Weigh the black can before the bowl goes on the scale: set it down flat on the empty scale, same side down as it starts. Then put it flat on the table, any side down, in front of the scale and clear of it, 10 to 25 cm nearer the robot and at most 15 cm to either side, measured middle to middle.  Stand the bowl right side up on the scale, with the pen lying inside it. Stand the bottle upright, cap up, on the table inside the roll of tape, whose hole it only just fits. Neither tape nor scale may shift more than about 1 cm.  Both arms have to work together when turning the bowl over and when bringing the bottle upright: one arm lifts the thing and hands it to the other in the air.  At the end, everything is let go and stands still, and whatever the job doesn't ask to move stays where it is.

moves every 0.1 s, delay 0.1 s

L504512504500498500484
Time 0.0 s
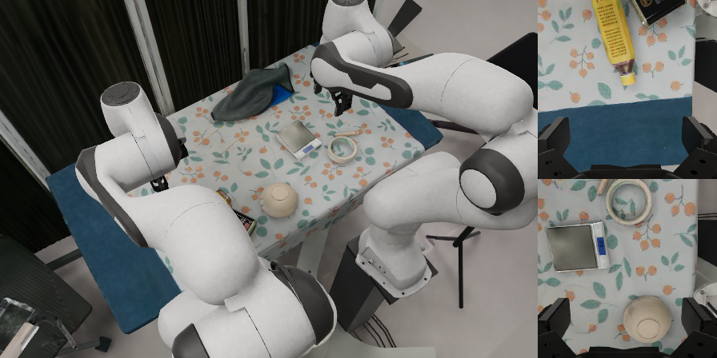C558 R539737457499600501555502416085e602653355 L435737390501600500551499414085e496654288

L508524507500497500484
L515545513500494500487
L521564518499491500500
L526576521499490499500
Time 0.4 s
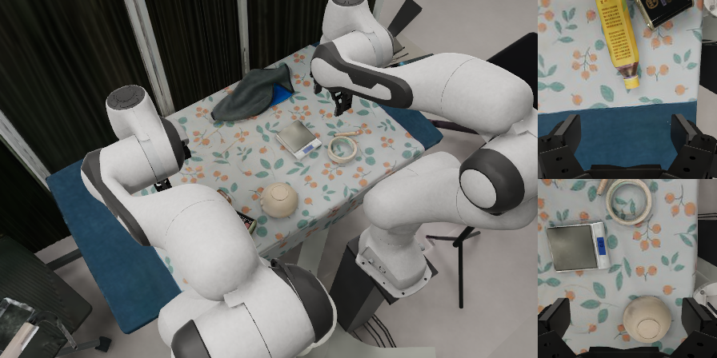C558 R539737457499600501555502416085e602653355 L437744393500600501555501416069e494653291

L527580521498489499500
L527581521498489499500
L526580522499489499500
L526578522499489499500
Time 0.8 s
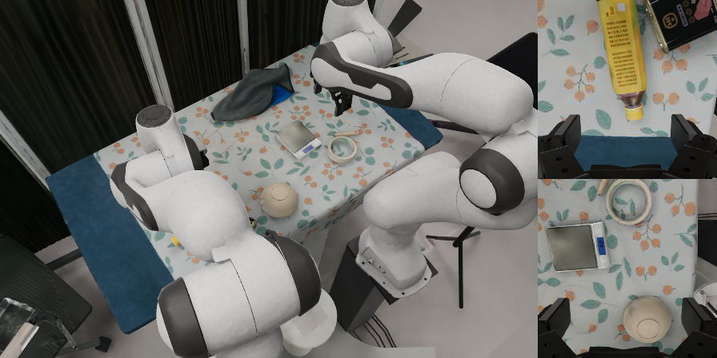C558 R539737457499600501555502416085e602653355 L444766399499600501563502422069e489648303

L525577521499489498500
L522567518498490498500
L519557515498491498500
L513538510498494498500
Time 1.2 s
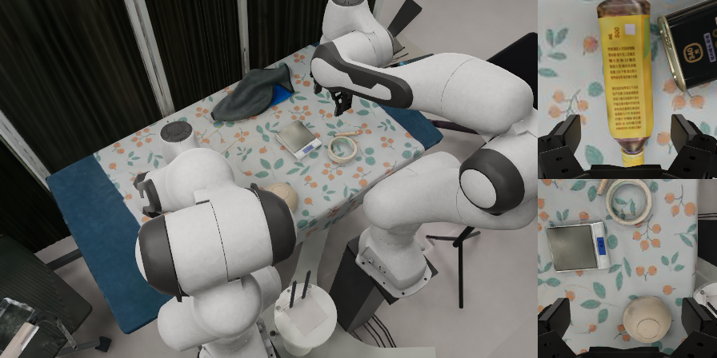C558 R539737457499600501555502416085e602653355 L450784405499600501569501428069e481646320

L507522508499496499500
L502510506
L500504505
L500503503
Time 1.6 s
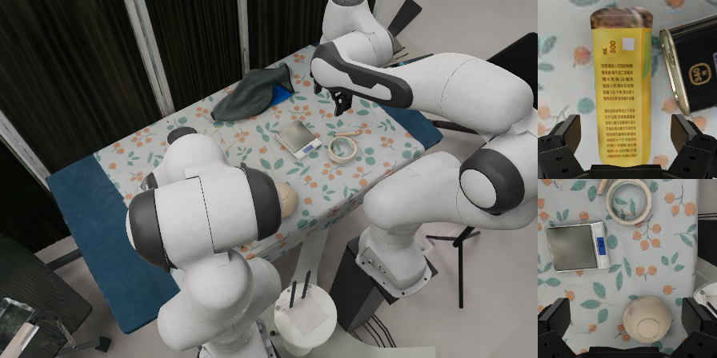C558 R539737457499600501555502416085e602653355 L451789406500600500571500430069e478646327

L500504502
L500504501
L500504501
L499503501
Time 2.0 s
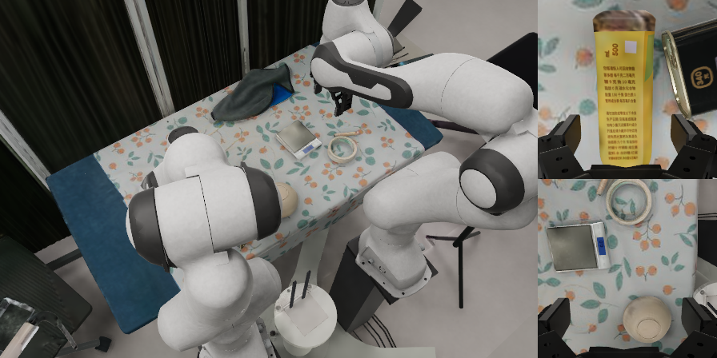C558 R539737457499600501555502416085e602653355 L452790406500600500572500430069e477646328

L499502500
L498501500
hold
hold
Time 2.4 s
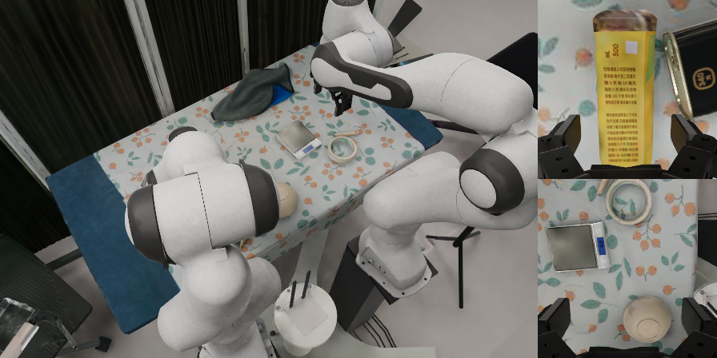C558 R539737457499600501555502416085e602653355 L451790407500600500572500431069e477646329

hold
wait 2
L500512500
L500525500
L501538499
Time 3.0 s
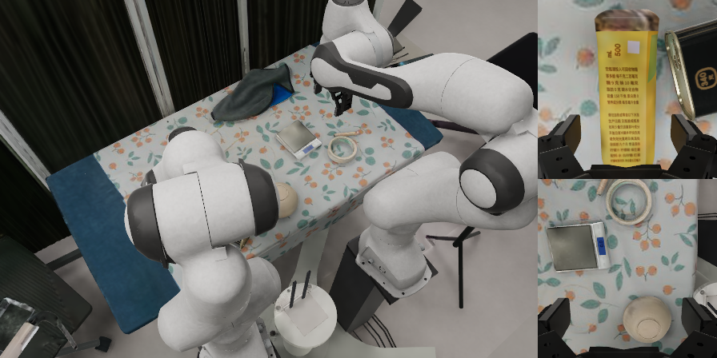C558 R539737457499600501555502416085e602653355 L451791407499600501572501430069e475646332

L502546497
L502542496
L502535497
L501521499
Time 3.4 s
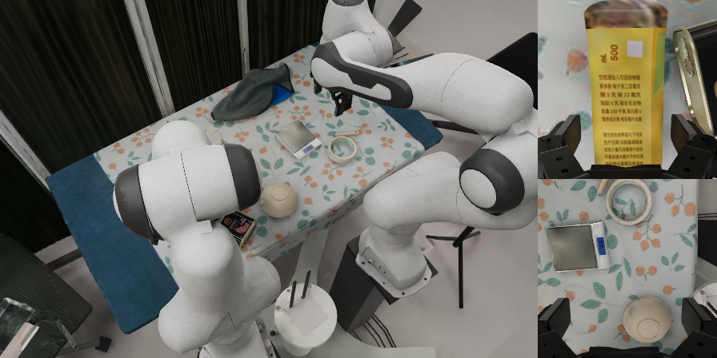C558 R539737457499600501555502416085e602653355 L452803406499600500571501430069e469649341

L498510501
L497504501500499500460
L496501500500499500460
L495500500500499500460
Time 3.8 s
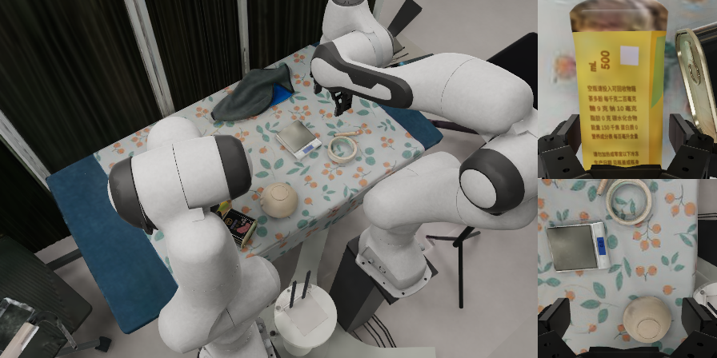C558 R539737457499600501555502416085e602653355 L452805407500600500571500430057e466650345

L496501498500499500460
L496501497499499500460
L497501497499499500460
L497501497499499500460
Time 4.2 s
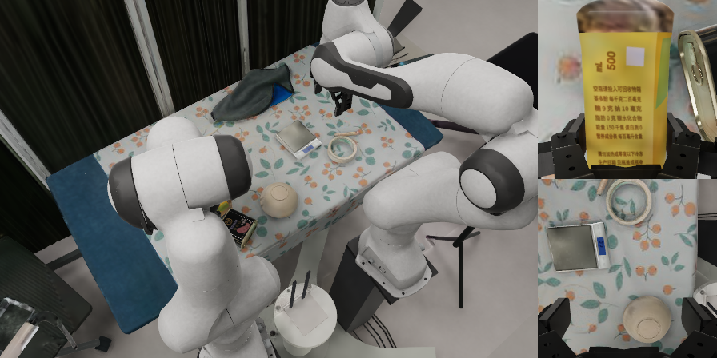C558 R539737457499600501555502416085e602653355 L452805407500600501572500430054e466650345

L497501497
L497501497
L497501497
L498501498
L499486498
L500470498
L506450502496496498490
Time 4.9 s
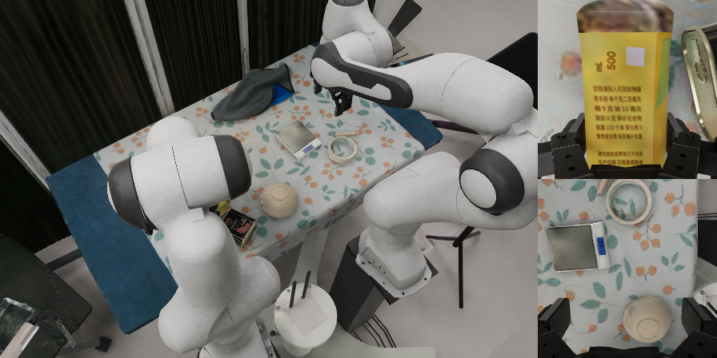C558 R539737457499600501555502416085e602653355 L451805406501600499573499432054e468649343

L514430510493493496490
L526431521489488493490
L537441528485484491490
L545458531482479489490
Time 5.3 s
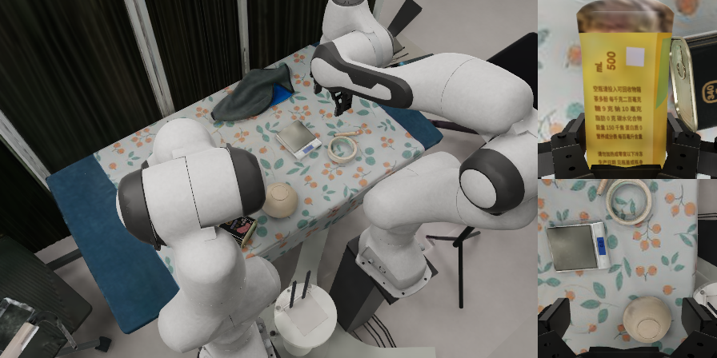C558 R539737457499600501555502416085e602653355 L454791409508599488581487443053e472648338

L549474533479477487490
L550483535478475485490
L551488537477475484490
L551489539477474483490
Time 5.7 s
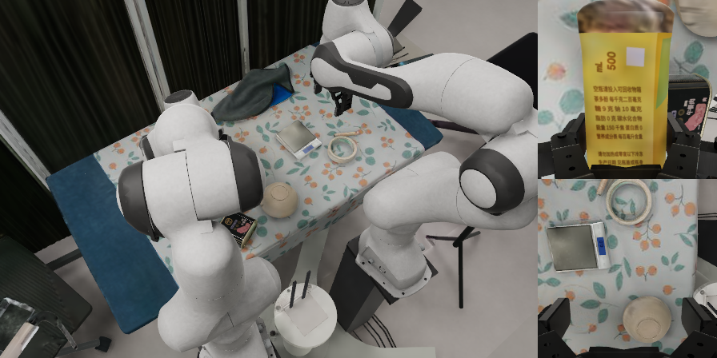C558 R539737457499600501555502416085e602653355 L464785416524593472590468470053e469650344

L552488540476475483490
L553485540476475483490
L553482540476475483490
L554480540476475483490
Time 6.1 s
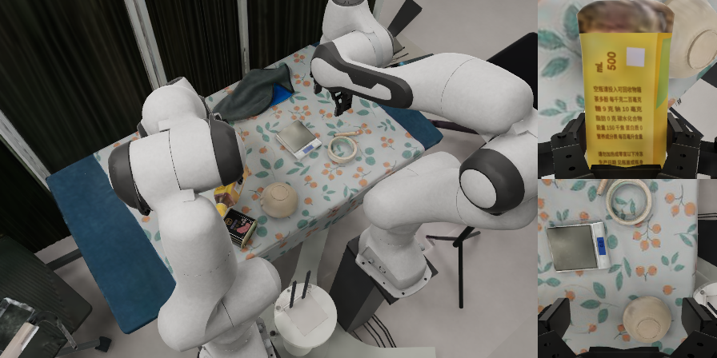C558 R539737457499600501555502416085e602653355 L475785425546580462587452505053e461657358

L554477540477475482490
L554476539477475482490
L554474539477475482490
L553473539477476482490
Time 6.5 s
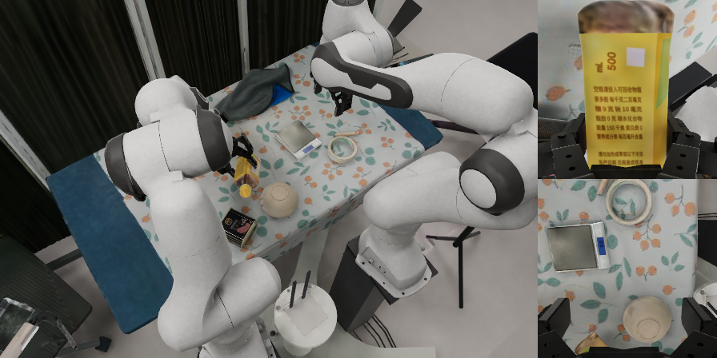C558 R539737457499600501555502416085e602653355 L486784435568563462573445540053e456665368

L553471539477476482490
L553470538477476481490
L554469538477476481490
L554467538478476481490
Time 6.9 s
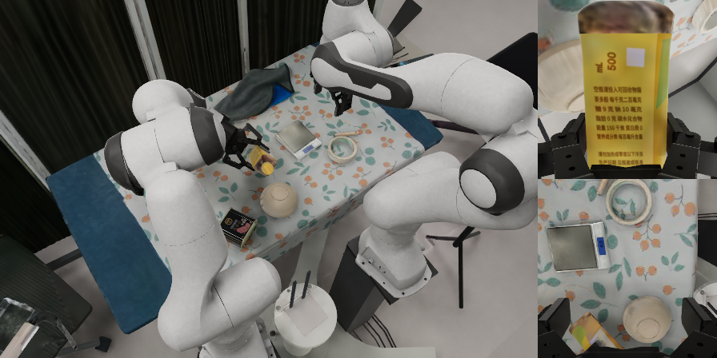C558 R539737457499600501555502416085e602653355 L497782444585544471550449570053e452672375

L553466538478476480490
L553464538478476480490
L552465538479475481490
R495498509500505500475 L551465539479475482490
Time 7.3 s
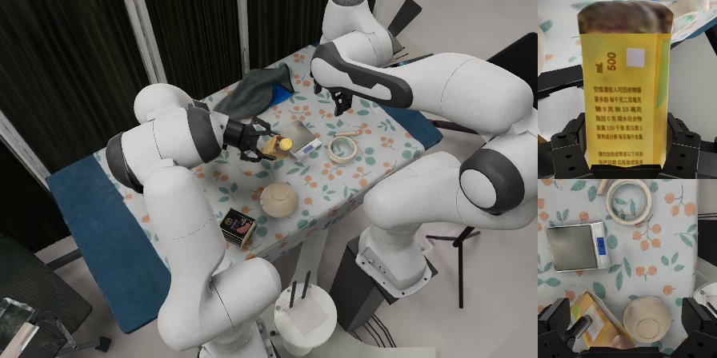C558 R539737457499600501555502416085e602653356 L508780454596525488521462590053e451677379

R490496518500509500475 L551467537479475482490
R483494532499516499479 L551467535479475483490
R477494543498522498488 L551467533479474483490
R477496544497521498500 L548468530481476484490
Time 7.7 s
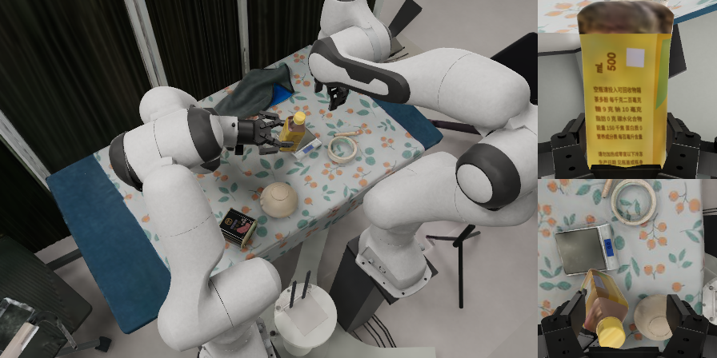C558 R536734462499600503544503410060e599651360 L519777465599510512490483598053e451679381

R478499540496519499500 L544468526482479485490
R483501528497513499500 L533470517489486489490
R489502517497508500500 L522472510495493492490
R493502508498504500500 L514473506499497495490
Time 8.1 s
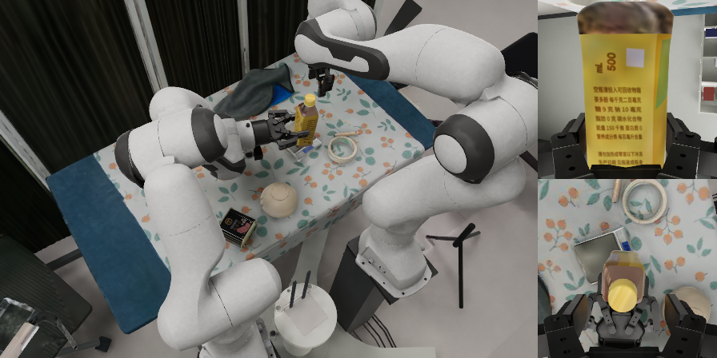C558 R531734471501600501531501405060e592647368 L527776471596504527473500596053e453679381

R495501503499503500500 L510473505500498496490
R497500501 L510473505501498496490
R497500501 L511472504502498496490
R498501501 L510474502502499496490
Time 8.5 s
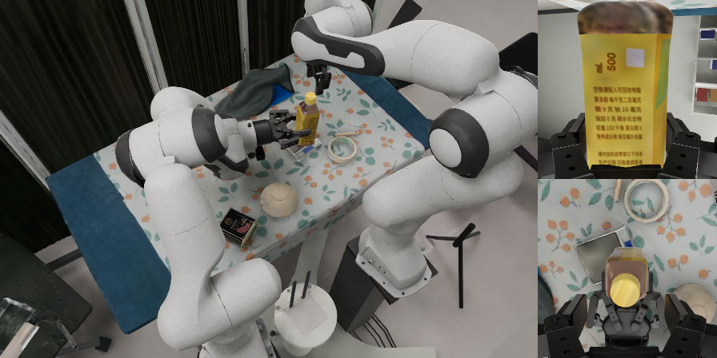C558 R530734472501600501530501405060e590647370 L528775472596503529471502596053e453679381

L507479500502500498490
L502486498
L499494496
L497499496
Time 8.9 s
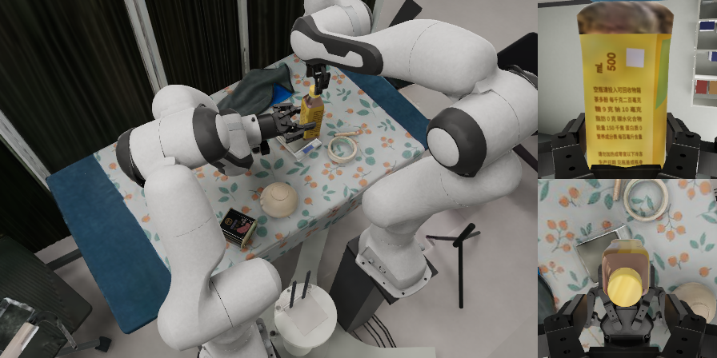C558 R530734472500600500529500404060e590647370 L530769473596501529471500596053e454677380

L498501497
hold
hold
L502500501
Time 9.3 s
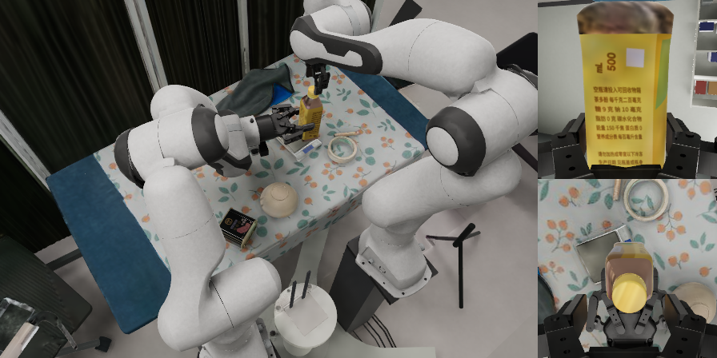C558 R530734473501600500529500404060e589647371 L530769472596501529471501596053e454676379

L501501502
L501501502
L501501502
R501509499 L501501502
R501518498 L501501502
R501524498 L501501502
R500527499 L501501502
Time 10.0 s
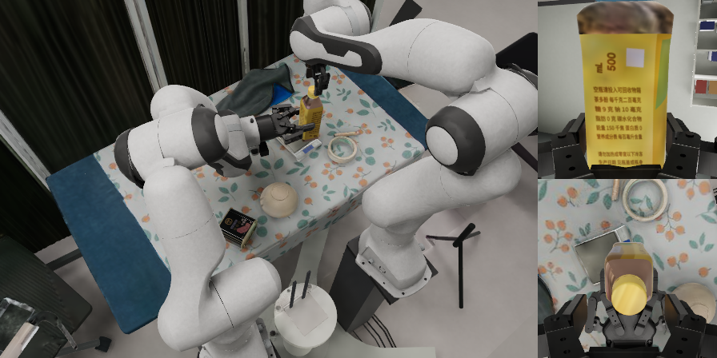C558 R530736472501600499529499404060e589647371 L530769472596501529471501596053e454676379

R500521500 L501501502
R500514500 L501501502
R500508500 L501501502
R500505500 L501501502
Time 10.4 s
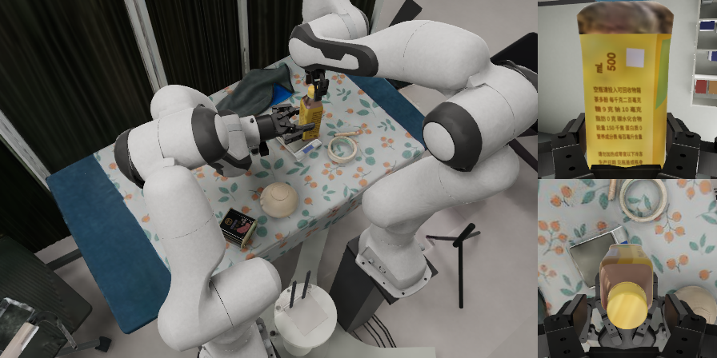C558 R530740472502600498529498404060e588646373 L530769472596500529471501596053e454676379

R500504500502499501460 L501502501
R500504500502499501460 L500502501
R500504500501499501460 L500503501
R500503499501499501460 L499502501
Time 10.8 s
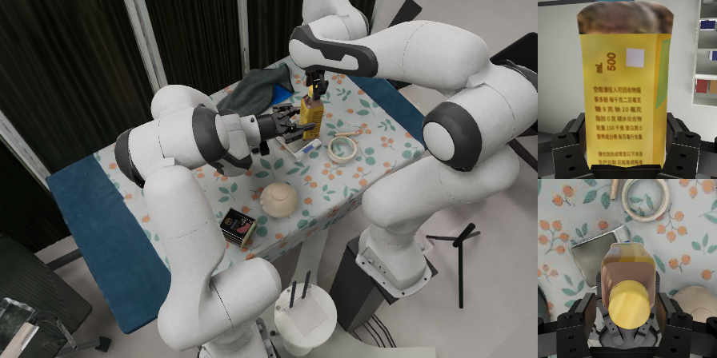C558 R530741472501600499529499404038e588646373 L530769472596500529471500596053e454676379

R500501499501499501462 L499502500
R501500500501499501470
R501499499500499501471
R501498499500499500471
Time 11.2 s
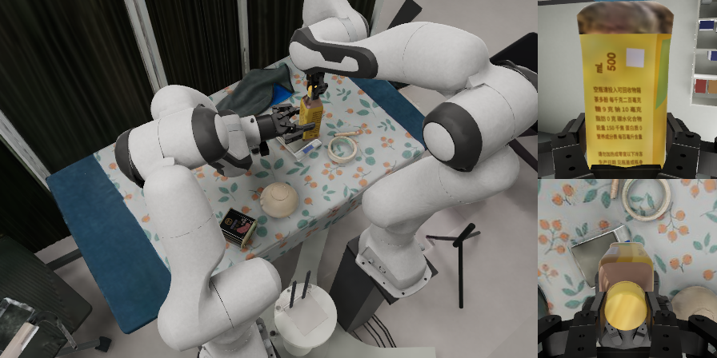C558 R530742472501600500529500404029e588646373 L530769472596500530470501596053e454677380

hold
hold
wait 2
L500500499500500500531
L500500499500500500531
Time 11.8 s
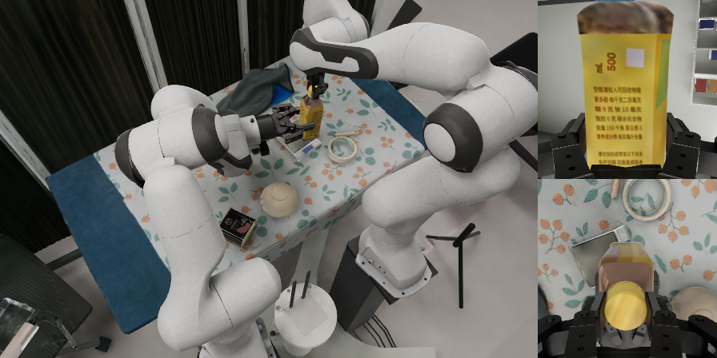C558 R530742472500600500529500404029e589646372 L530769472596500529471500596053e454677380

L500500499500500500531
R500498501 L499503499499500501524
R499496502 L498506499499500502516
R498495503 L498506499499500502507
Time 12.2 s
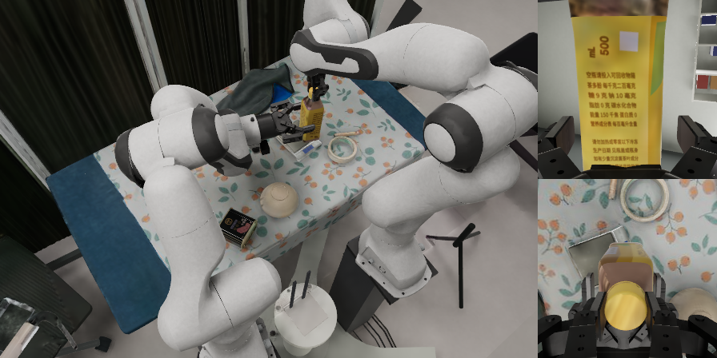C558 R531743472501600499530499405029e589646372 L530768473596498529471500596085e454677380

R498495502 L498506499
R498495502 L499506499
R498496502 L499506498
R499497501 L500505498
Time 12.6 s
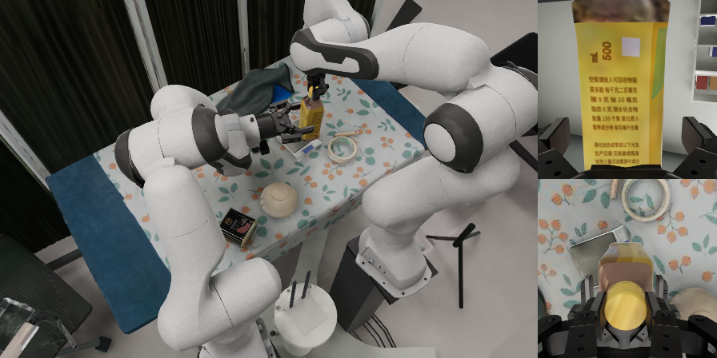C558 R530742472500600500530500405029e589646372 L530768473596499529471500596085e454677380

L501504498
L501503498
L501501498
L486501495
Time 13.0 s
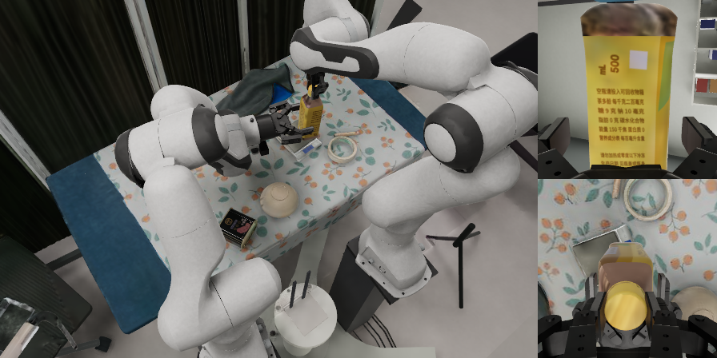C558 R530741472500600500530500405029e589646372 L530769472596500529471500596085e453677380

L470500492
L458499489
L452494486
R512505501499501500490 L465490488
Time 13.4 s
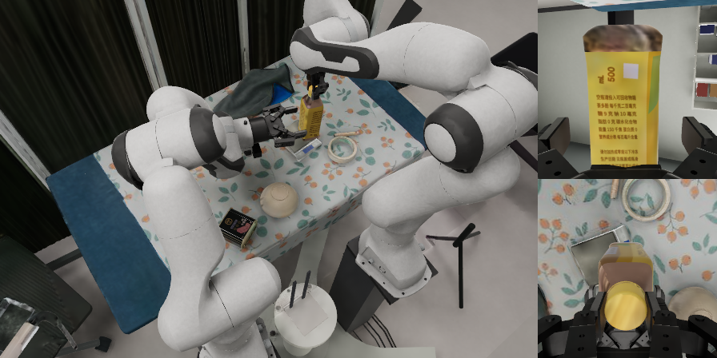C558 R530741472500600500530500405029e589646372 L521772470596503529471499596085e452677379

R524510502498501500490 L480489491500500497500
R541518503496502499490 L494488493499500497500
R554524502495501498490 L501489494499501497500
R562528502495501497490 L502489495
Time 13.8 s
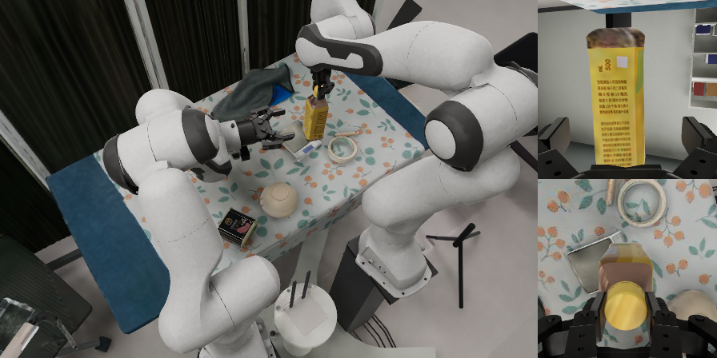C558 R538744473500600496527496404029e590646373 L516772469595502530470499595085e449676377

R565530502495500497490 L501490497
R557527501496500497490 L500491498
R548524500497499497490 L499494499
R530517500498499498490 L499497499
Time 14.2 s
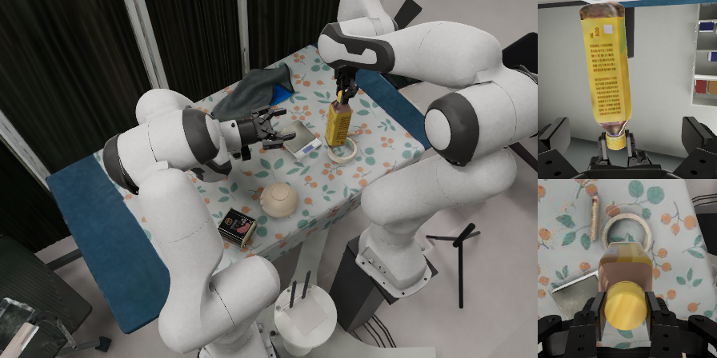C558 R555750474501599490524490404029e590646373 L517770468596501529471501596085e450675376

R516512500 L498499500
R508508501501498498490
R505507501501497498490
R505506501501497498490
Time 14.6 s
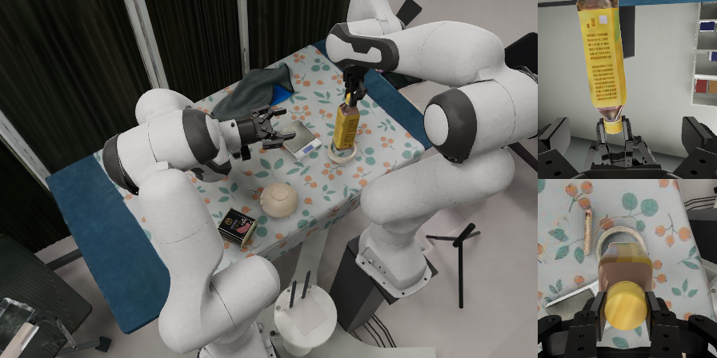C558 R558752474501599489524489404029e591646374 L516769468596501529471501596085e450675376

R504506501
R503505501
R502504501
R501502501
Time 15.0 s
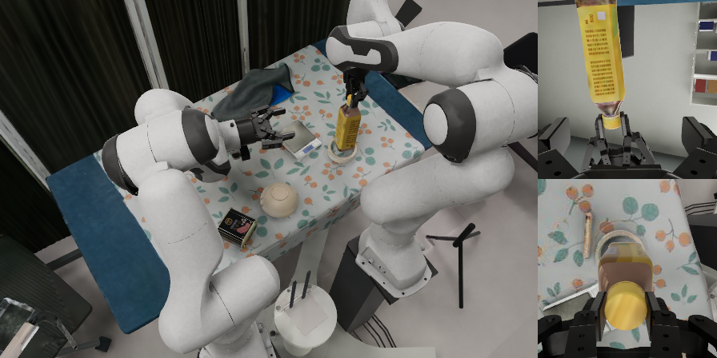C558 R559753474503599489526489404029e590646374 L516769468596500529471501596085e449675376

hold
hold
hold
hold
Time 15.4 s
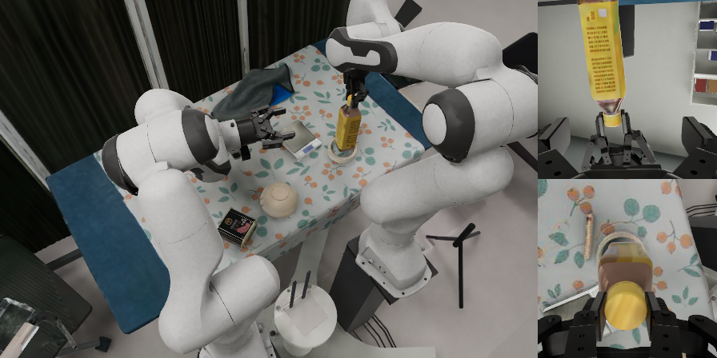C558 R559754474503599490526489404029e590646374 L516769468596500529471501596085e449675376

R499500498
R498500496
R498505496
R499510497
R499514497
R499517498
R499516499
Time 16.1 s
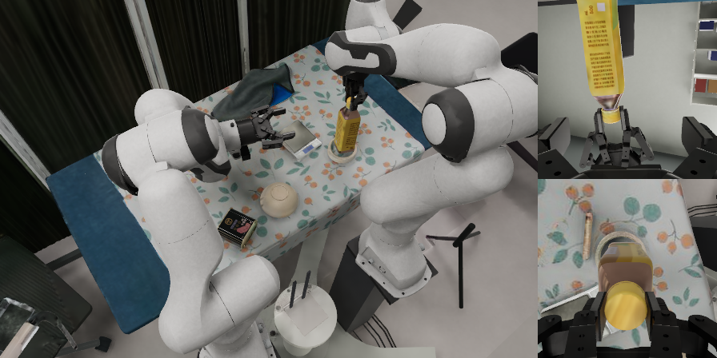C558 R559757474503599490527490404029e590646375 L516769468596500529471501596085e449675376

R499514500
R499510501
R499506502
R499505503
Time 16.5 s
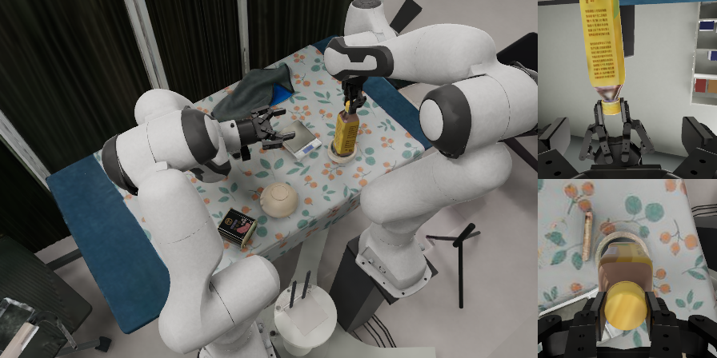C558 R559760474503600490527490404029e589646376 L516769468596500529471501596085e449675376

R499504504
R499504504500502500490
R499503504501502500490
R500504499503502501490
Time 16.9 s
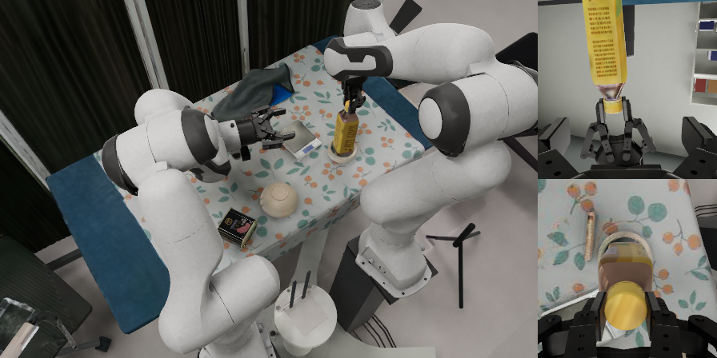C558 R559760475503600491527491404029e589646377 L516769468596500529471501596085e449675376

R501504494505501501490
R502505488507501502490
R503505483507501502490
R503504482506502502490
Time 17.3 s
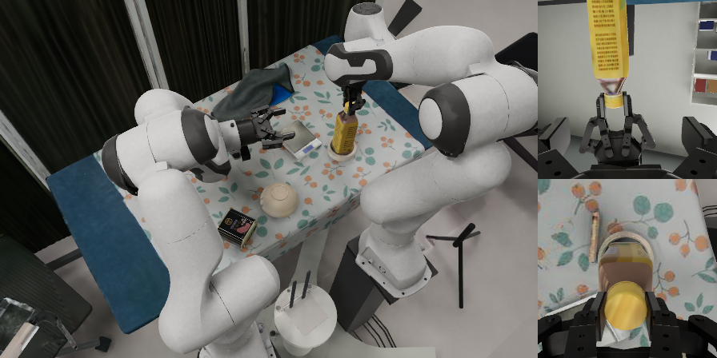C558 R559763474502600495527495404029e589646375 L516769468596500529471501596085e449675376

R503503484505502501490
R502501488504502501490
R502501490502502501490
R501501492
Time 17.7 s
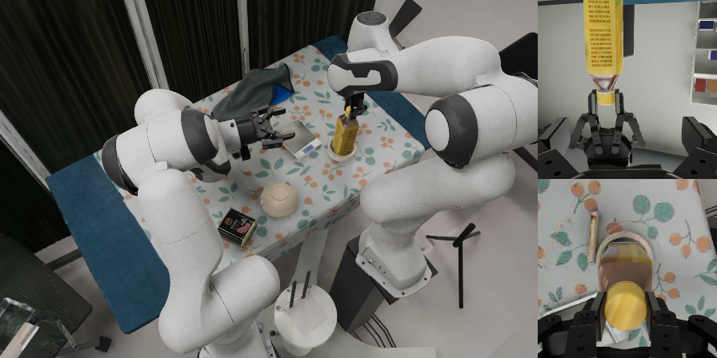C558 R559763472500600499528499404029e591647371 L516769468596500529471501596085e449675376

R501501493
R501501494
R501501494
R501501494
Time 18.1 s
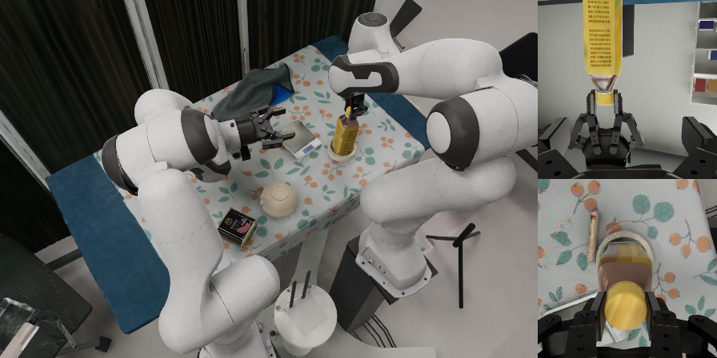C558 R560763472500600500528500404029e591647370 L516769468596500529471501596085e449675376

R500501495
R500501496
R500501497
hold
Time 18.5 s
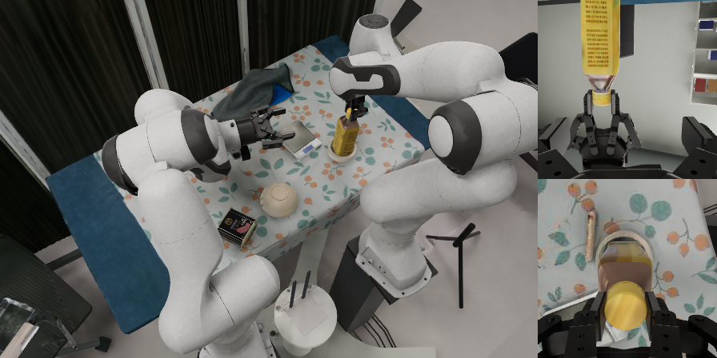C558 R560763470500600500526500403029e592647368 L516769468596500529471501596085e449675376

hold
hold
hold
R500501500500500499531
R500501500500500499531
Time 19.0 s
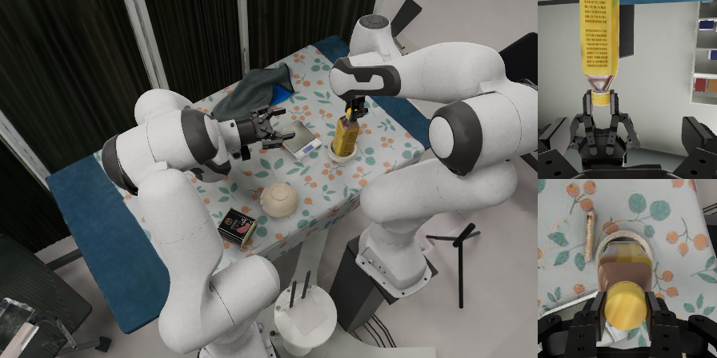C558 R560763470500600500526500403030e592648368 L516769468596500529471501596085e449675376

R500501500500500500530
R499501500500500500522
R499500501500500500514
R499500501500500500505
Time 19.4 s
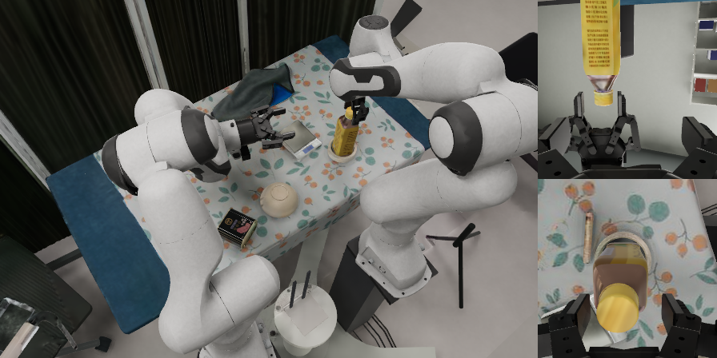C558 R560764470500600500525500403060e592648368 L516769468596500529471501596085e449675376

hold
hold
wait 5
R500485501 L494502490508505503460
R500469501 L487504481516510505460
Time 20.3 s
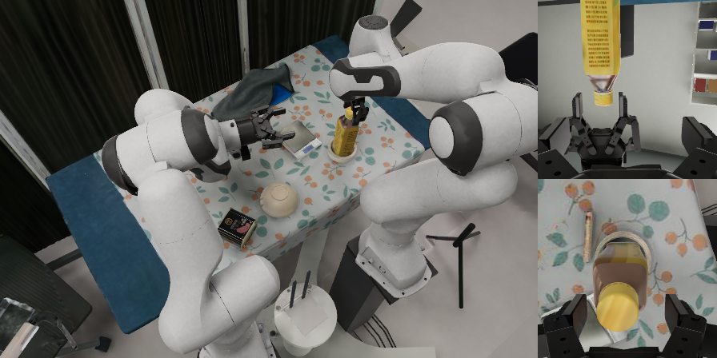C558 R560764470500600500526500403060e592648367 L516769468596500529471499596082e449675376

R500451501 L477506467527517509460
R500438500 L466506457534521510470
R489452489499499501482 L460506451538524510479
R478472478497498502482 L458506449539526511488
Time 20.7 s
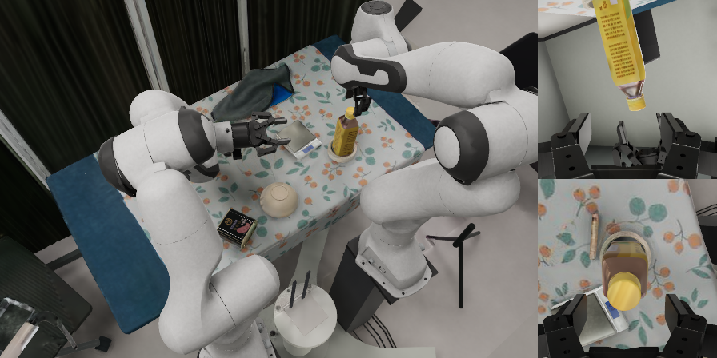C558 R560750471500600500525500403057e594649363 L510773458599506512491467594044e447675375

R462501462494496504485 L460505447540527511500
R449522451492495506494 L461503447540527512500
R443535444491495507500 L462501446540527513500
R443540441491495507500 L462500445540527513500
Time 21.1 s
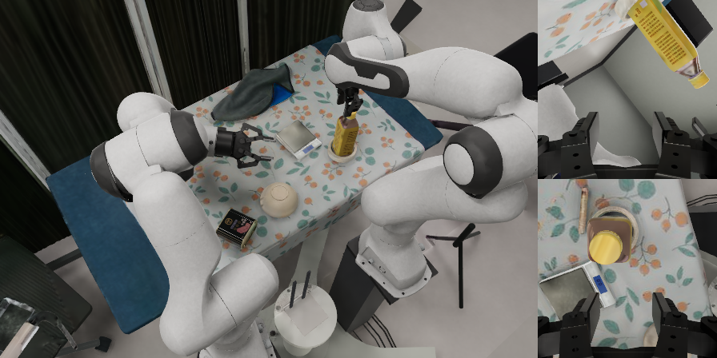C558 R548752460497600494530495405042e597650360 L499778445598520492519432570042e445673372

R443540443492496507500 L461500442540527514500
R443540445493496508500 L461500438539526514500
R443540446492496508500 L460502437539525515500
R443541447492496508500 L460503436540525516500
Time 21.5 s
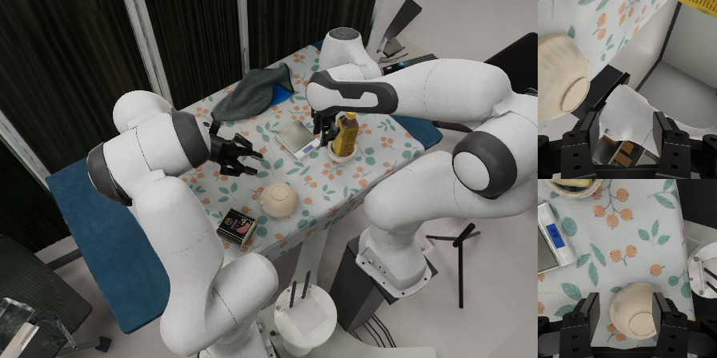C558 R531763442491599485536489407042e599650364 L489780432590538479543414528042e448666366

R443542448492496507500 L460504436541525516500
R443543449492496506500 L460504435541525516500
R443544449491496506500 L460504434541525516500
R444545450491496506500 L459504433540524517500
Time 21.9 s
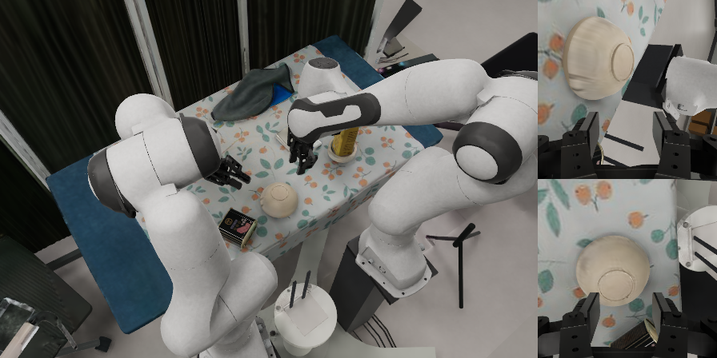C558 R515774425486596477541485410042e595647372 L479783419577560480556420479042e455656354

R444545451491495506500 L459504433540524517500
R445546453492494506500 L459503432540524517500
R451539462493495505500 L460503433541524517500
R456534470494495504500 L462503434541524517500
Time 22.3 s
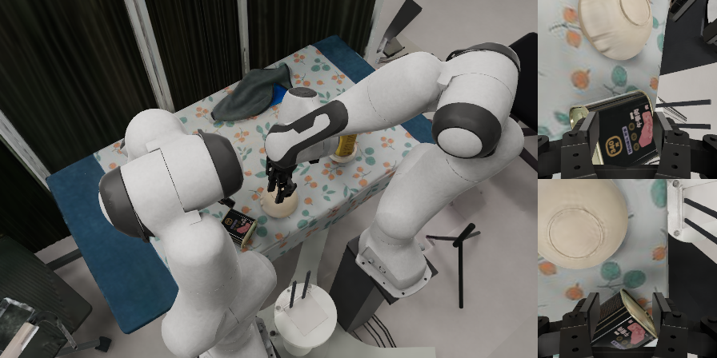C558 R501786408481593468546480414042e583646383 L467786404563578491555448435042e466649340

R469524485496497503500 L473511447531517513500
R480515495498498502500 L483519460521511509500
R488508501 L493516474511505505500
R491504502 L498510484506502502500
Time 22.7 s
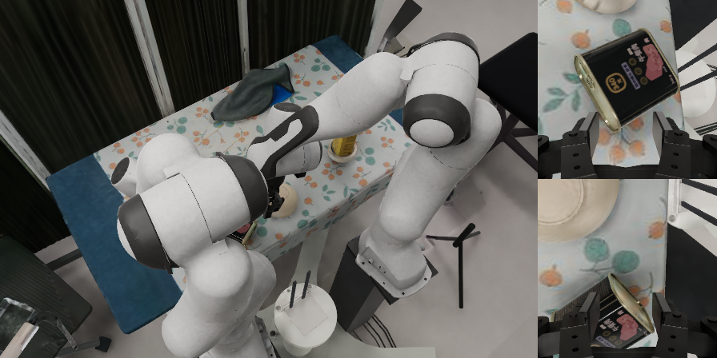C558 R495791404482592465548477415042e573646387 L460791392552585504548474416042e473646330

R492502502500499503500 L499503491
R493502502500499503500 L499500494
R495503501 L500499494
R497503501 L500499494
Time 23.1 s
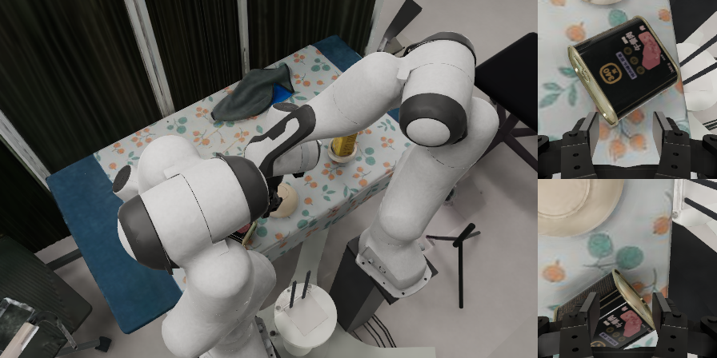C558 R494791404481592465549478416042e571646388 L460792391552585505547476415042e474646329

R499502501 L500499494
L501499495
L501498497
L501498499
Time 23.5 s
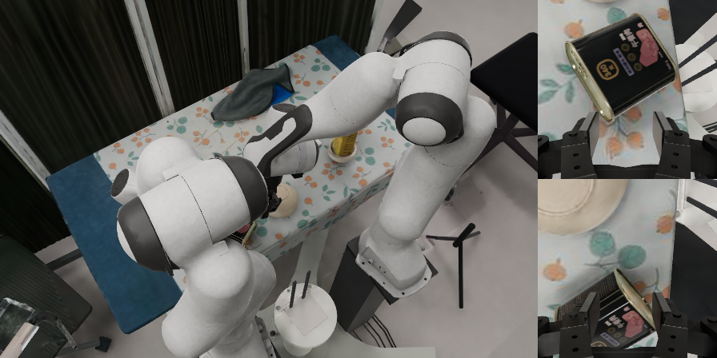C558 R493792404480591465549478416042e570646388 L460792390552585506548476416042e474646329

L501498500
hold
hold
hold
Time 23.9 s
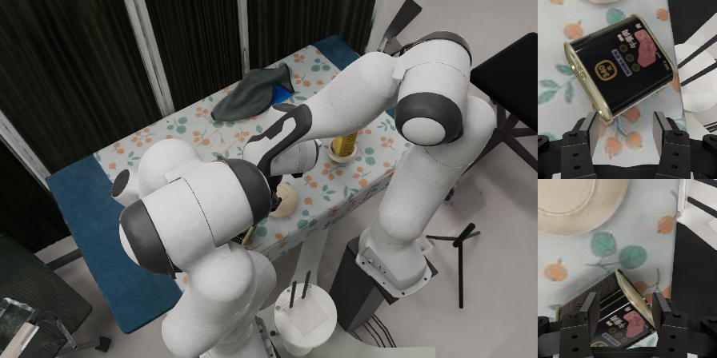C558 R493792405480591465549478416042e570646388 L460792390552585506548477415042e474646328

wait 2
R500509500 L500510500
R499519500500501500500 L499519500
R499530500 L499529500498501499500
R498538500 L499537500
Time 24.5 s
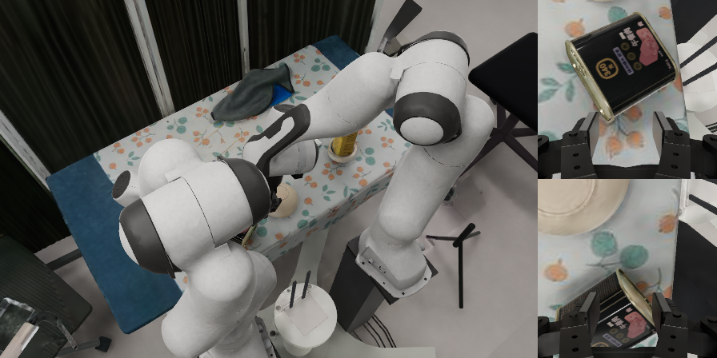C558 R493795404479591465548479415042e565647390 L460795389551586507549477416042e472646331

R497540500500500498500 L499540502498502498500
R495539501 L498539504498502498500
R495529501 L498529507
R495519501 L498519509
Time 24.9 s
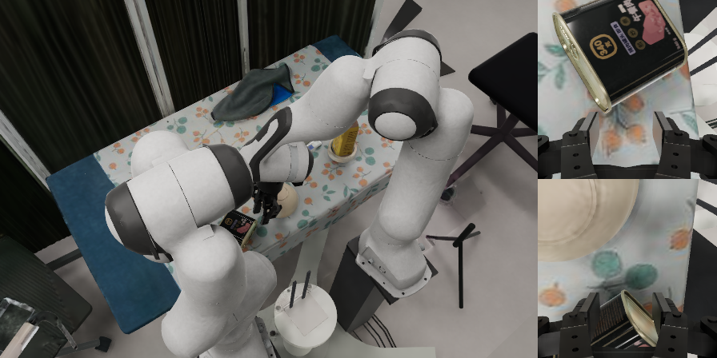C558 R494804404479591464548478415042e558650394 L460803387551586505549476416042e467648337

R495510501 L499512510
R495504500 L500507510
R495502500 L501505509
R495502499 L502505509
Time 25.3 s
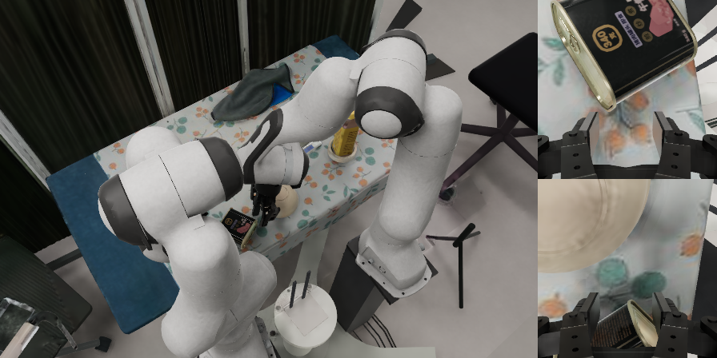C558 R492806405480591464548477415042e554651395 L460805388551586504548475416042e464649340

R492502497 L507505510
R488502496 L511505511
R485500496 L514505510501501498500
R483499496500501500500 L516505509500502497500
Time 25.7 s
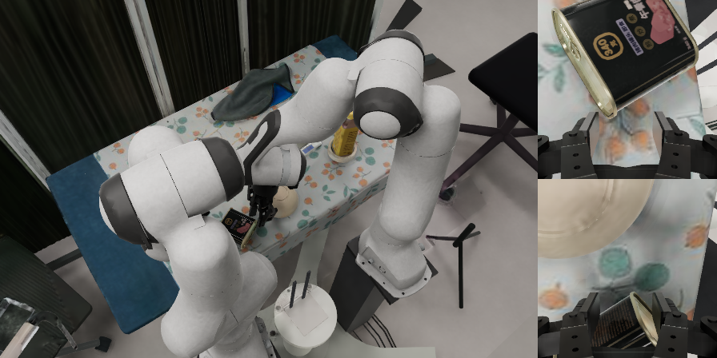C558 R489806404479591465549478416042e553652395 L462805389552585505549475416042e464649340

R483498496499502500500 L516505508500503497500
R482496496 L518504506499503496500
R482496496499503501488 L517504506499503496488
R482495496499503501488 L517503506499503496488
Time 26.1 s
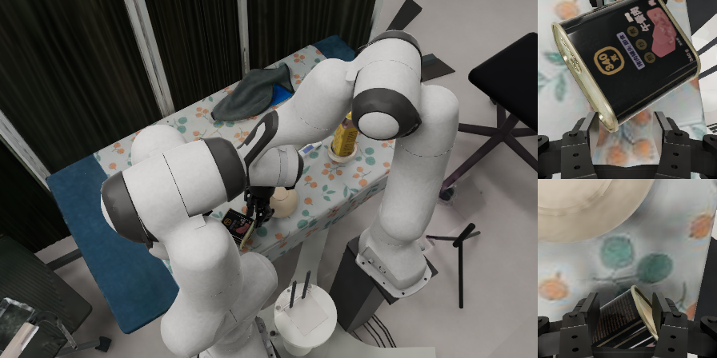C558 R488806403479591464550478416038e552652395 L462805390551586505549476416040e465649341

R482481497499502501491 L518489505499503495490
R482462494 L520473505499504494500e518493480
R483446494 L521457505499504494500
R484430493498502502500 L521442504498504494500
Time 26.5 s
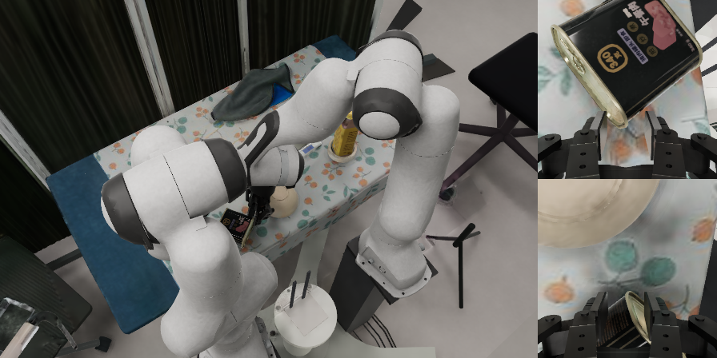C558 R488804405481592466549479415029e556651394 L460802390550586506549477416030e468648337

R488421494498501503500 L524434504498502495500
R491418494497500503500 L527431504497501495500
R500429508495494505500 L538441515496496498500
R508441522493489507500 L547453527494491501500
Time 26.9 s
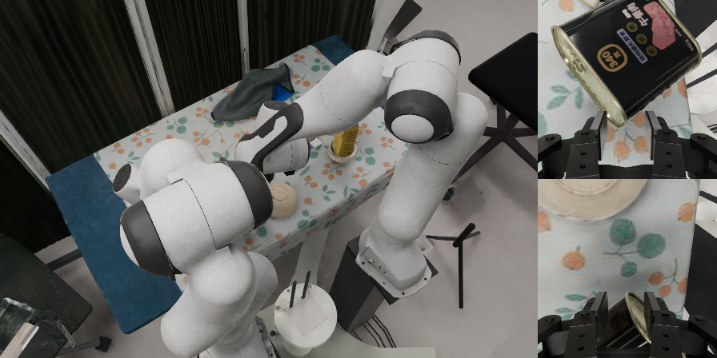C558 R488788409479592466550480416029e568647390 L461786394550586508551478417030e478646325

R516462537491485508500 L557473541492487505500
R520478547490481509500 L563488551492483506500
R520490552489478508500 L564499559492481506500
R518498554488477507500 L563504564492479506500
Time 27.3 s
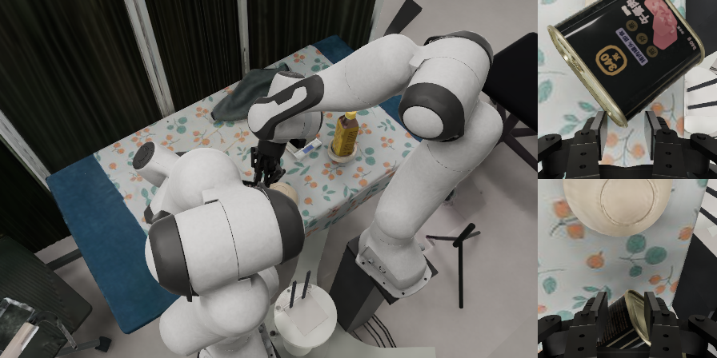C558 R496780424477587457564480426029e574646392 L472780404541591510565479427030e486646319

R516504555488476504500 L561505569494478502500
R517508555488475502500 L560506573496477499500
R517511555488475501500 L560507576498476496500
R518512555488474500500 L560508578499475494500
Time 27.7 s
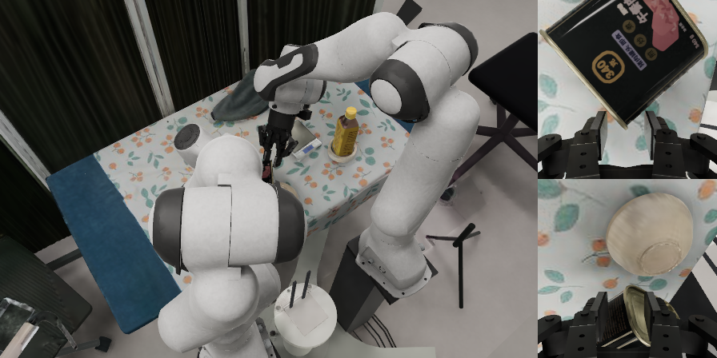C558 R503782444482582446580480443029e565650405 L484782419531594514581482444030e485646327

R520512554489474498500 L561508580500475494500
R522511554490474497500 L561507582501475493500
R523510553490474497500 L561507584501475494500
R525509553491475496500 L560507586502475494500
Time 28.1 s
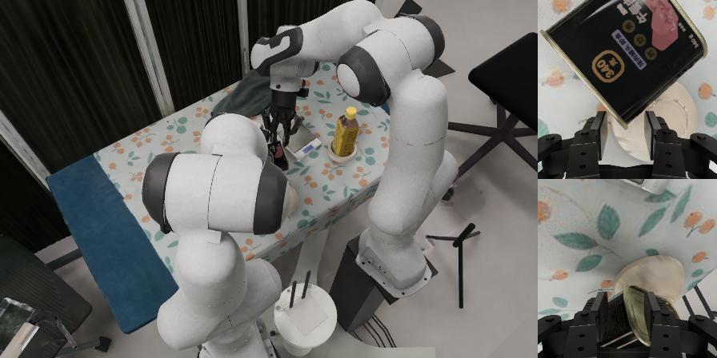C558 R509786464495580440591479465029e555659420 L497785435527594522592481466030e480649341

R526509553491475496500 L559507588503475494500
R527508552492475496500 L558507589503474494500
R527508551492475495500 L555508590503475495500
R528507550492476495500 L553508590503475496500
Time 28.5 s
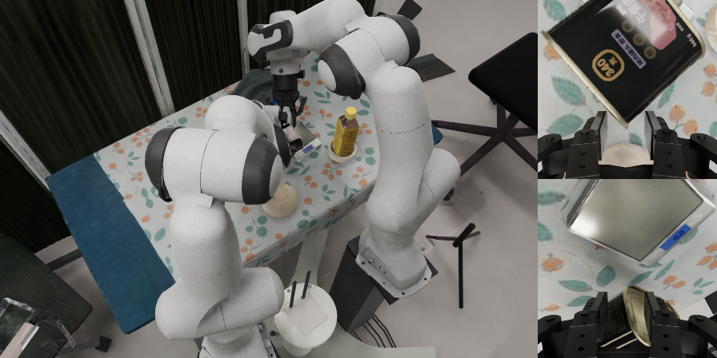C558 R515789483510579439597479488029e549670432 L511788453523593527597479489030e480654356

R523511536493481494500 L541513578504480497500
R518516523493486494500 L530519565504485498500
R512516507493492494500 L518522549504491498500
R508514496494496494500 L509522539504495499500
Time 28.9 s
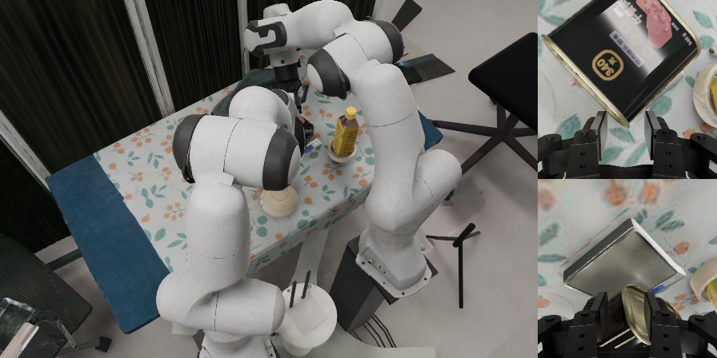C558 R519796496520578441597478504029e546680440 L521793465520593530597478505030e486661366

R507509491494498494500 L505517533504497499500
R508504489495499495500 L504513531505498499500
R509502488495499495500 L505510530505498499500
R510502488495499495500 L505509529505498499500
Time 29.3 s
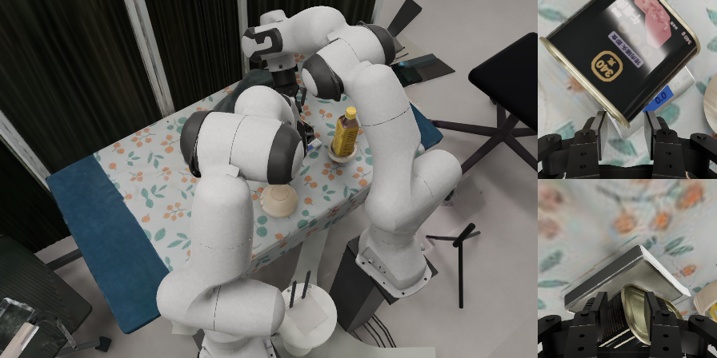C558 R519801496522577440597477506029e544685443 L521799466519593530597478506030e488664370

R510500488495500495500 L505507529504498499500
R510501487495500495500 L504507528504498499500
R512500492497500495512 L503508523503498499512
R513499498498499495512 L502509518502499499512
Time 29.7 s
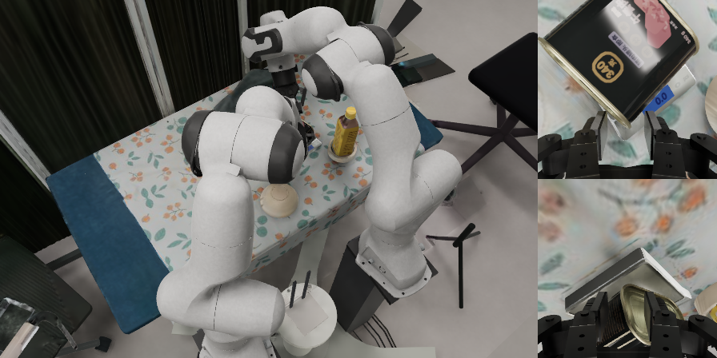C558 R519801496522577440597477506033e544685443 L521799466519593531597478506032e488665371

R515499504499499496509 L501511511500499499510
R517497512501499496500 L500514500
R518495518501500496500 L499513494
R518495522501499496500 L498511489
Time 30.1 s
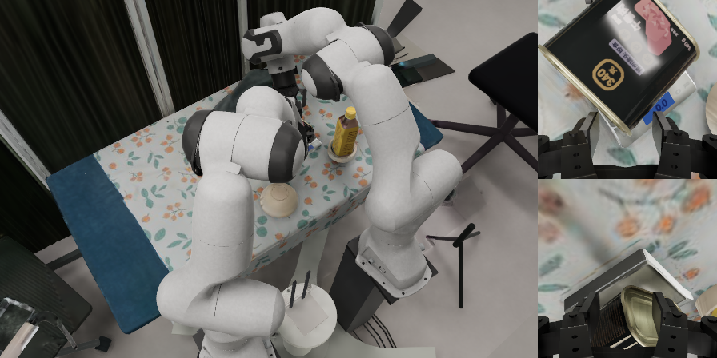C558 R519802497521577440597478506042e544686444 L521800467519593532597478506042e488666372

R517496518501499495500 L499509491
R516496512500499495500 L500507494
R515496507499499495500 L501505497
R514495504499498494500 L502503499
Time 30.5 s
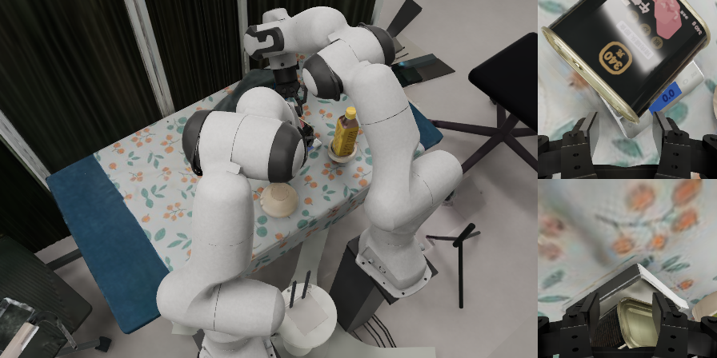C558 R519802501520578441597478505042e544688445 L520802465519593531597478506042e488666372

R514494504499498495500 L502503500
R514494503499498495500 L501503500
R512495503499499496500 L501503500
R508497502499500497500 L501503501
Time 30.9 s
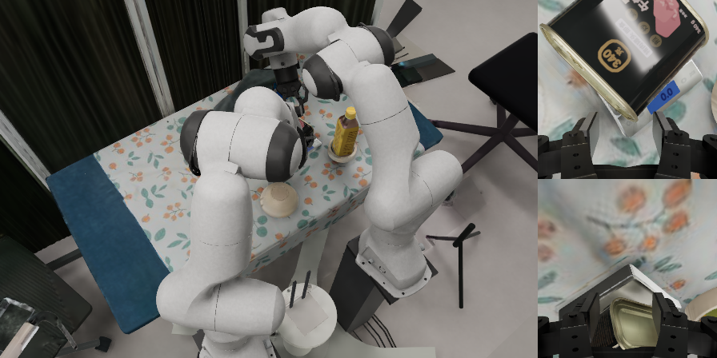C558 R522801501524577441597476507042e545688446 L520801465520593531597477507042e487666372

R505499502 L501503501
L501503501
L501502501
L500501502
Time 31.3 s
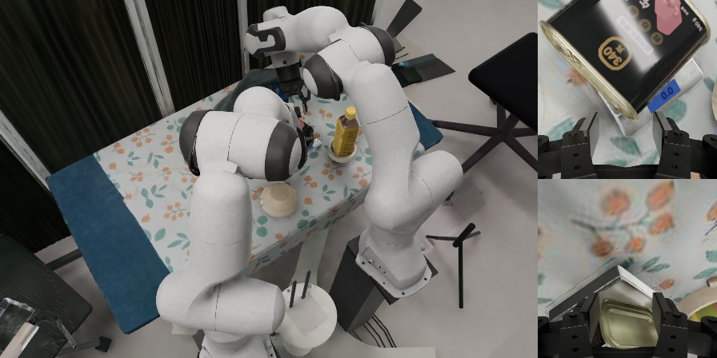C558 R523801502525576440596474507042e545689446 L521802464520593531597477507042e487666372

R498500499 L500500502
R498499499 L500500502
R498499499 L500500502
L500500502
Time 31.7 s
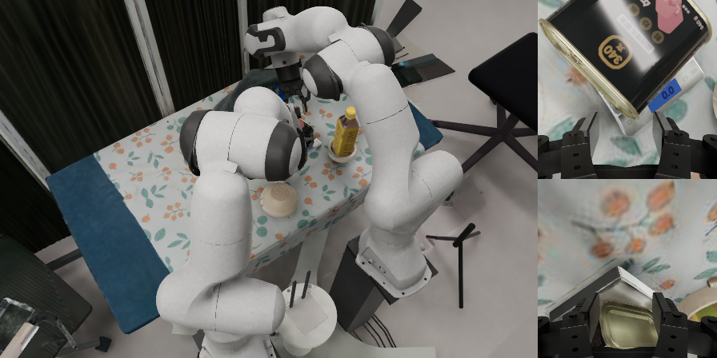C558 R523801502525576440596474507042e545689446 L520802464520593531597477507042e487666373

L500500502
L500500502
hold
hold
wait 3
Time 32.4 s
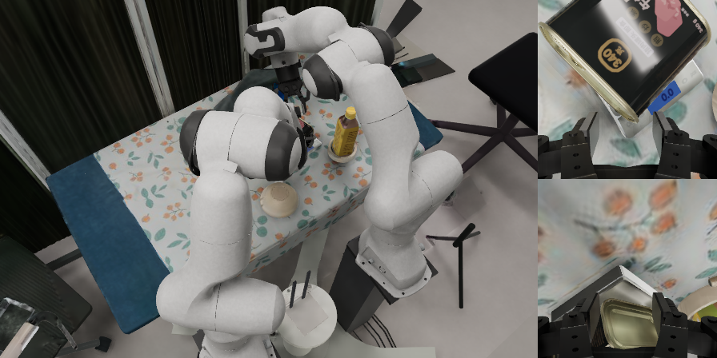C558 R523801502525576440596474507042e545689446 L521802465520593531597477507042e488666373

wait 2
R498500496500500502500 L501500503497501504500
R494500492500500504500 L501500506494501507500
R491501488500500506500 L503500508492501509500
R489501485500500508500 L506498509492500509500
R488501483500500510500 L506499506494499507500
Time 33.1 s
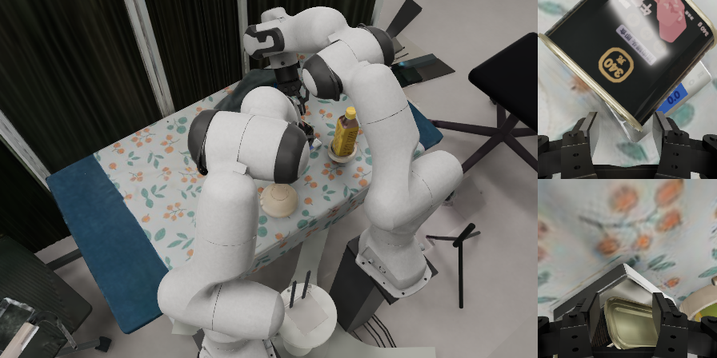C558 R521802500525576440596475508042e545688446 L520802467514596526599484504042e491667372

R488500482500501511500 L503500503496498504500
R491499481499501510500 L500500505498497503500
R494499480498501508500 L498498509500496502500
R497499480497501506500 L498496513501496501500
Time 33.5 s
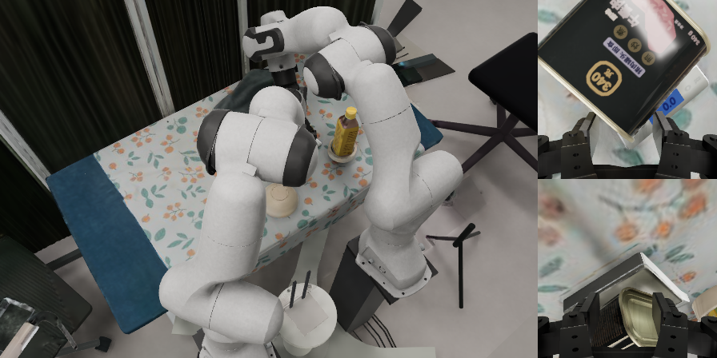C558 R519802496521576438597479508042e545686445 L521802469512596524599487504042e494667372

R497500480497501505500 L499494516502496501500
R498500481497501505488 L499493515502496501488
R498499481497501505488 L499492516502496501488
R499485480496500505490 L499478515502496500489
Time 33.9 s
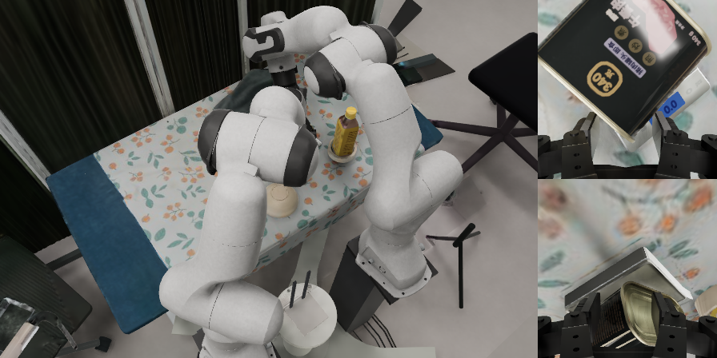C558 R518801498520578440598480507030e546685444 L521802468511597523599487504032e495667372

R499472473494500504500 L499463517504496500500
R506468454493497503500 L507458502504493500500
R513467436493495503500 L515455485504491500500
R522473417493492502500 L524460466504488499500
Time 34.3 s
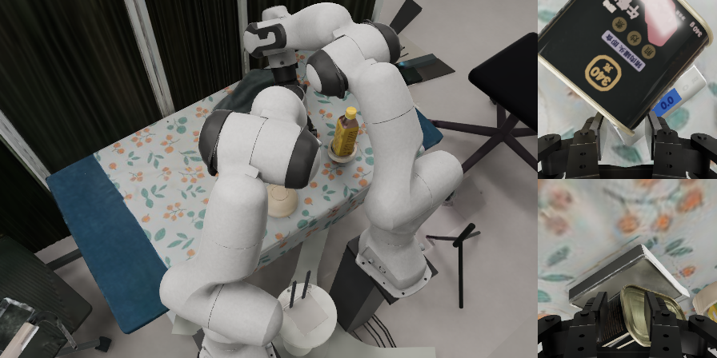C558 R519796496519578441598482508030e547680441 L523799466510597522599488506030e497665368

R527481404493490502500 L529465453504487499500
R529489399494488502500 L529469447505486499500
R531493398495488502500 L528471446506486498500
R532495399496488502500 L527471446506486497500
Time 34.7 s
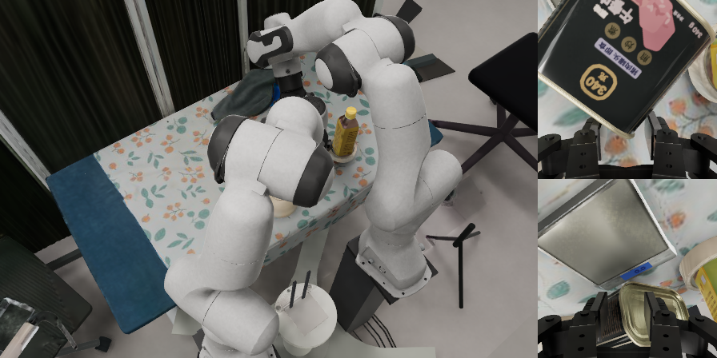C558 R526792478526576440597481518030e551669432 L533797449505598521598491516030e501660358

R533495401497488502500 L527471448506486497500
R531503411497490502500 L522479458506487496500
R529511421497491503500 L517488467506488495500
R522522441497494503500 L507500486506491495500
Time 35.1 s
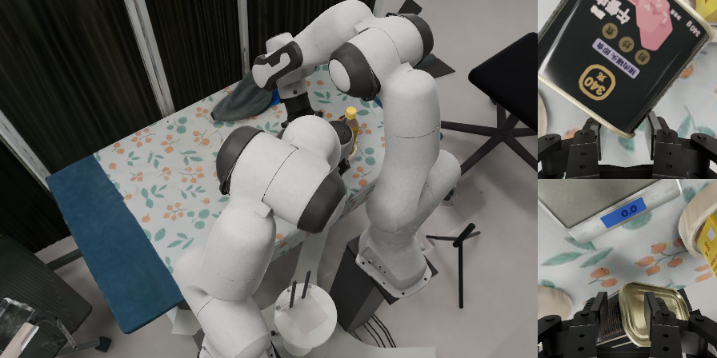C558 R533792458532575443594481527030e555660423 L543797431502597522596492526030e505656349

R516530457497496502500 L500508501506494495500
R513530469497498502500 L494509513505495496500
R511528474496498501500 L493510519505495497500
R510525475496499501500 L492508521504494497500
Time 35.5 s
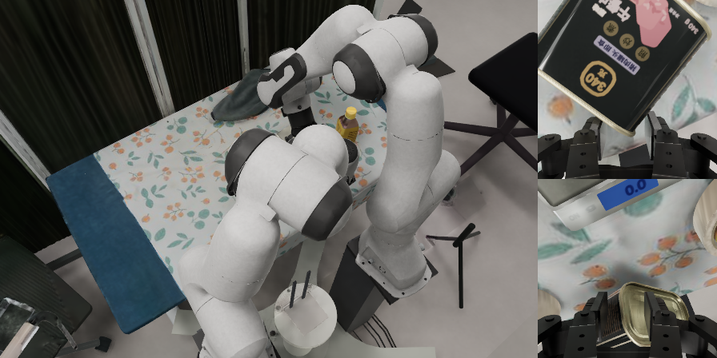C558 R534799454532577445594482529030e555659421 L545802426503597524596490526030e508658348

R510522476495499501500 L492505522504495497500
R511520476495499501500 L491504522504495497500
R511519477495499501500 L491503522504495498500
R511515477495499501500 L491500522503495498500
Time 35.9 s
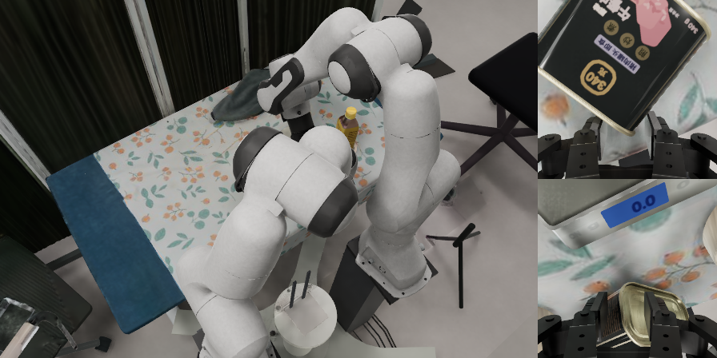C558 R534803454532577446594482530030e554661423 L545806425504597524596490527030e510660350

R511512476494499501500 L490497521503495498500e497502509
R509508481495500501512 L492498515502496498512
R507506486496500501512 L494498509502496499512
R505505493497500502509 L496499502501497499510
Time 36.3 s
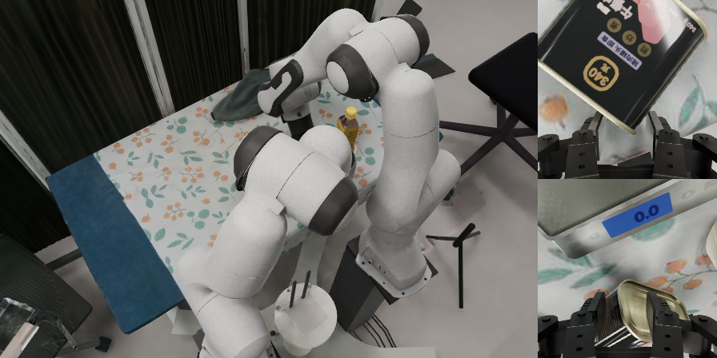C558 R535805453533577445594482530041e553661423 L544806427504597525595489528041e511660351

R501504502499500503500 L501501493
R499503508 L502501487
R497503513 L504501482
R497495512 L503485482500497499500
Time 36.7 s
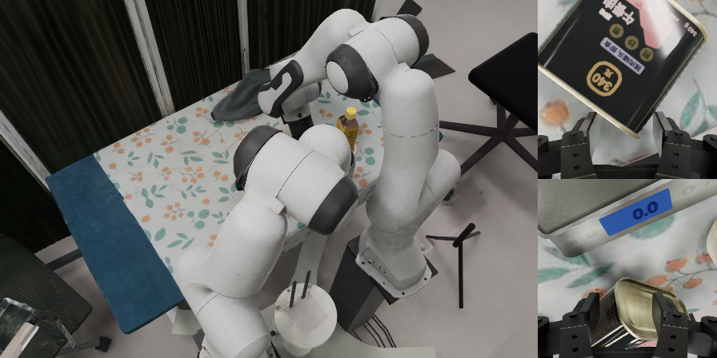C558 R535805454532577446594482530042e553662424 L545806426504597525596489527042e510660351

R499486509 L501469485500497499500
R500473505 L491454489499505500521
R501462503 L482443488496513502521
R502460502 L467453488494526504518
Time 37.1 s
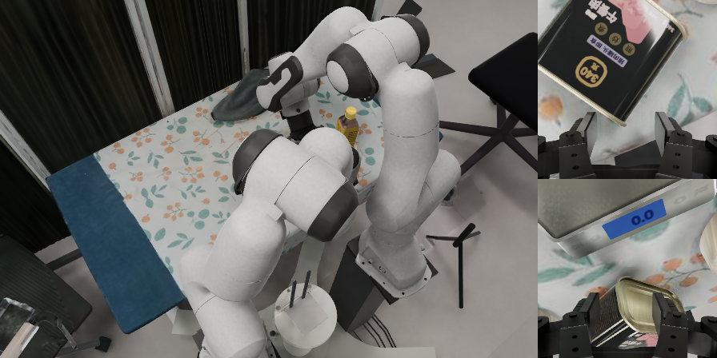C558 R533800456532577444594482530042e554661423 L546799426504597526597490522054e507657347

R503461501 L458466487493534505509
R505473500 L462481486494529503500
R505485499 L461490484493532504500
R506494498 L462494483492538505500
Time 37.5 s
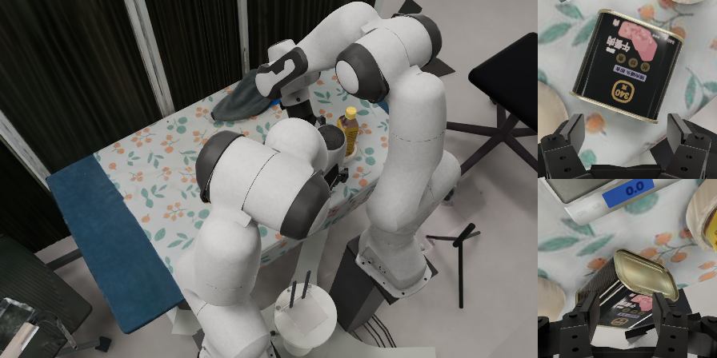C558 R532791457531577445594483530042e557657419 L536791428506598520599496490063e496652344

R506499497 L461495484491544506500
R507499497 L458493487491547506500
R507499497 L457492488492548506500
R506499497 L458491489492548505500
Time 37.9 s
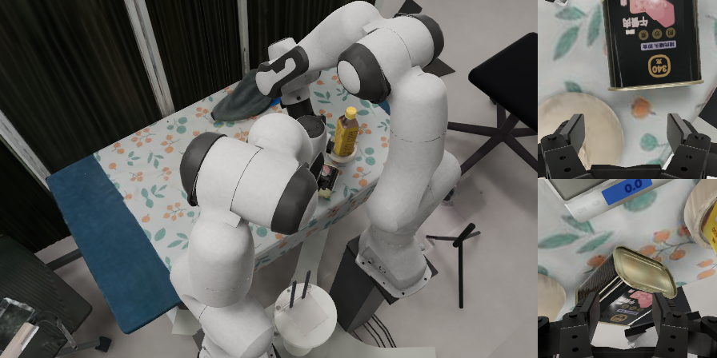C558 R533791457531577445594483530042e558657419 L523792427504599511584503445063e491650344

R504499498 L460491490492548505500
R502498499 L460491491492548506500
L469502492493537505500
L477513493495526504500
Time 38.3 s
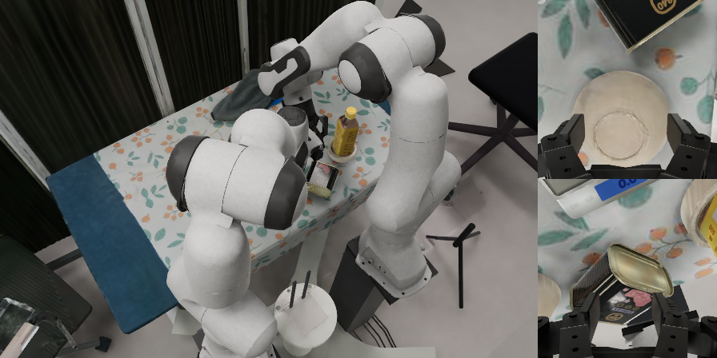C558 R534791456531577444594484530042e558657418 L511791427501600503549502413063e488650344

L487513492496515502500
L493512492497508502500
R499502500 L497507493497503501500
R499502501 L499503495
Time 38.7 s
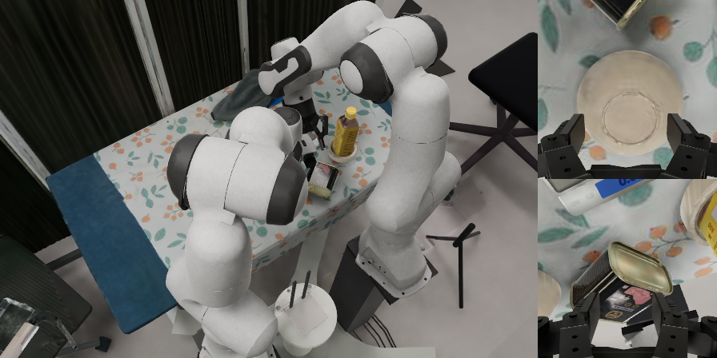C558 R534790456531577444594485530042e559656418 L508795425499600500537501407063e488650345

R499502501 L500501497
R499502501 L500500497
R499502501 L500500497
R499502501 L500500497
R499502501 L500500497
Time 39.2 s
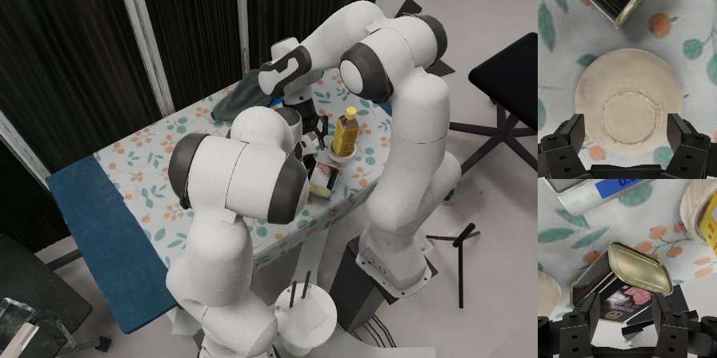C558 R534790456531577444594485530042e559656418 L508795425499600500536500407063e488651346

L500500497
L500499498
hold
hold
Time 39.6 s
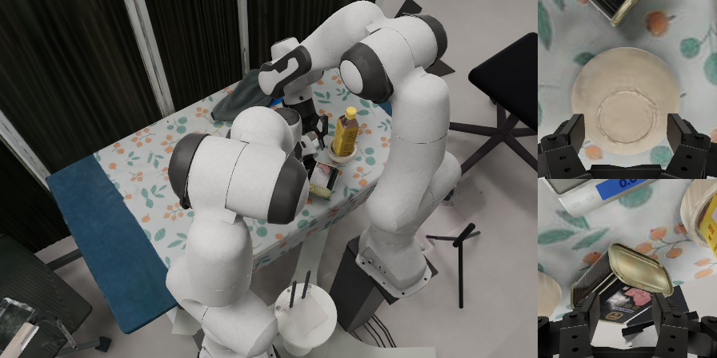C558 R534790456530578445594485530042e559656418 L508795425499600499537499407063e488651346

hold
L500505500
L499512501
L499516501
L499518502
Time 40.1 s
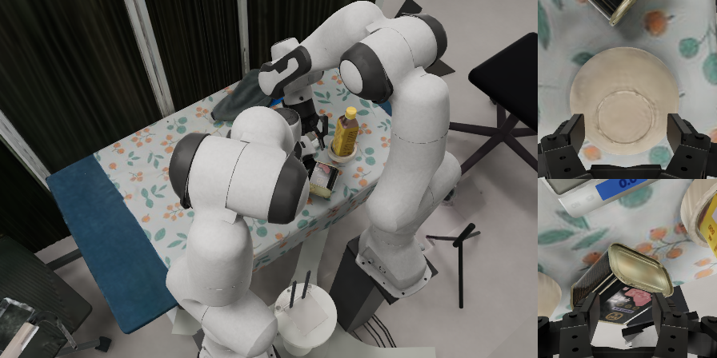C558 R534791456531577445594485530042e559656418 L508796424500600498537498407063e489651347

L500517503
L501515505
L502511505
L503508505
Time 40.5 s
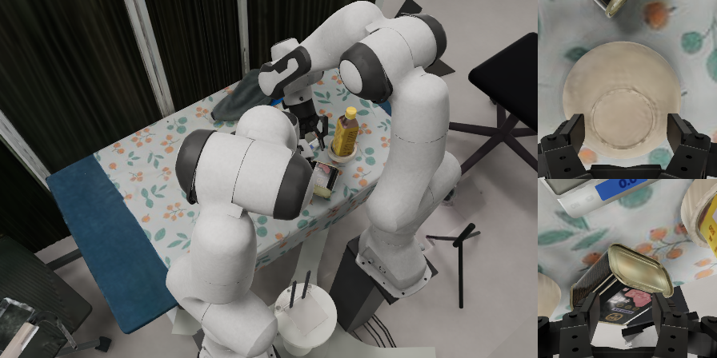C558 R534791456531577444594485530042e559656418 L507800424499600497537497407063e491652349

L503505505503500500500
L503504504503500500500
L502503503502500500481
L501503501501500500481
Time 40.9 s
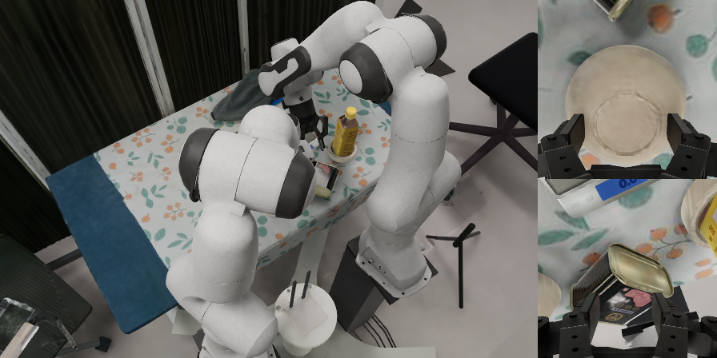C558 R534791456531577445594485530042e559656418 L508800425499600499536499407056e491652349

L500502500501499500484
L496503496500499500493e499500501
L495505495
L495505495
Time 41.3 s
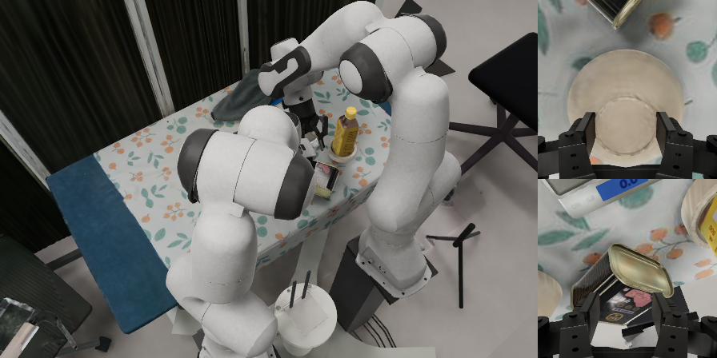C558 R534791456531577445594485530042e559656418 L508799425500600500537500407046e490652348

L495505495
L495505495
L495505495
L495505495
L495505495
L495505495
L495505495
L495505495
L495505495
L495505495
L495505495
L495505495
L495505495
L495490495
L495476495
L494453499501500496500
L494430503503499491500
L492423510506499481500
L489426515509500473500
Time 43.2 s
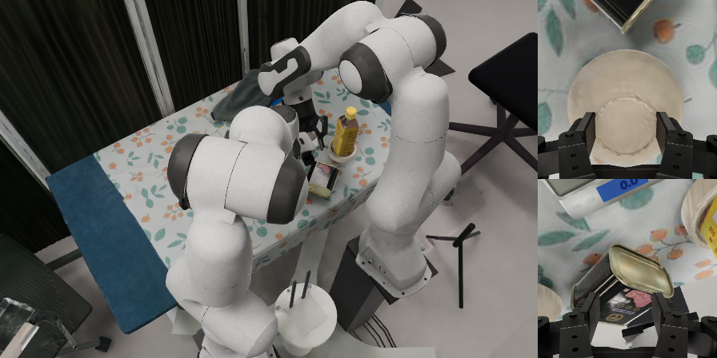C558 R534791456531577445594485530042e559657418 L508788429506600503537501407046e485650343

R495490504495508502490 L487439515511501467500
R489480510489515505490 L487451513511502465500
R482468518482525509493 L490459512511503464500
R478460527478532513500 L497461514512503464500
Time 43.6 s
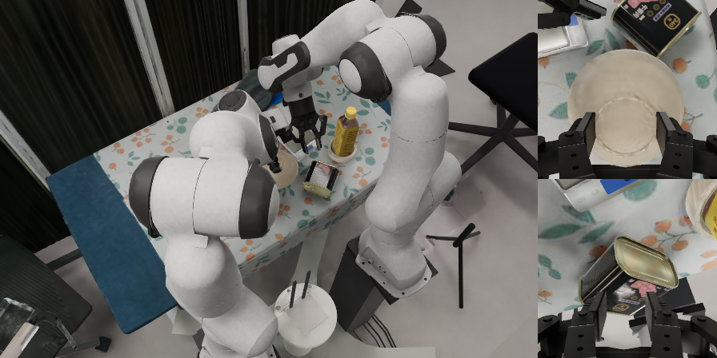C558 R531786457523573436597488521031e559658421 L501774437537591517540501408046e475647335

R476457532475535515500 L501459518513504463500
R475456534474535516500 L504456524514504463500
R473457534474535516500 L503454528514504463500
R471458534474535515500 L500455530514503463500
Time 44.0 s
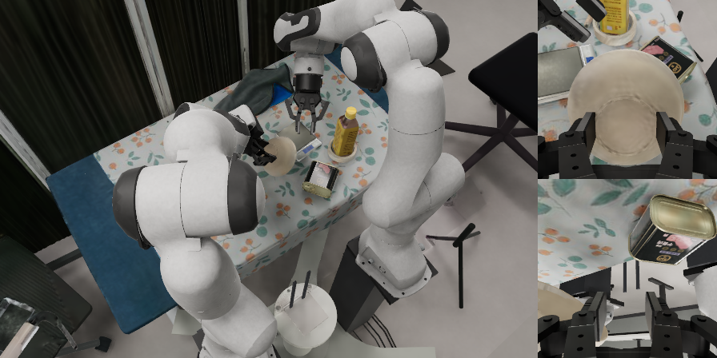C558 R524771465486554417599503485031e563662429 L499765442567569528540499408046e471647336

R471457534473535514500 L498458532514503464500
R471456534473535514500 L495462533515503465500
R473454534473536514500 L493464533515503466500
R474453534473536514500 L491467532514503467500
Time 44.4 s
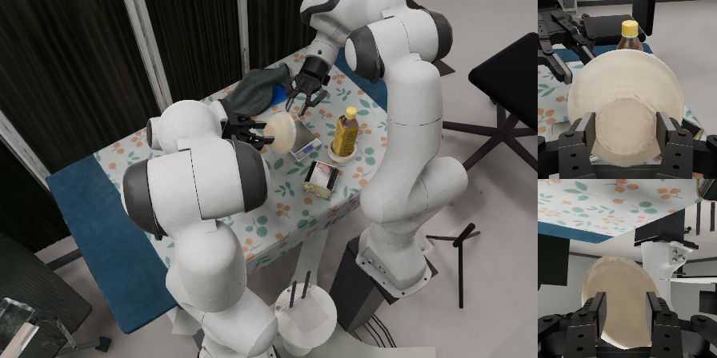C558 R515758473449526418586507449031e567666437 L498753450586535537540498408046e474650345

R479458529476531512500 L492471529513504470500e518529563
R483464523480527510500 L493474526511504473500e510530558
R489477512486518506500 L498481517508505482500
R494486504492511503500 L502484509505505489500
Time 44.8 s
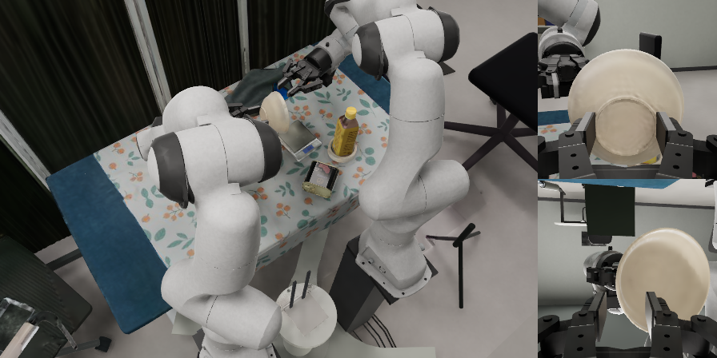C558 R509748482427504432568502427031e571667439 L494748458591507540541498409046e479656360

R497491499496506502500 L505485503504505494500
R498491499497504501500 L506481501503505495500
R499491499498504501500 L505480499503504496500
R499492499498504501500 L503481498503504496500
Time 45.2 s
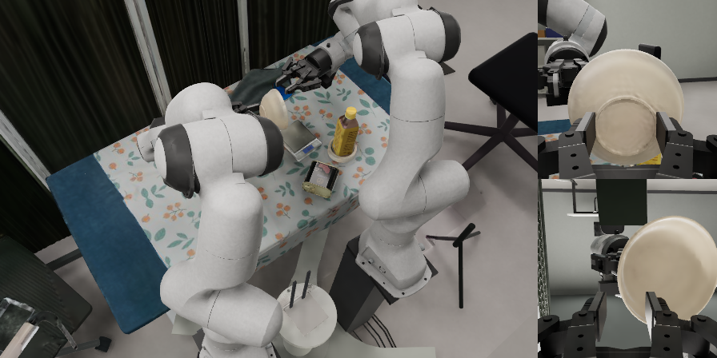C558 R508747482425501434566501425031e571667439 L494748459592504539539499408046e479659364

R500493498499503501500 L502485498502503497500
R501495498 L501490498501502498500
R501496499 L501494497
L501497497
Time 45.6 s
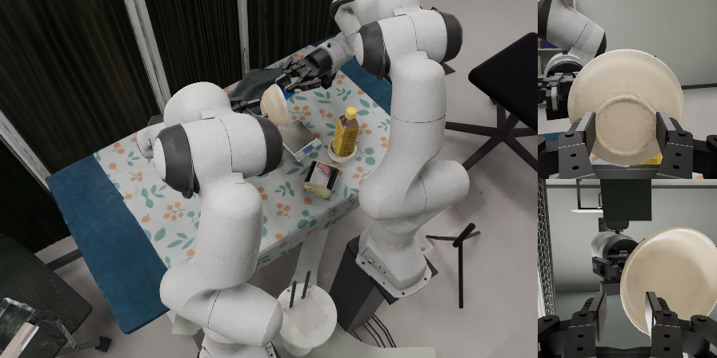C558 R509746482423500436564500423031e572666438 L494745459593501537537500407046e479659364

L501499497
R499502501 L501499497
R499503501 L501499498
R499503501 L501498498
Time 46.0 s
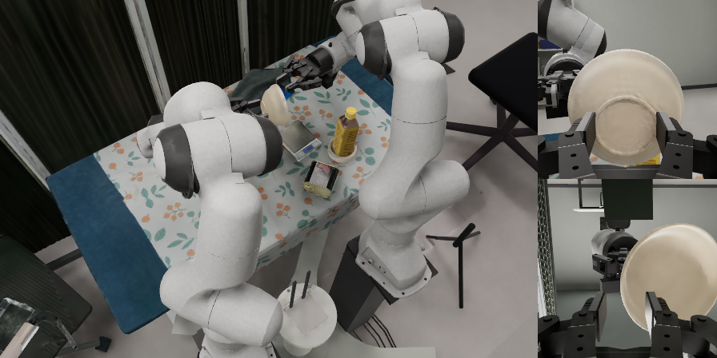C558 R509745481423500436564500423031e572666438 L495745459593501537537500407046e479659364

R499503501
R499503501
R499503501
R499502501
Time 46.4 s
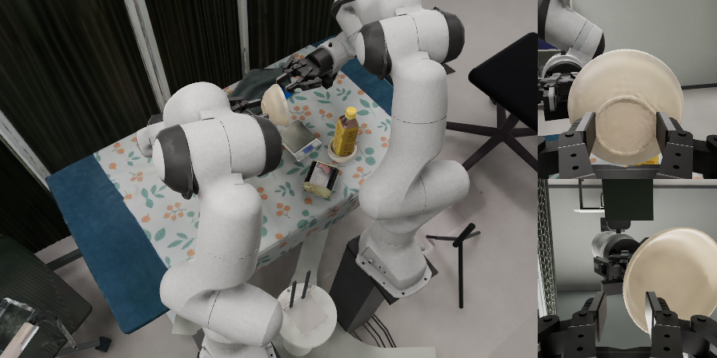C558 R509745482423500436564500423031e572666438 L495744459593501536536500407046e479658364

hold
L499502500
L499502500
hold
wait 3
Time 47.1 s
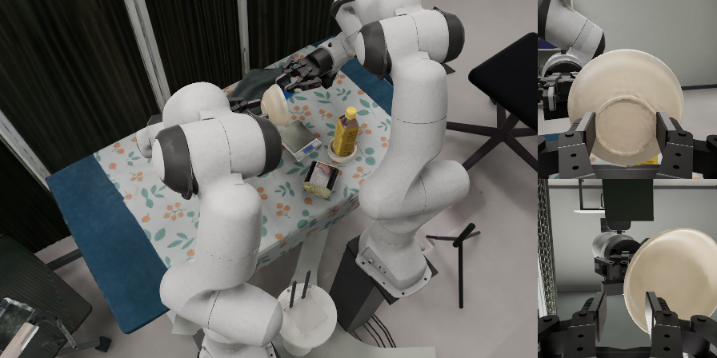C558 R508745482423500436564500423031e572666438 L495744458593501537537500407046e479658364

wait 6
R490500492
R481501484
R476501480499500500500
R475500477
R484498481
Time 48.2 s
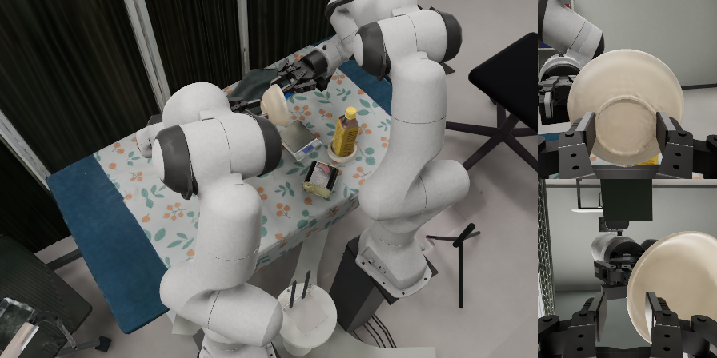C558 R503747478424499435565500424031e570666437 L495744458593501537537500407046e479658364

R493496487
R499494492501502500469
R502494494501503500469
R502494494501503500472
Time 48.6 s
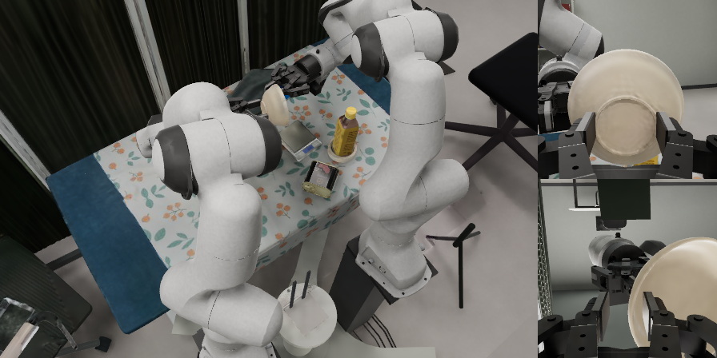C558 R500747477424499435565499424018e569665437 L495744459593501537537500407046e479658363

R502494494501502500482
R502495496501502500491 L503500498
R501495497501501500493 L503500498
R501496497501500500493 L502501498
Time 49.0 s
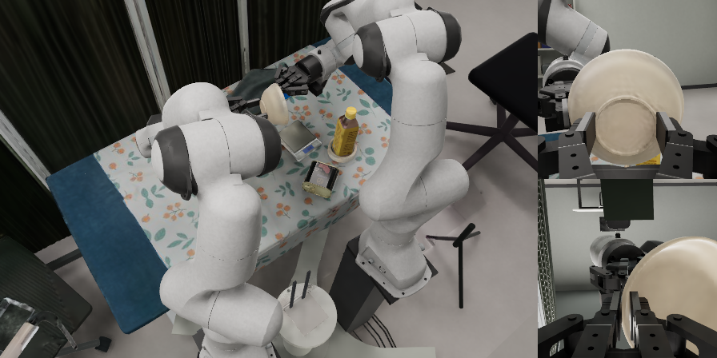C558 R501746476423500436564499423007e570664435 L494744459593501537537500407046e478658363

R499497497500500500493 L502502498
R499498497 L501503498
R499499498 L501504499
R499499498 L501503499
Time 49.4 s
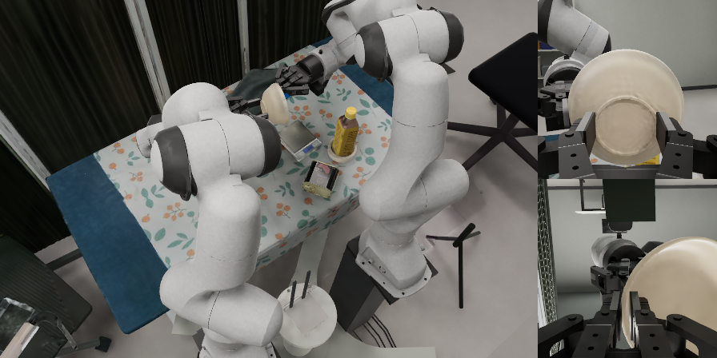C558 R501746475422500437563499422007e570663434 L495744458593500537537500407046e478658363

R498498499 L501503500
R498498499 L500503500499501500518
R498498499 L500503500499501500518
R499498499 L500503500500501500516
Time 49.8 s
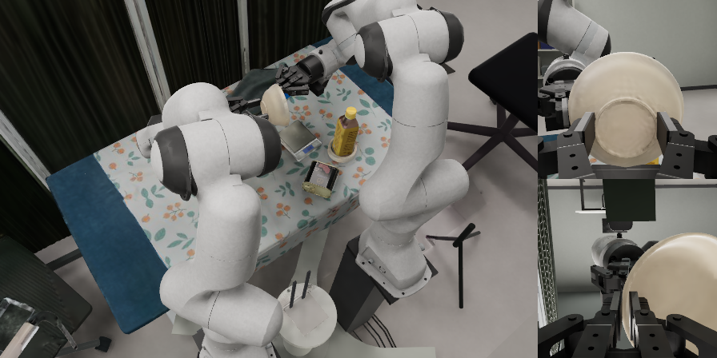C558 R501746475423500437563500423005e570663434 L495744458593501537537499407056e479658363

R501500500500499500495 L499501501500500500508
R503502502500500500495 L497499502
R504503503499500500495 L497498502
R504503503 L497497502
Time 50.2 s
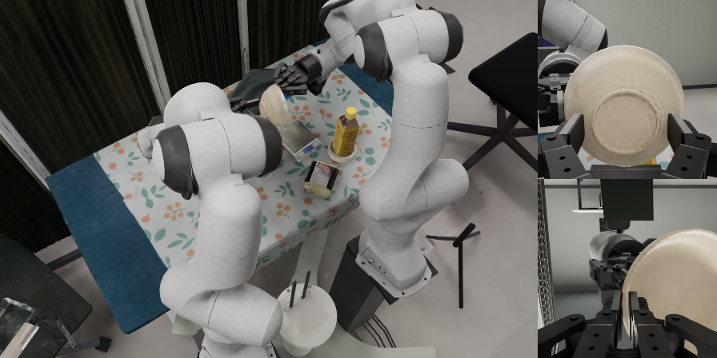C558 R500745474423500436564500423005e570663434 L496745458593501536536499407064e479658363

R504503502 L497497502
R503503502 L497498502
R502503501 L497498502
R501503500 L498498502
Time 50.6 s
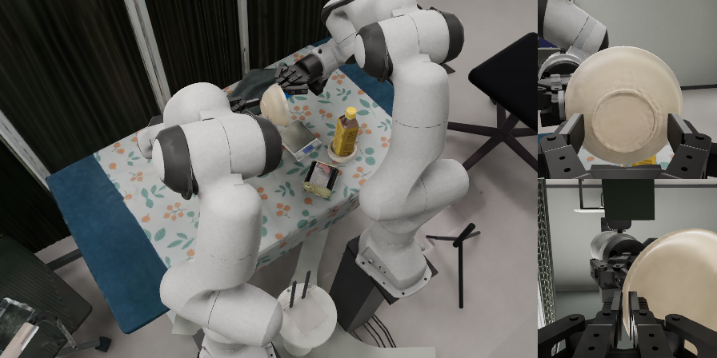C558 R501745475423500437563500423005e570663434 L495745458593501537537499407064e479658363

R500503500 L484499497
L469499491
L458500486
L453502483
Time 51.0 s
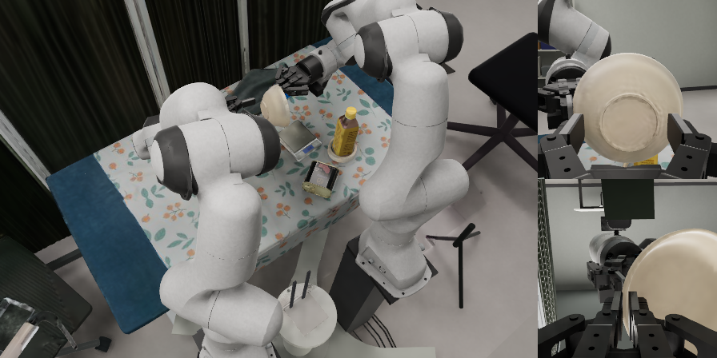C558 R501746475423499436564499423005e570663434 L489743456593500537537499407064e477658364

R502508505504499492495 L468503487
R505517510507499483495 L484504492
R508528515511500472495 L498504496
R510532518513500465495 L504505498501503502500
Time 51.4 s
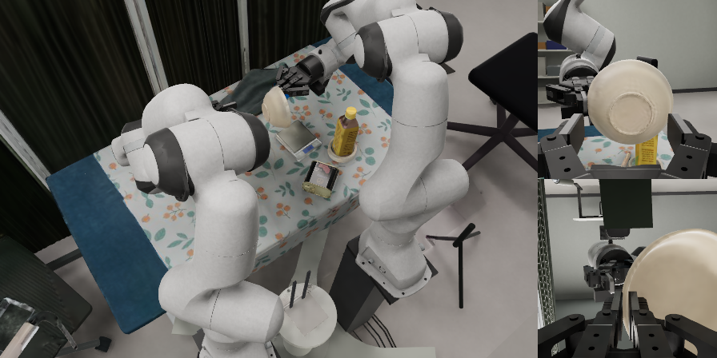C558 R503751477424510436564496423005e570663433 L480743453592500539539498408064e474659364

R511532518515500462495 L504505498501503502500
R511530518515500460495 L504504499
R512530519515501460495 L503503500
R512531519515502460495 L502502500
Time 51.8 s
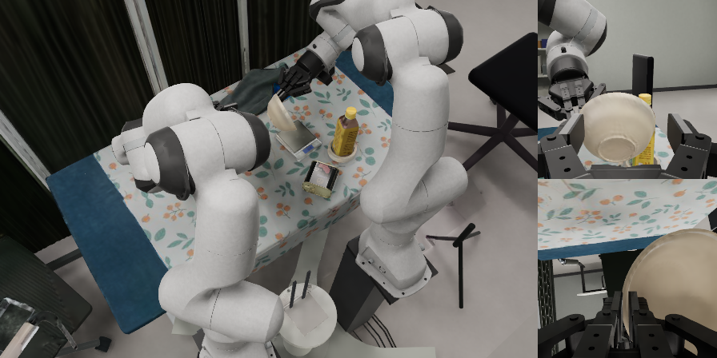C558 R506763483436547439562483423005e567660429 L481744453593501537537499407064e474659365

R513531519516502461495
R514532520516502461495
R515532520516502461495
R515531521516502462495
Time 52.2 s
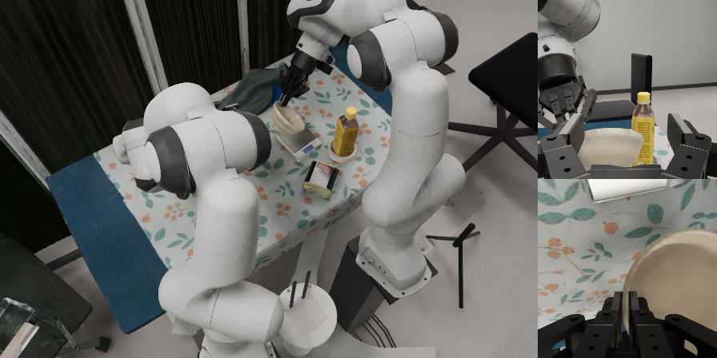C558 R510774488462577448554473420005e563659425 L481744453593501536536500407064e475660365

R514531522516502462495
R514532523516502463495
R512537524515502465495
R511541524515502468495
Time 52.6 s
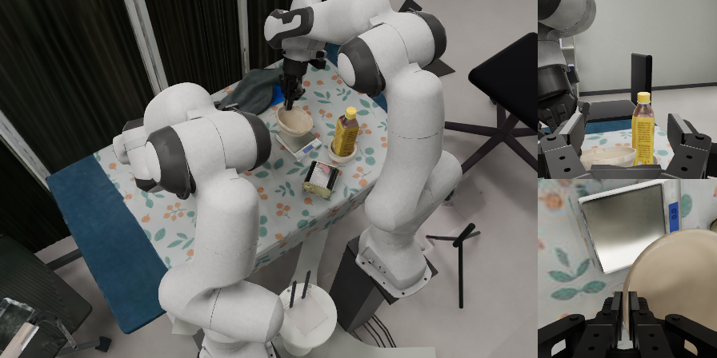C558 R515783492495592461543467416005e557660424 L481744453593501536536500407064e475660365

R506540521511502478495
R503538516508502487495
R501530514505502494495
R502522513505501497495
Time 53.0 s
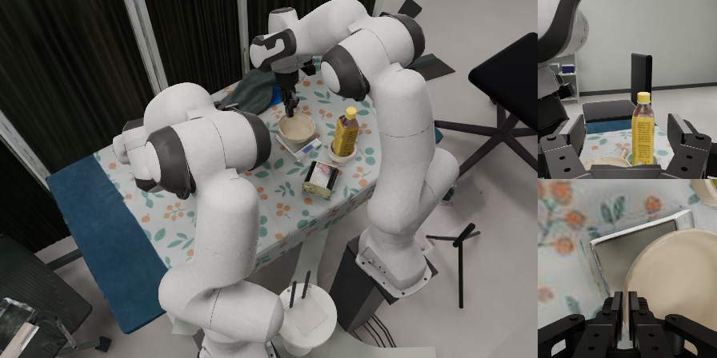C558 R517795494511594467536466413005e551664426 L481744453593501536536500407064e475660365

R500511512504501498495
R499506511504501499495
R499505511504501499525
R499505511504501499525
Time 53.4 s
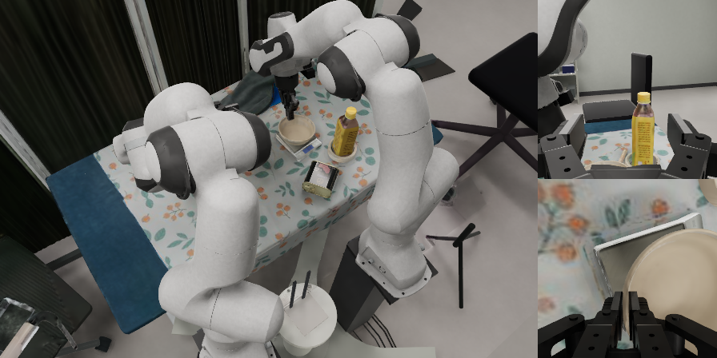C558 R517797495511594467536466413007e549666428 L481744453593501536536500407064e475660365

R499505511504501499523
R499505510504501499514
R498489511504501499505
R496473512
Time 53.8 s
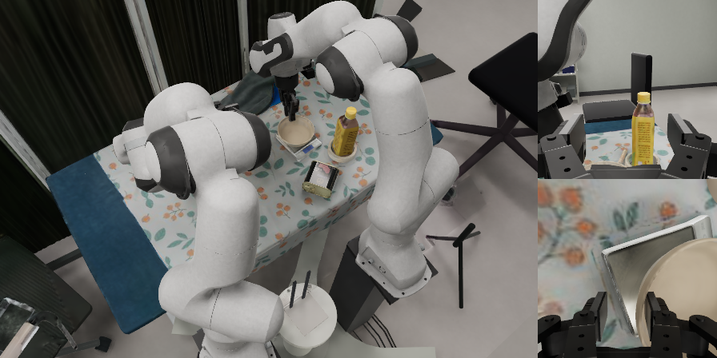C558 R517797498512595470535468412030e549666428 L481744453593501536536500407064e475660365

R505461514502501502500
R515453512501503504500
R541463508502506510500
R562476504502507515500
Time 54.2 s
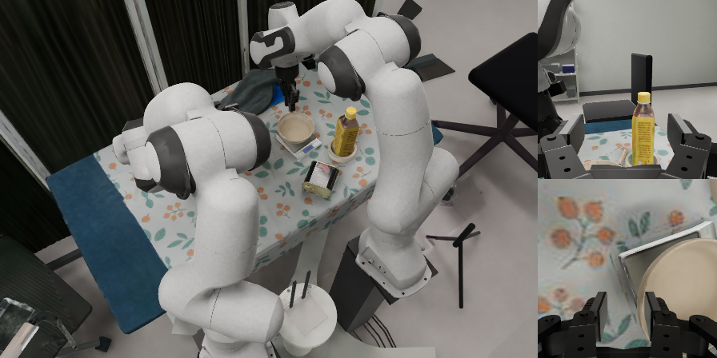C558 R519789505509596474533472410030e553664428 L481744453593501536536500407064e475660365

R577489499503508519500
R582497495504510522500
R579501488504510522500
R573502482505509522500
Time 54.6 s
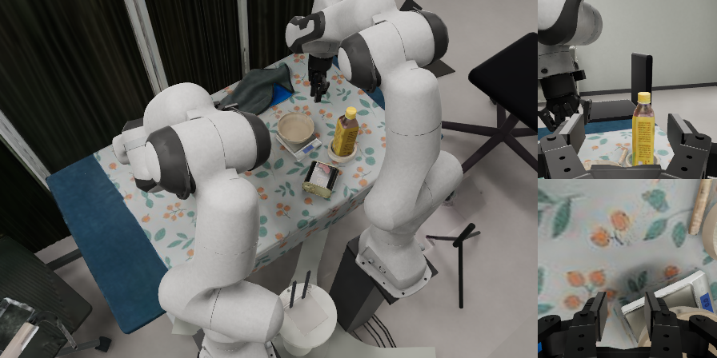C558 R545789510491597476527479406030e563660427 L481744453593501536536500407064e475660365

R561504472506508521500
R552506465506507519500
R542509455506506517500
R536510450506505515500
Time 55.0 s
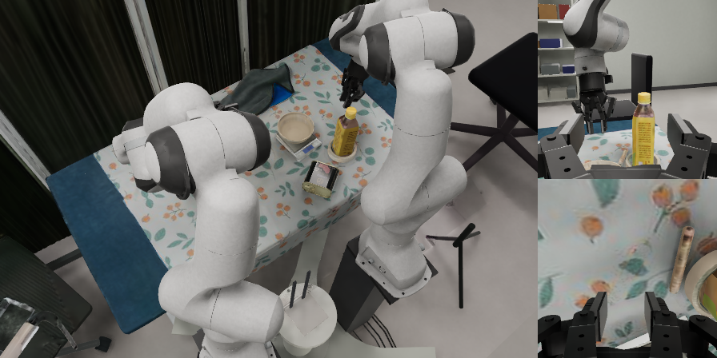C558 R566793505473594480521486403030e573657426 L481744453593501536536500407064e475659365

R528509452506505513500
R523506456505504512500
R511500469505502509500
R501495480504501506500
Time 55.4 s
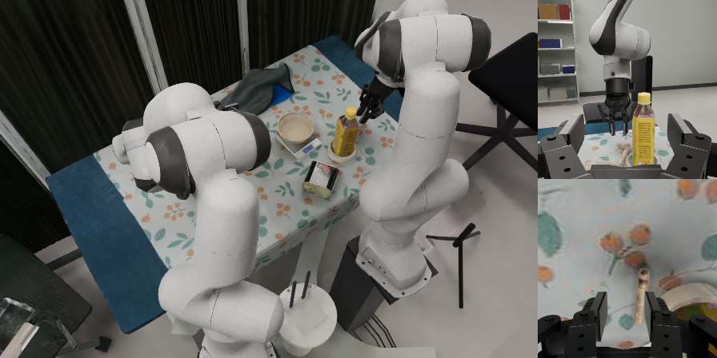C558 R578799494463591483518489402030e578656424 L481744453593501536536500407064e475659365

R493492489504500504500
R490491493504500504500
R490491494504500504500
R491492493504500504500
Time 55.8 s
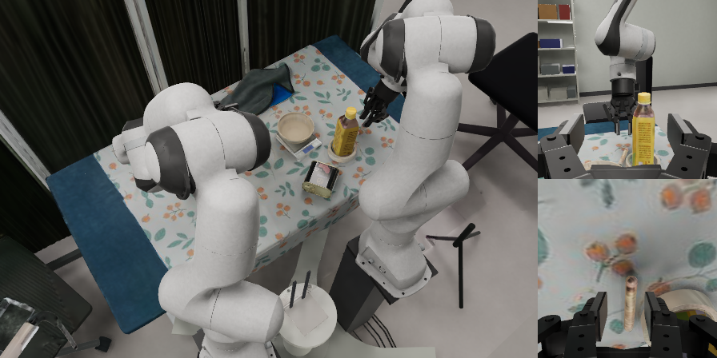C558 R578798493462591484517490402030e579655423 L481744453593501536536500407064e475659365

R492494493503500503500
R495495494
R497497497
hold
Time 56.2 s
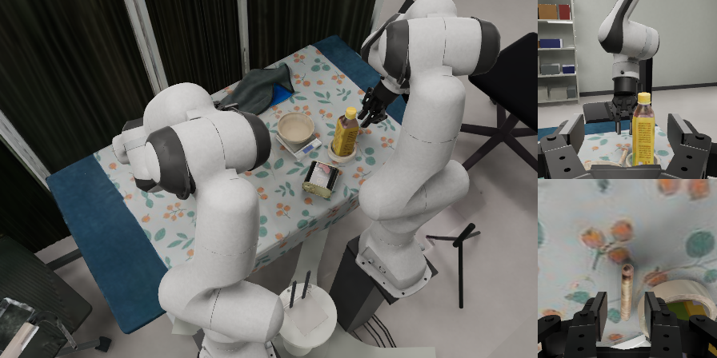C558 R576796490459590487518493402030e580654420 L481744453593501536536500407064e475659365

hold
R501502502
R501502502
R501502502
R501502502
R501502502
R501502502
R501502502
R501502502
R501502502
R501502502
R501502502
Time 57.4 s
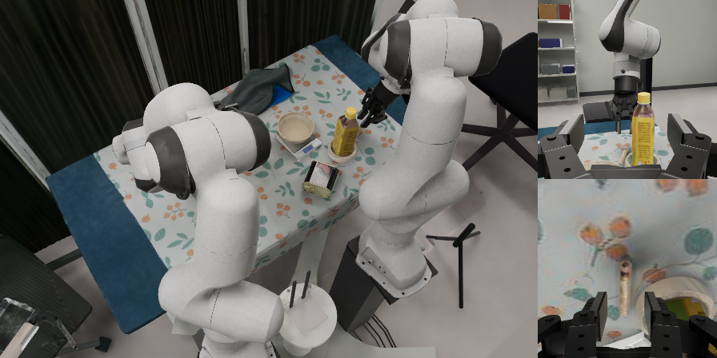C558 R576796490459590487518494402030e580653420 L481744453593501536536500407064e475659365

hold
hold
hold
hold
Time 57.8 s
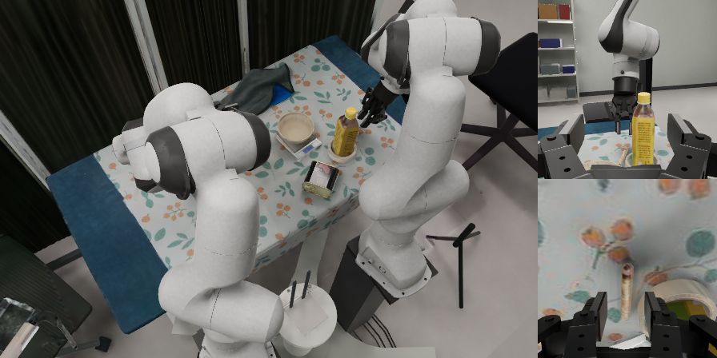C558 R576797491460591487518493402030e580654421 L481744453593501536536500407064e475659365

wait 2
R494511498
R488523496
R485531494
R486535492
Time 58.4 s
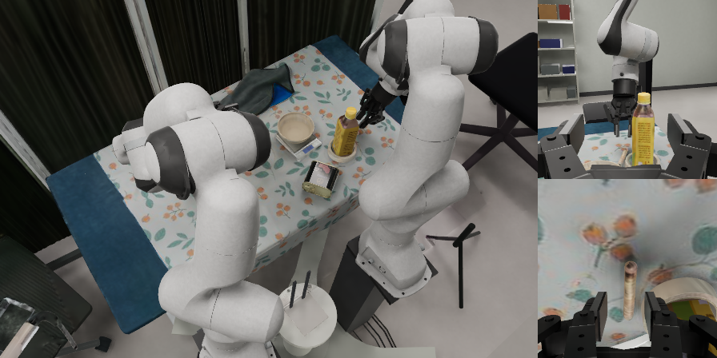C558 R572802491458590487517494402030e578656424 L481744453593501536536500407064e475659365

R490531492
R493525494
R497515497
R499507499
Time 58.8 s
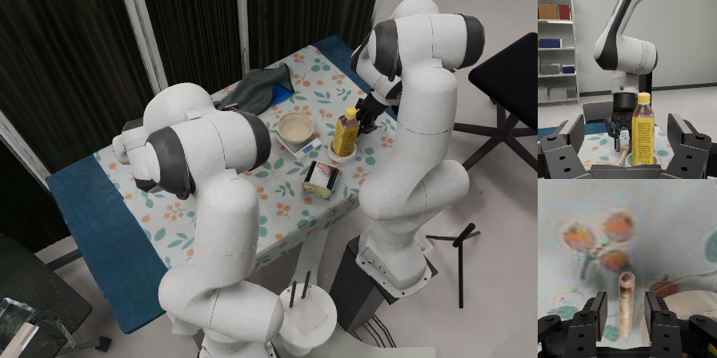C558 R570809488459590486517493402030e576658428 L481744453593501536536500407064e475659365

hold
R500500500500500500500
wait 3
R500499500
R500498500
R500498500500500500470
R500498500500500500470
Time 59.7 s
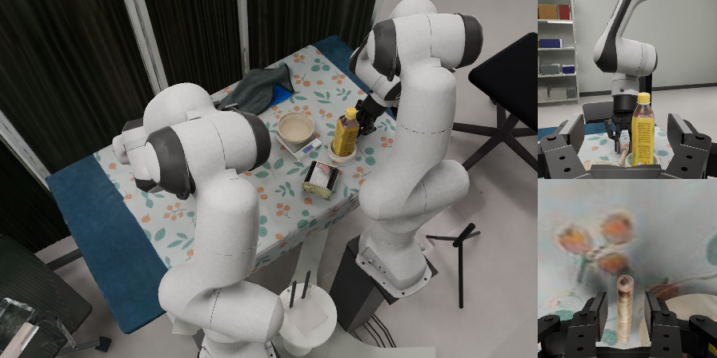C558 R570809489459590486517493402026e576659429 L481744453593501536536500407064e475659365

R500498500500500500474
R500499499500500500483
R500499499500500500488
R500499499500500500488
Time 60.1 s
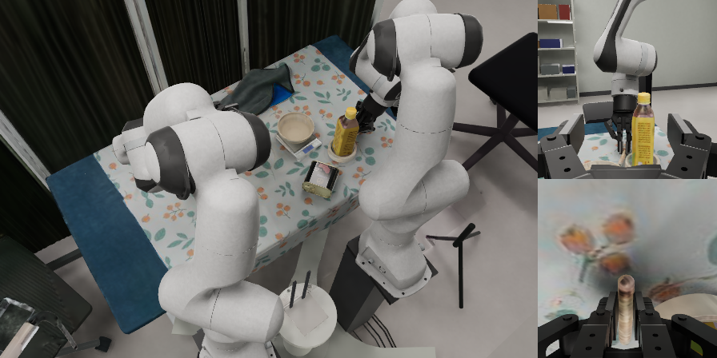C558 R570809489459590486517493402012e576658428 L481744453593501536536500407064e475659365

R500499499500500500488
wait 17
R505487503
R511475507
R506461516500497500490
R497451523499495501490
R477451530500490501490
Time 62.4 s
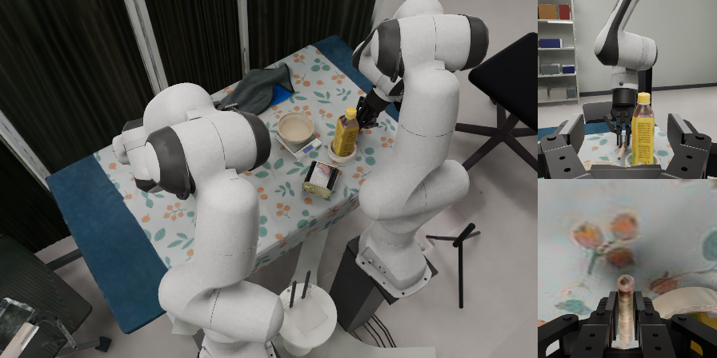C558 R571801492459590486520494402012e577656425 L481744453593501536536500407064e474659365

R462457534500487500490
R448466528500482500490
R438474521499478499490
R435484505499474499490
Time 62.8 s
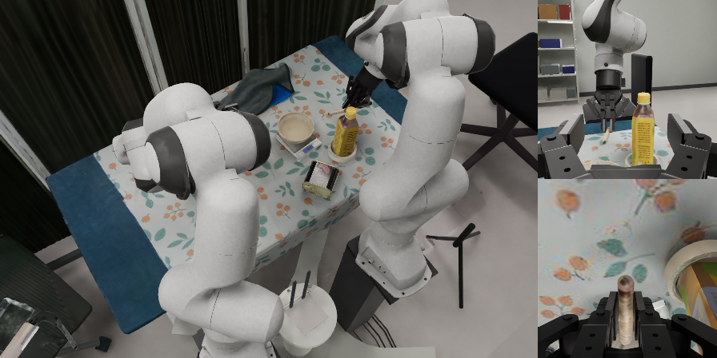C558 R558787499459590482536497407012e577654420 L481744453593501536536500407064e474659365

R435490493500472499490
R437496482501470499490
R439498475501469499490
R445504474501470500490
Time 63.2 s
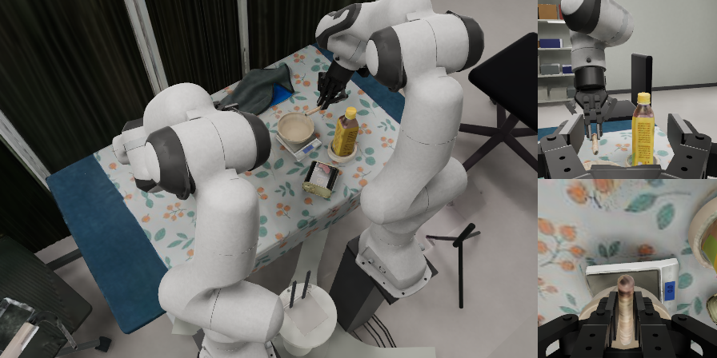C558 R537784494466590473561498420012e572654419 L481744453593501536536500407064e474659365

R449509475502471500490
R468521485501479500490
R484533493500487500490
R498537501500493499490
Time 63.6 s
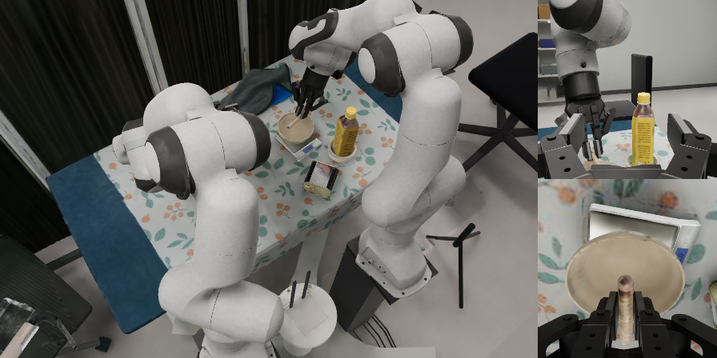C558 R523786486472590467577500436012e568654419 L481744453593501536536500407064e474659365

R503537505500496499490
R502528506
R499519507
R497511508501499501516
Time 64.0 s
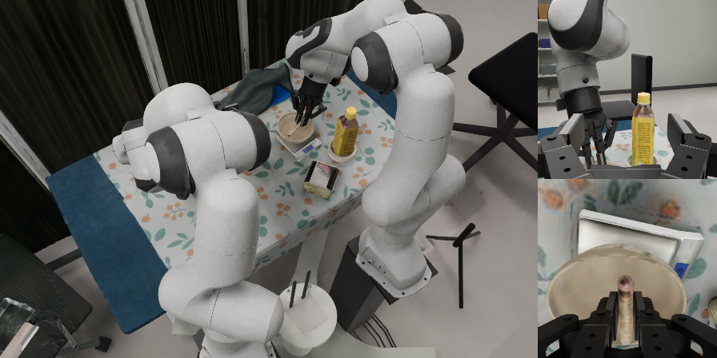C558 R525794486475590466578498438012e566656422 L481744453593501536536500407064e474659365

R496508508501499501516
R496507508501500501516
R496507508500500501507
R496507507
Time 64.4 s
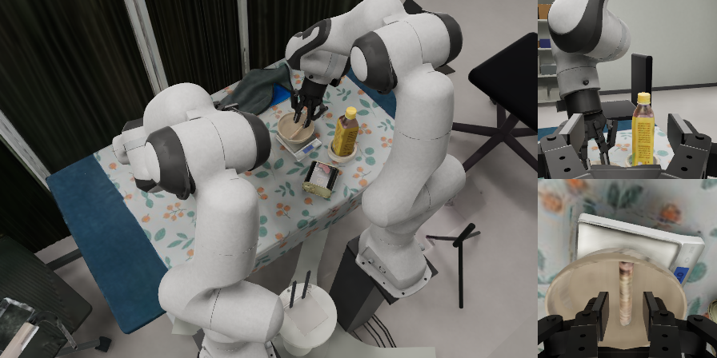C558 R525794486475591466579499438028e565657423 L481744453593501536536500407064e474659365

R496507506
R497505504
R499503502
hold
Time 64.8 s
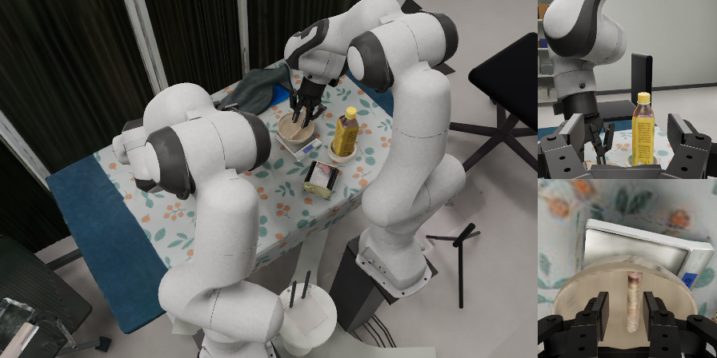C558 R524796488474590466579499438028e564658424 L481744453593501536536500407064e474659365

hold
R500497499
R501481499
R501465499
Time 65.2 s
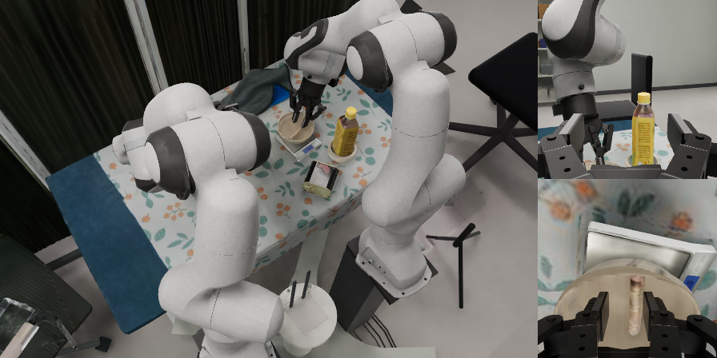C558 R524796489474590466579499438028e565658424 L481744453593501536536500407064e474659365

R504440501500500500540
R507420501500500499540
R512419500500500498540
R514427499499501497540
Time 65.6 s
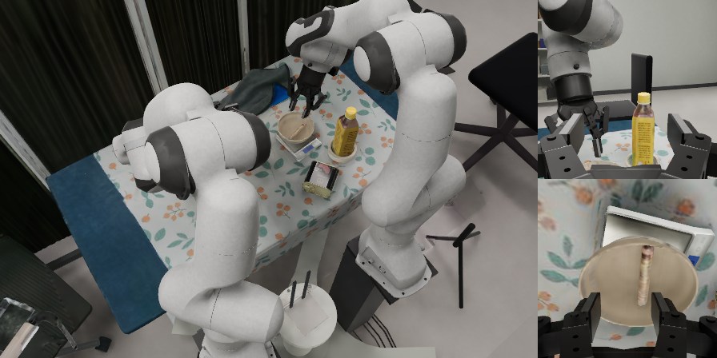C558 R523779492471590467579503439049e568654419 L481744453593501536536500407064e474659365

R514453495499501497536
R512477493498501496527
R511493491498501495519
R509500491497501495510
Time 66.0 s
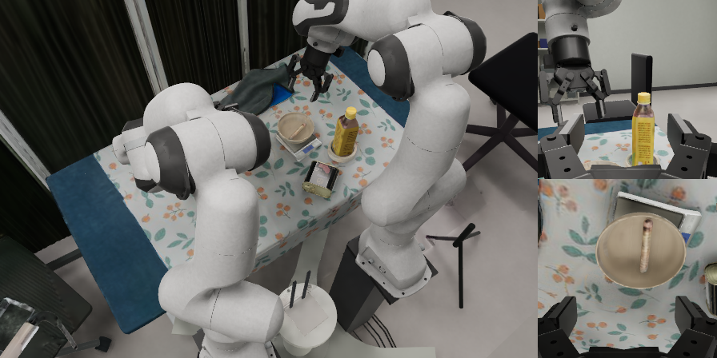C558 R524767492470590468579505439084e572651412 L481744453593501536536500407064e474659365

R509501491497500495500
R509501491498500495500
R507500494498501496500
R505500495
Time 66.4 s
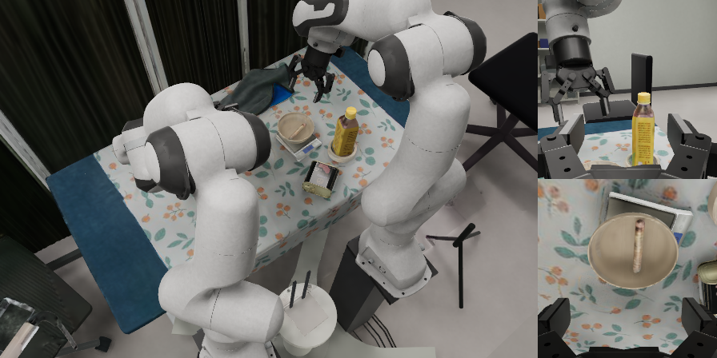C558 R525768491473590466579501439085e572651412 L481744453593501536536500407064e474659365

R502499496
R500499497
R499498498
R500498498
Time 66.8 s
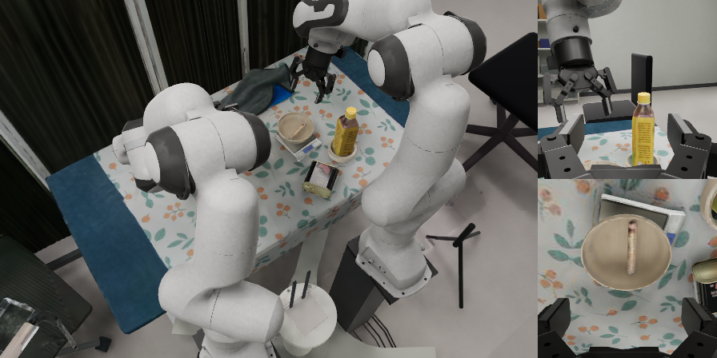C558 R526768491474590466578499438085e572651412 L481744453593501536536500407064e474659365

R500498499
R501498499
hold
hold
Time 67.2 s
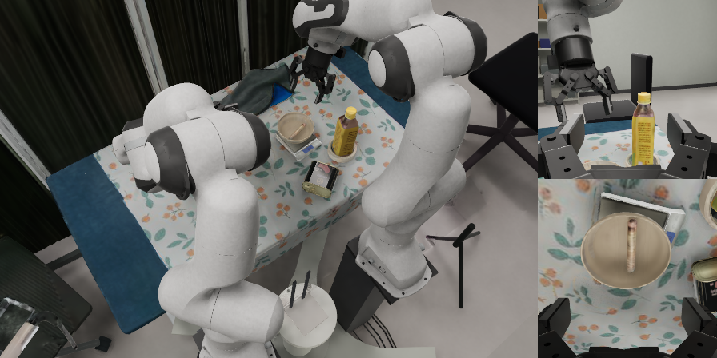C558 R526767490474590466578499438085e572651412 L481744453593501536536500407064e474659365

hold
hold
hold
hold
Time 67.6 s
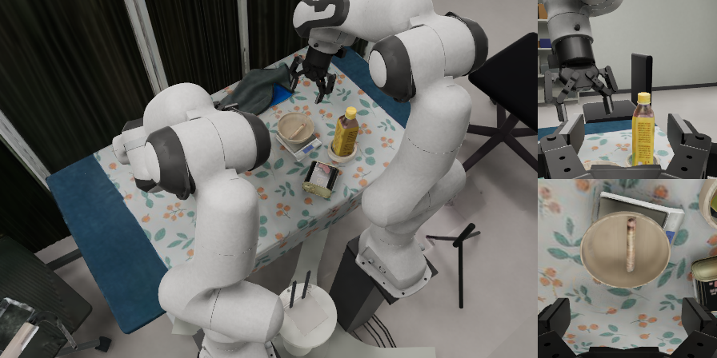C558 R526767490474590466578499438085e572650411 L481744453593501536536500407064e474659365

hold
hold
hold
hold
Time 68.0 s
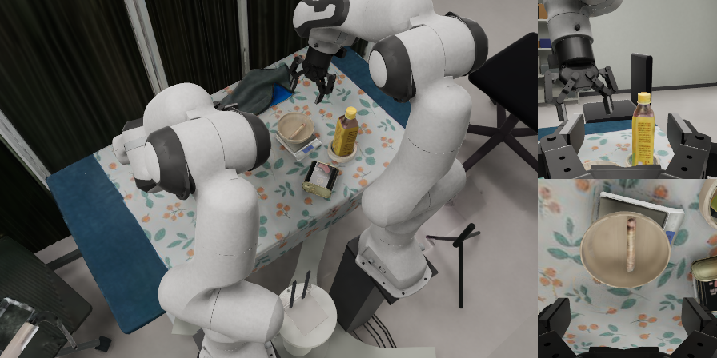C558 R526767490474590466578499438085e572650411 L481744453593501536536500407064e474659365

hold
hold
hold
hold
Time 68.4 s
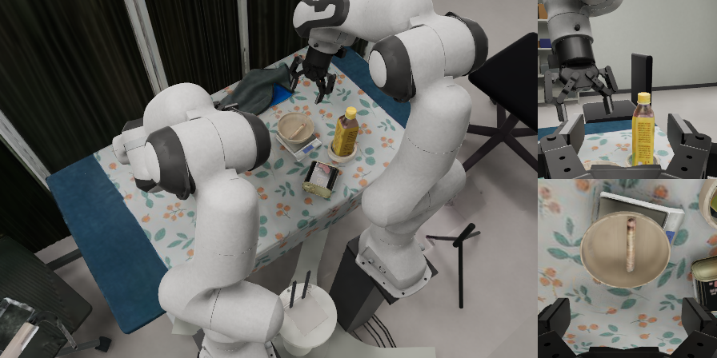C558 R526767490474590466578499438085e572650411 L481744453593501536536500407064e474659365

hold
hold
hold
hold
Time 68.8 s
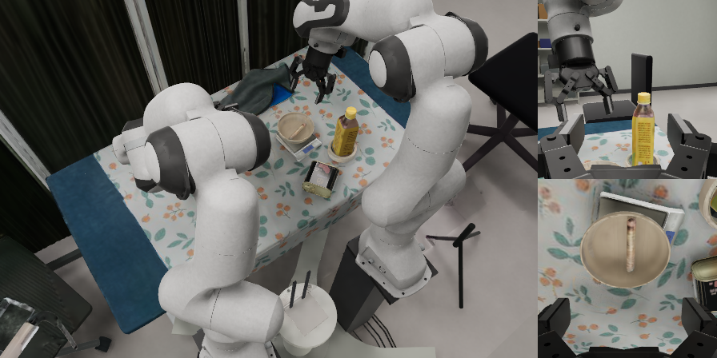C558 R526767490474590466578499438085e572650411 L481744453593501536536500407064e474659365

done
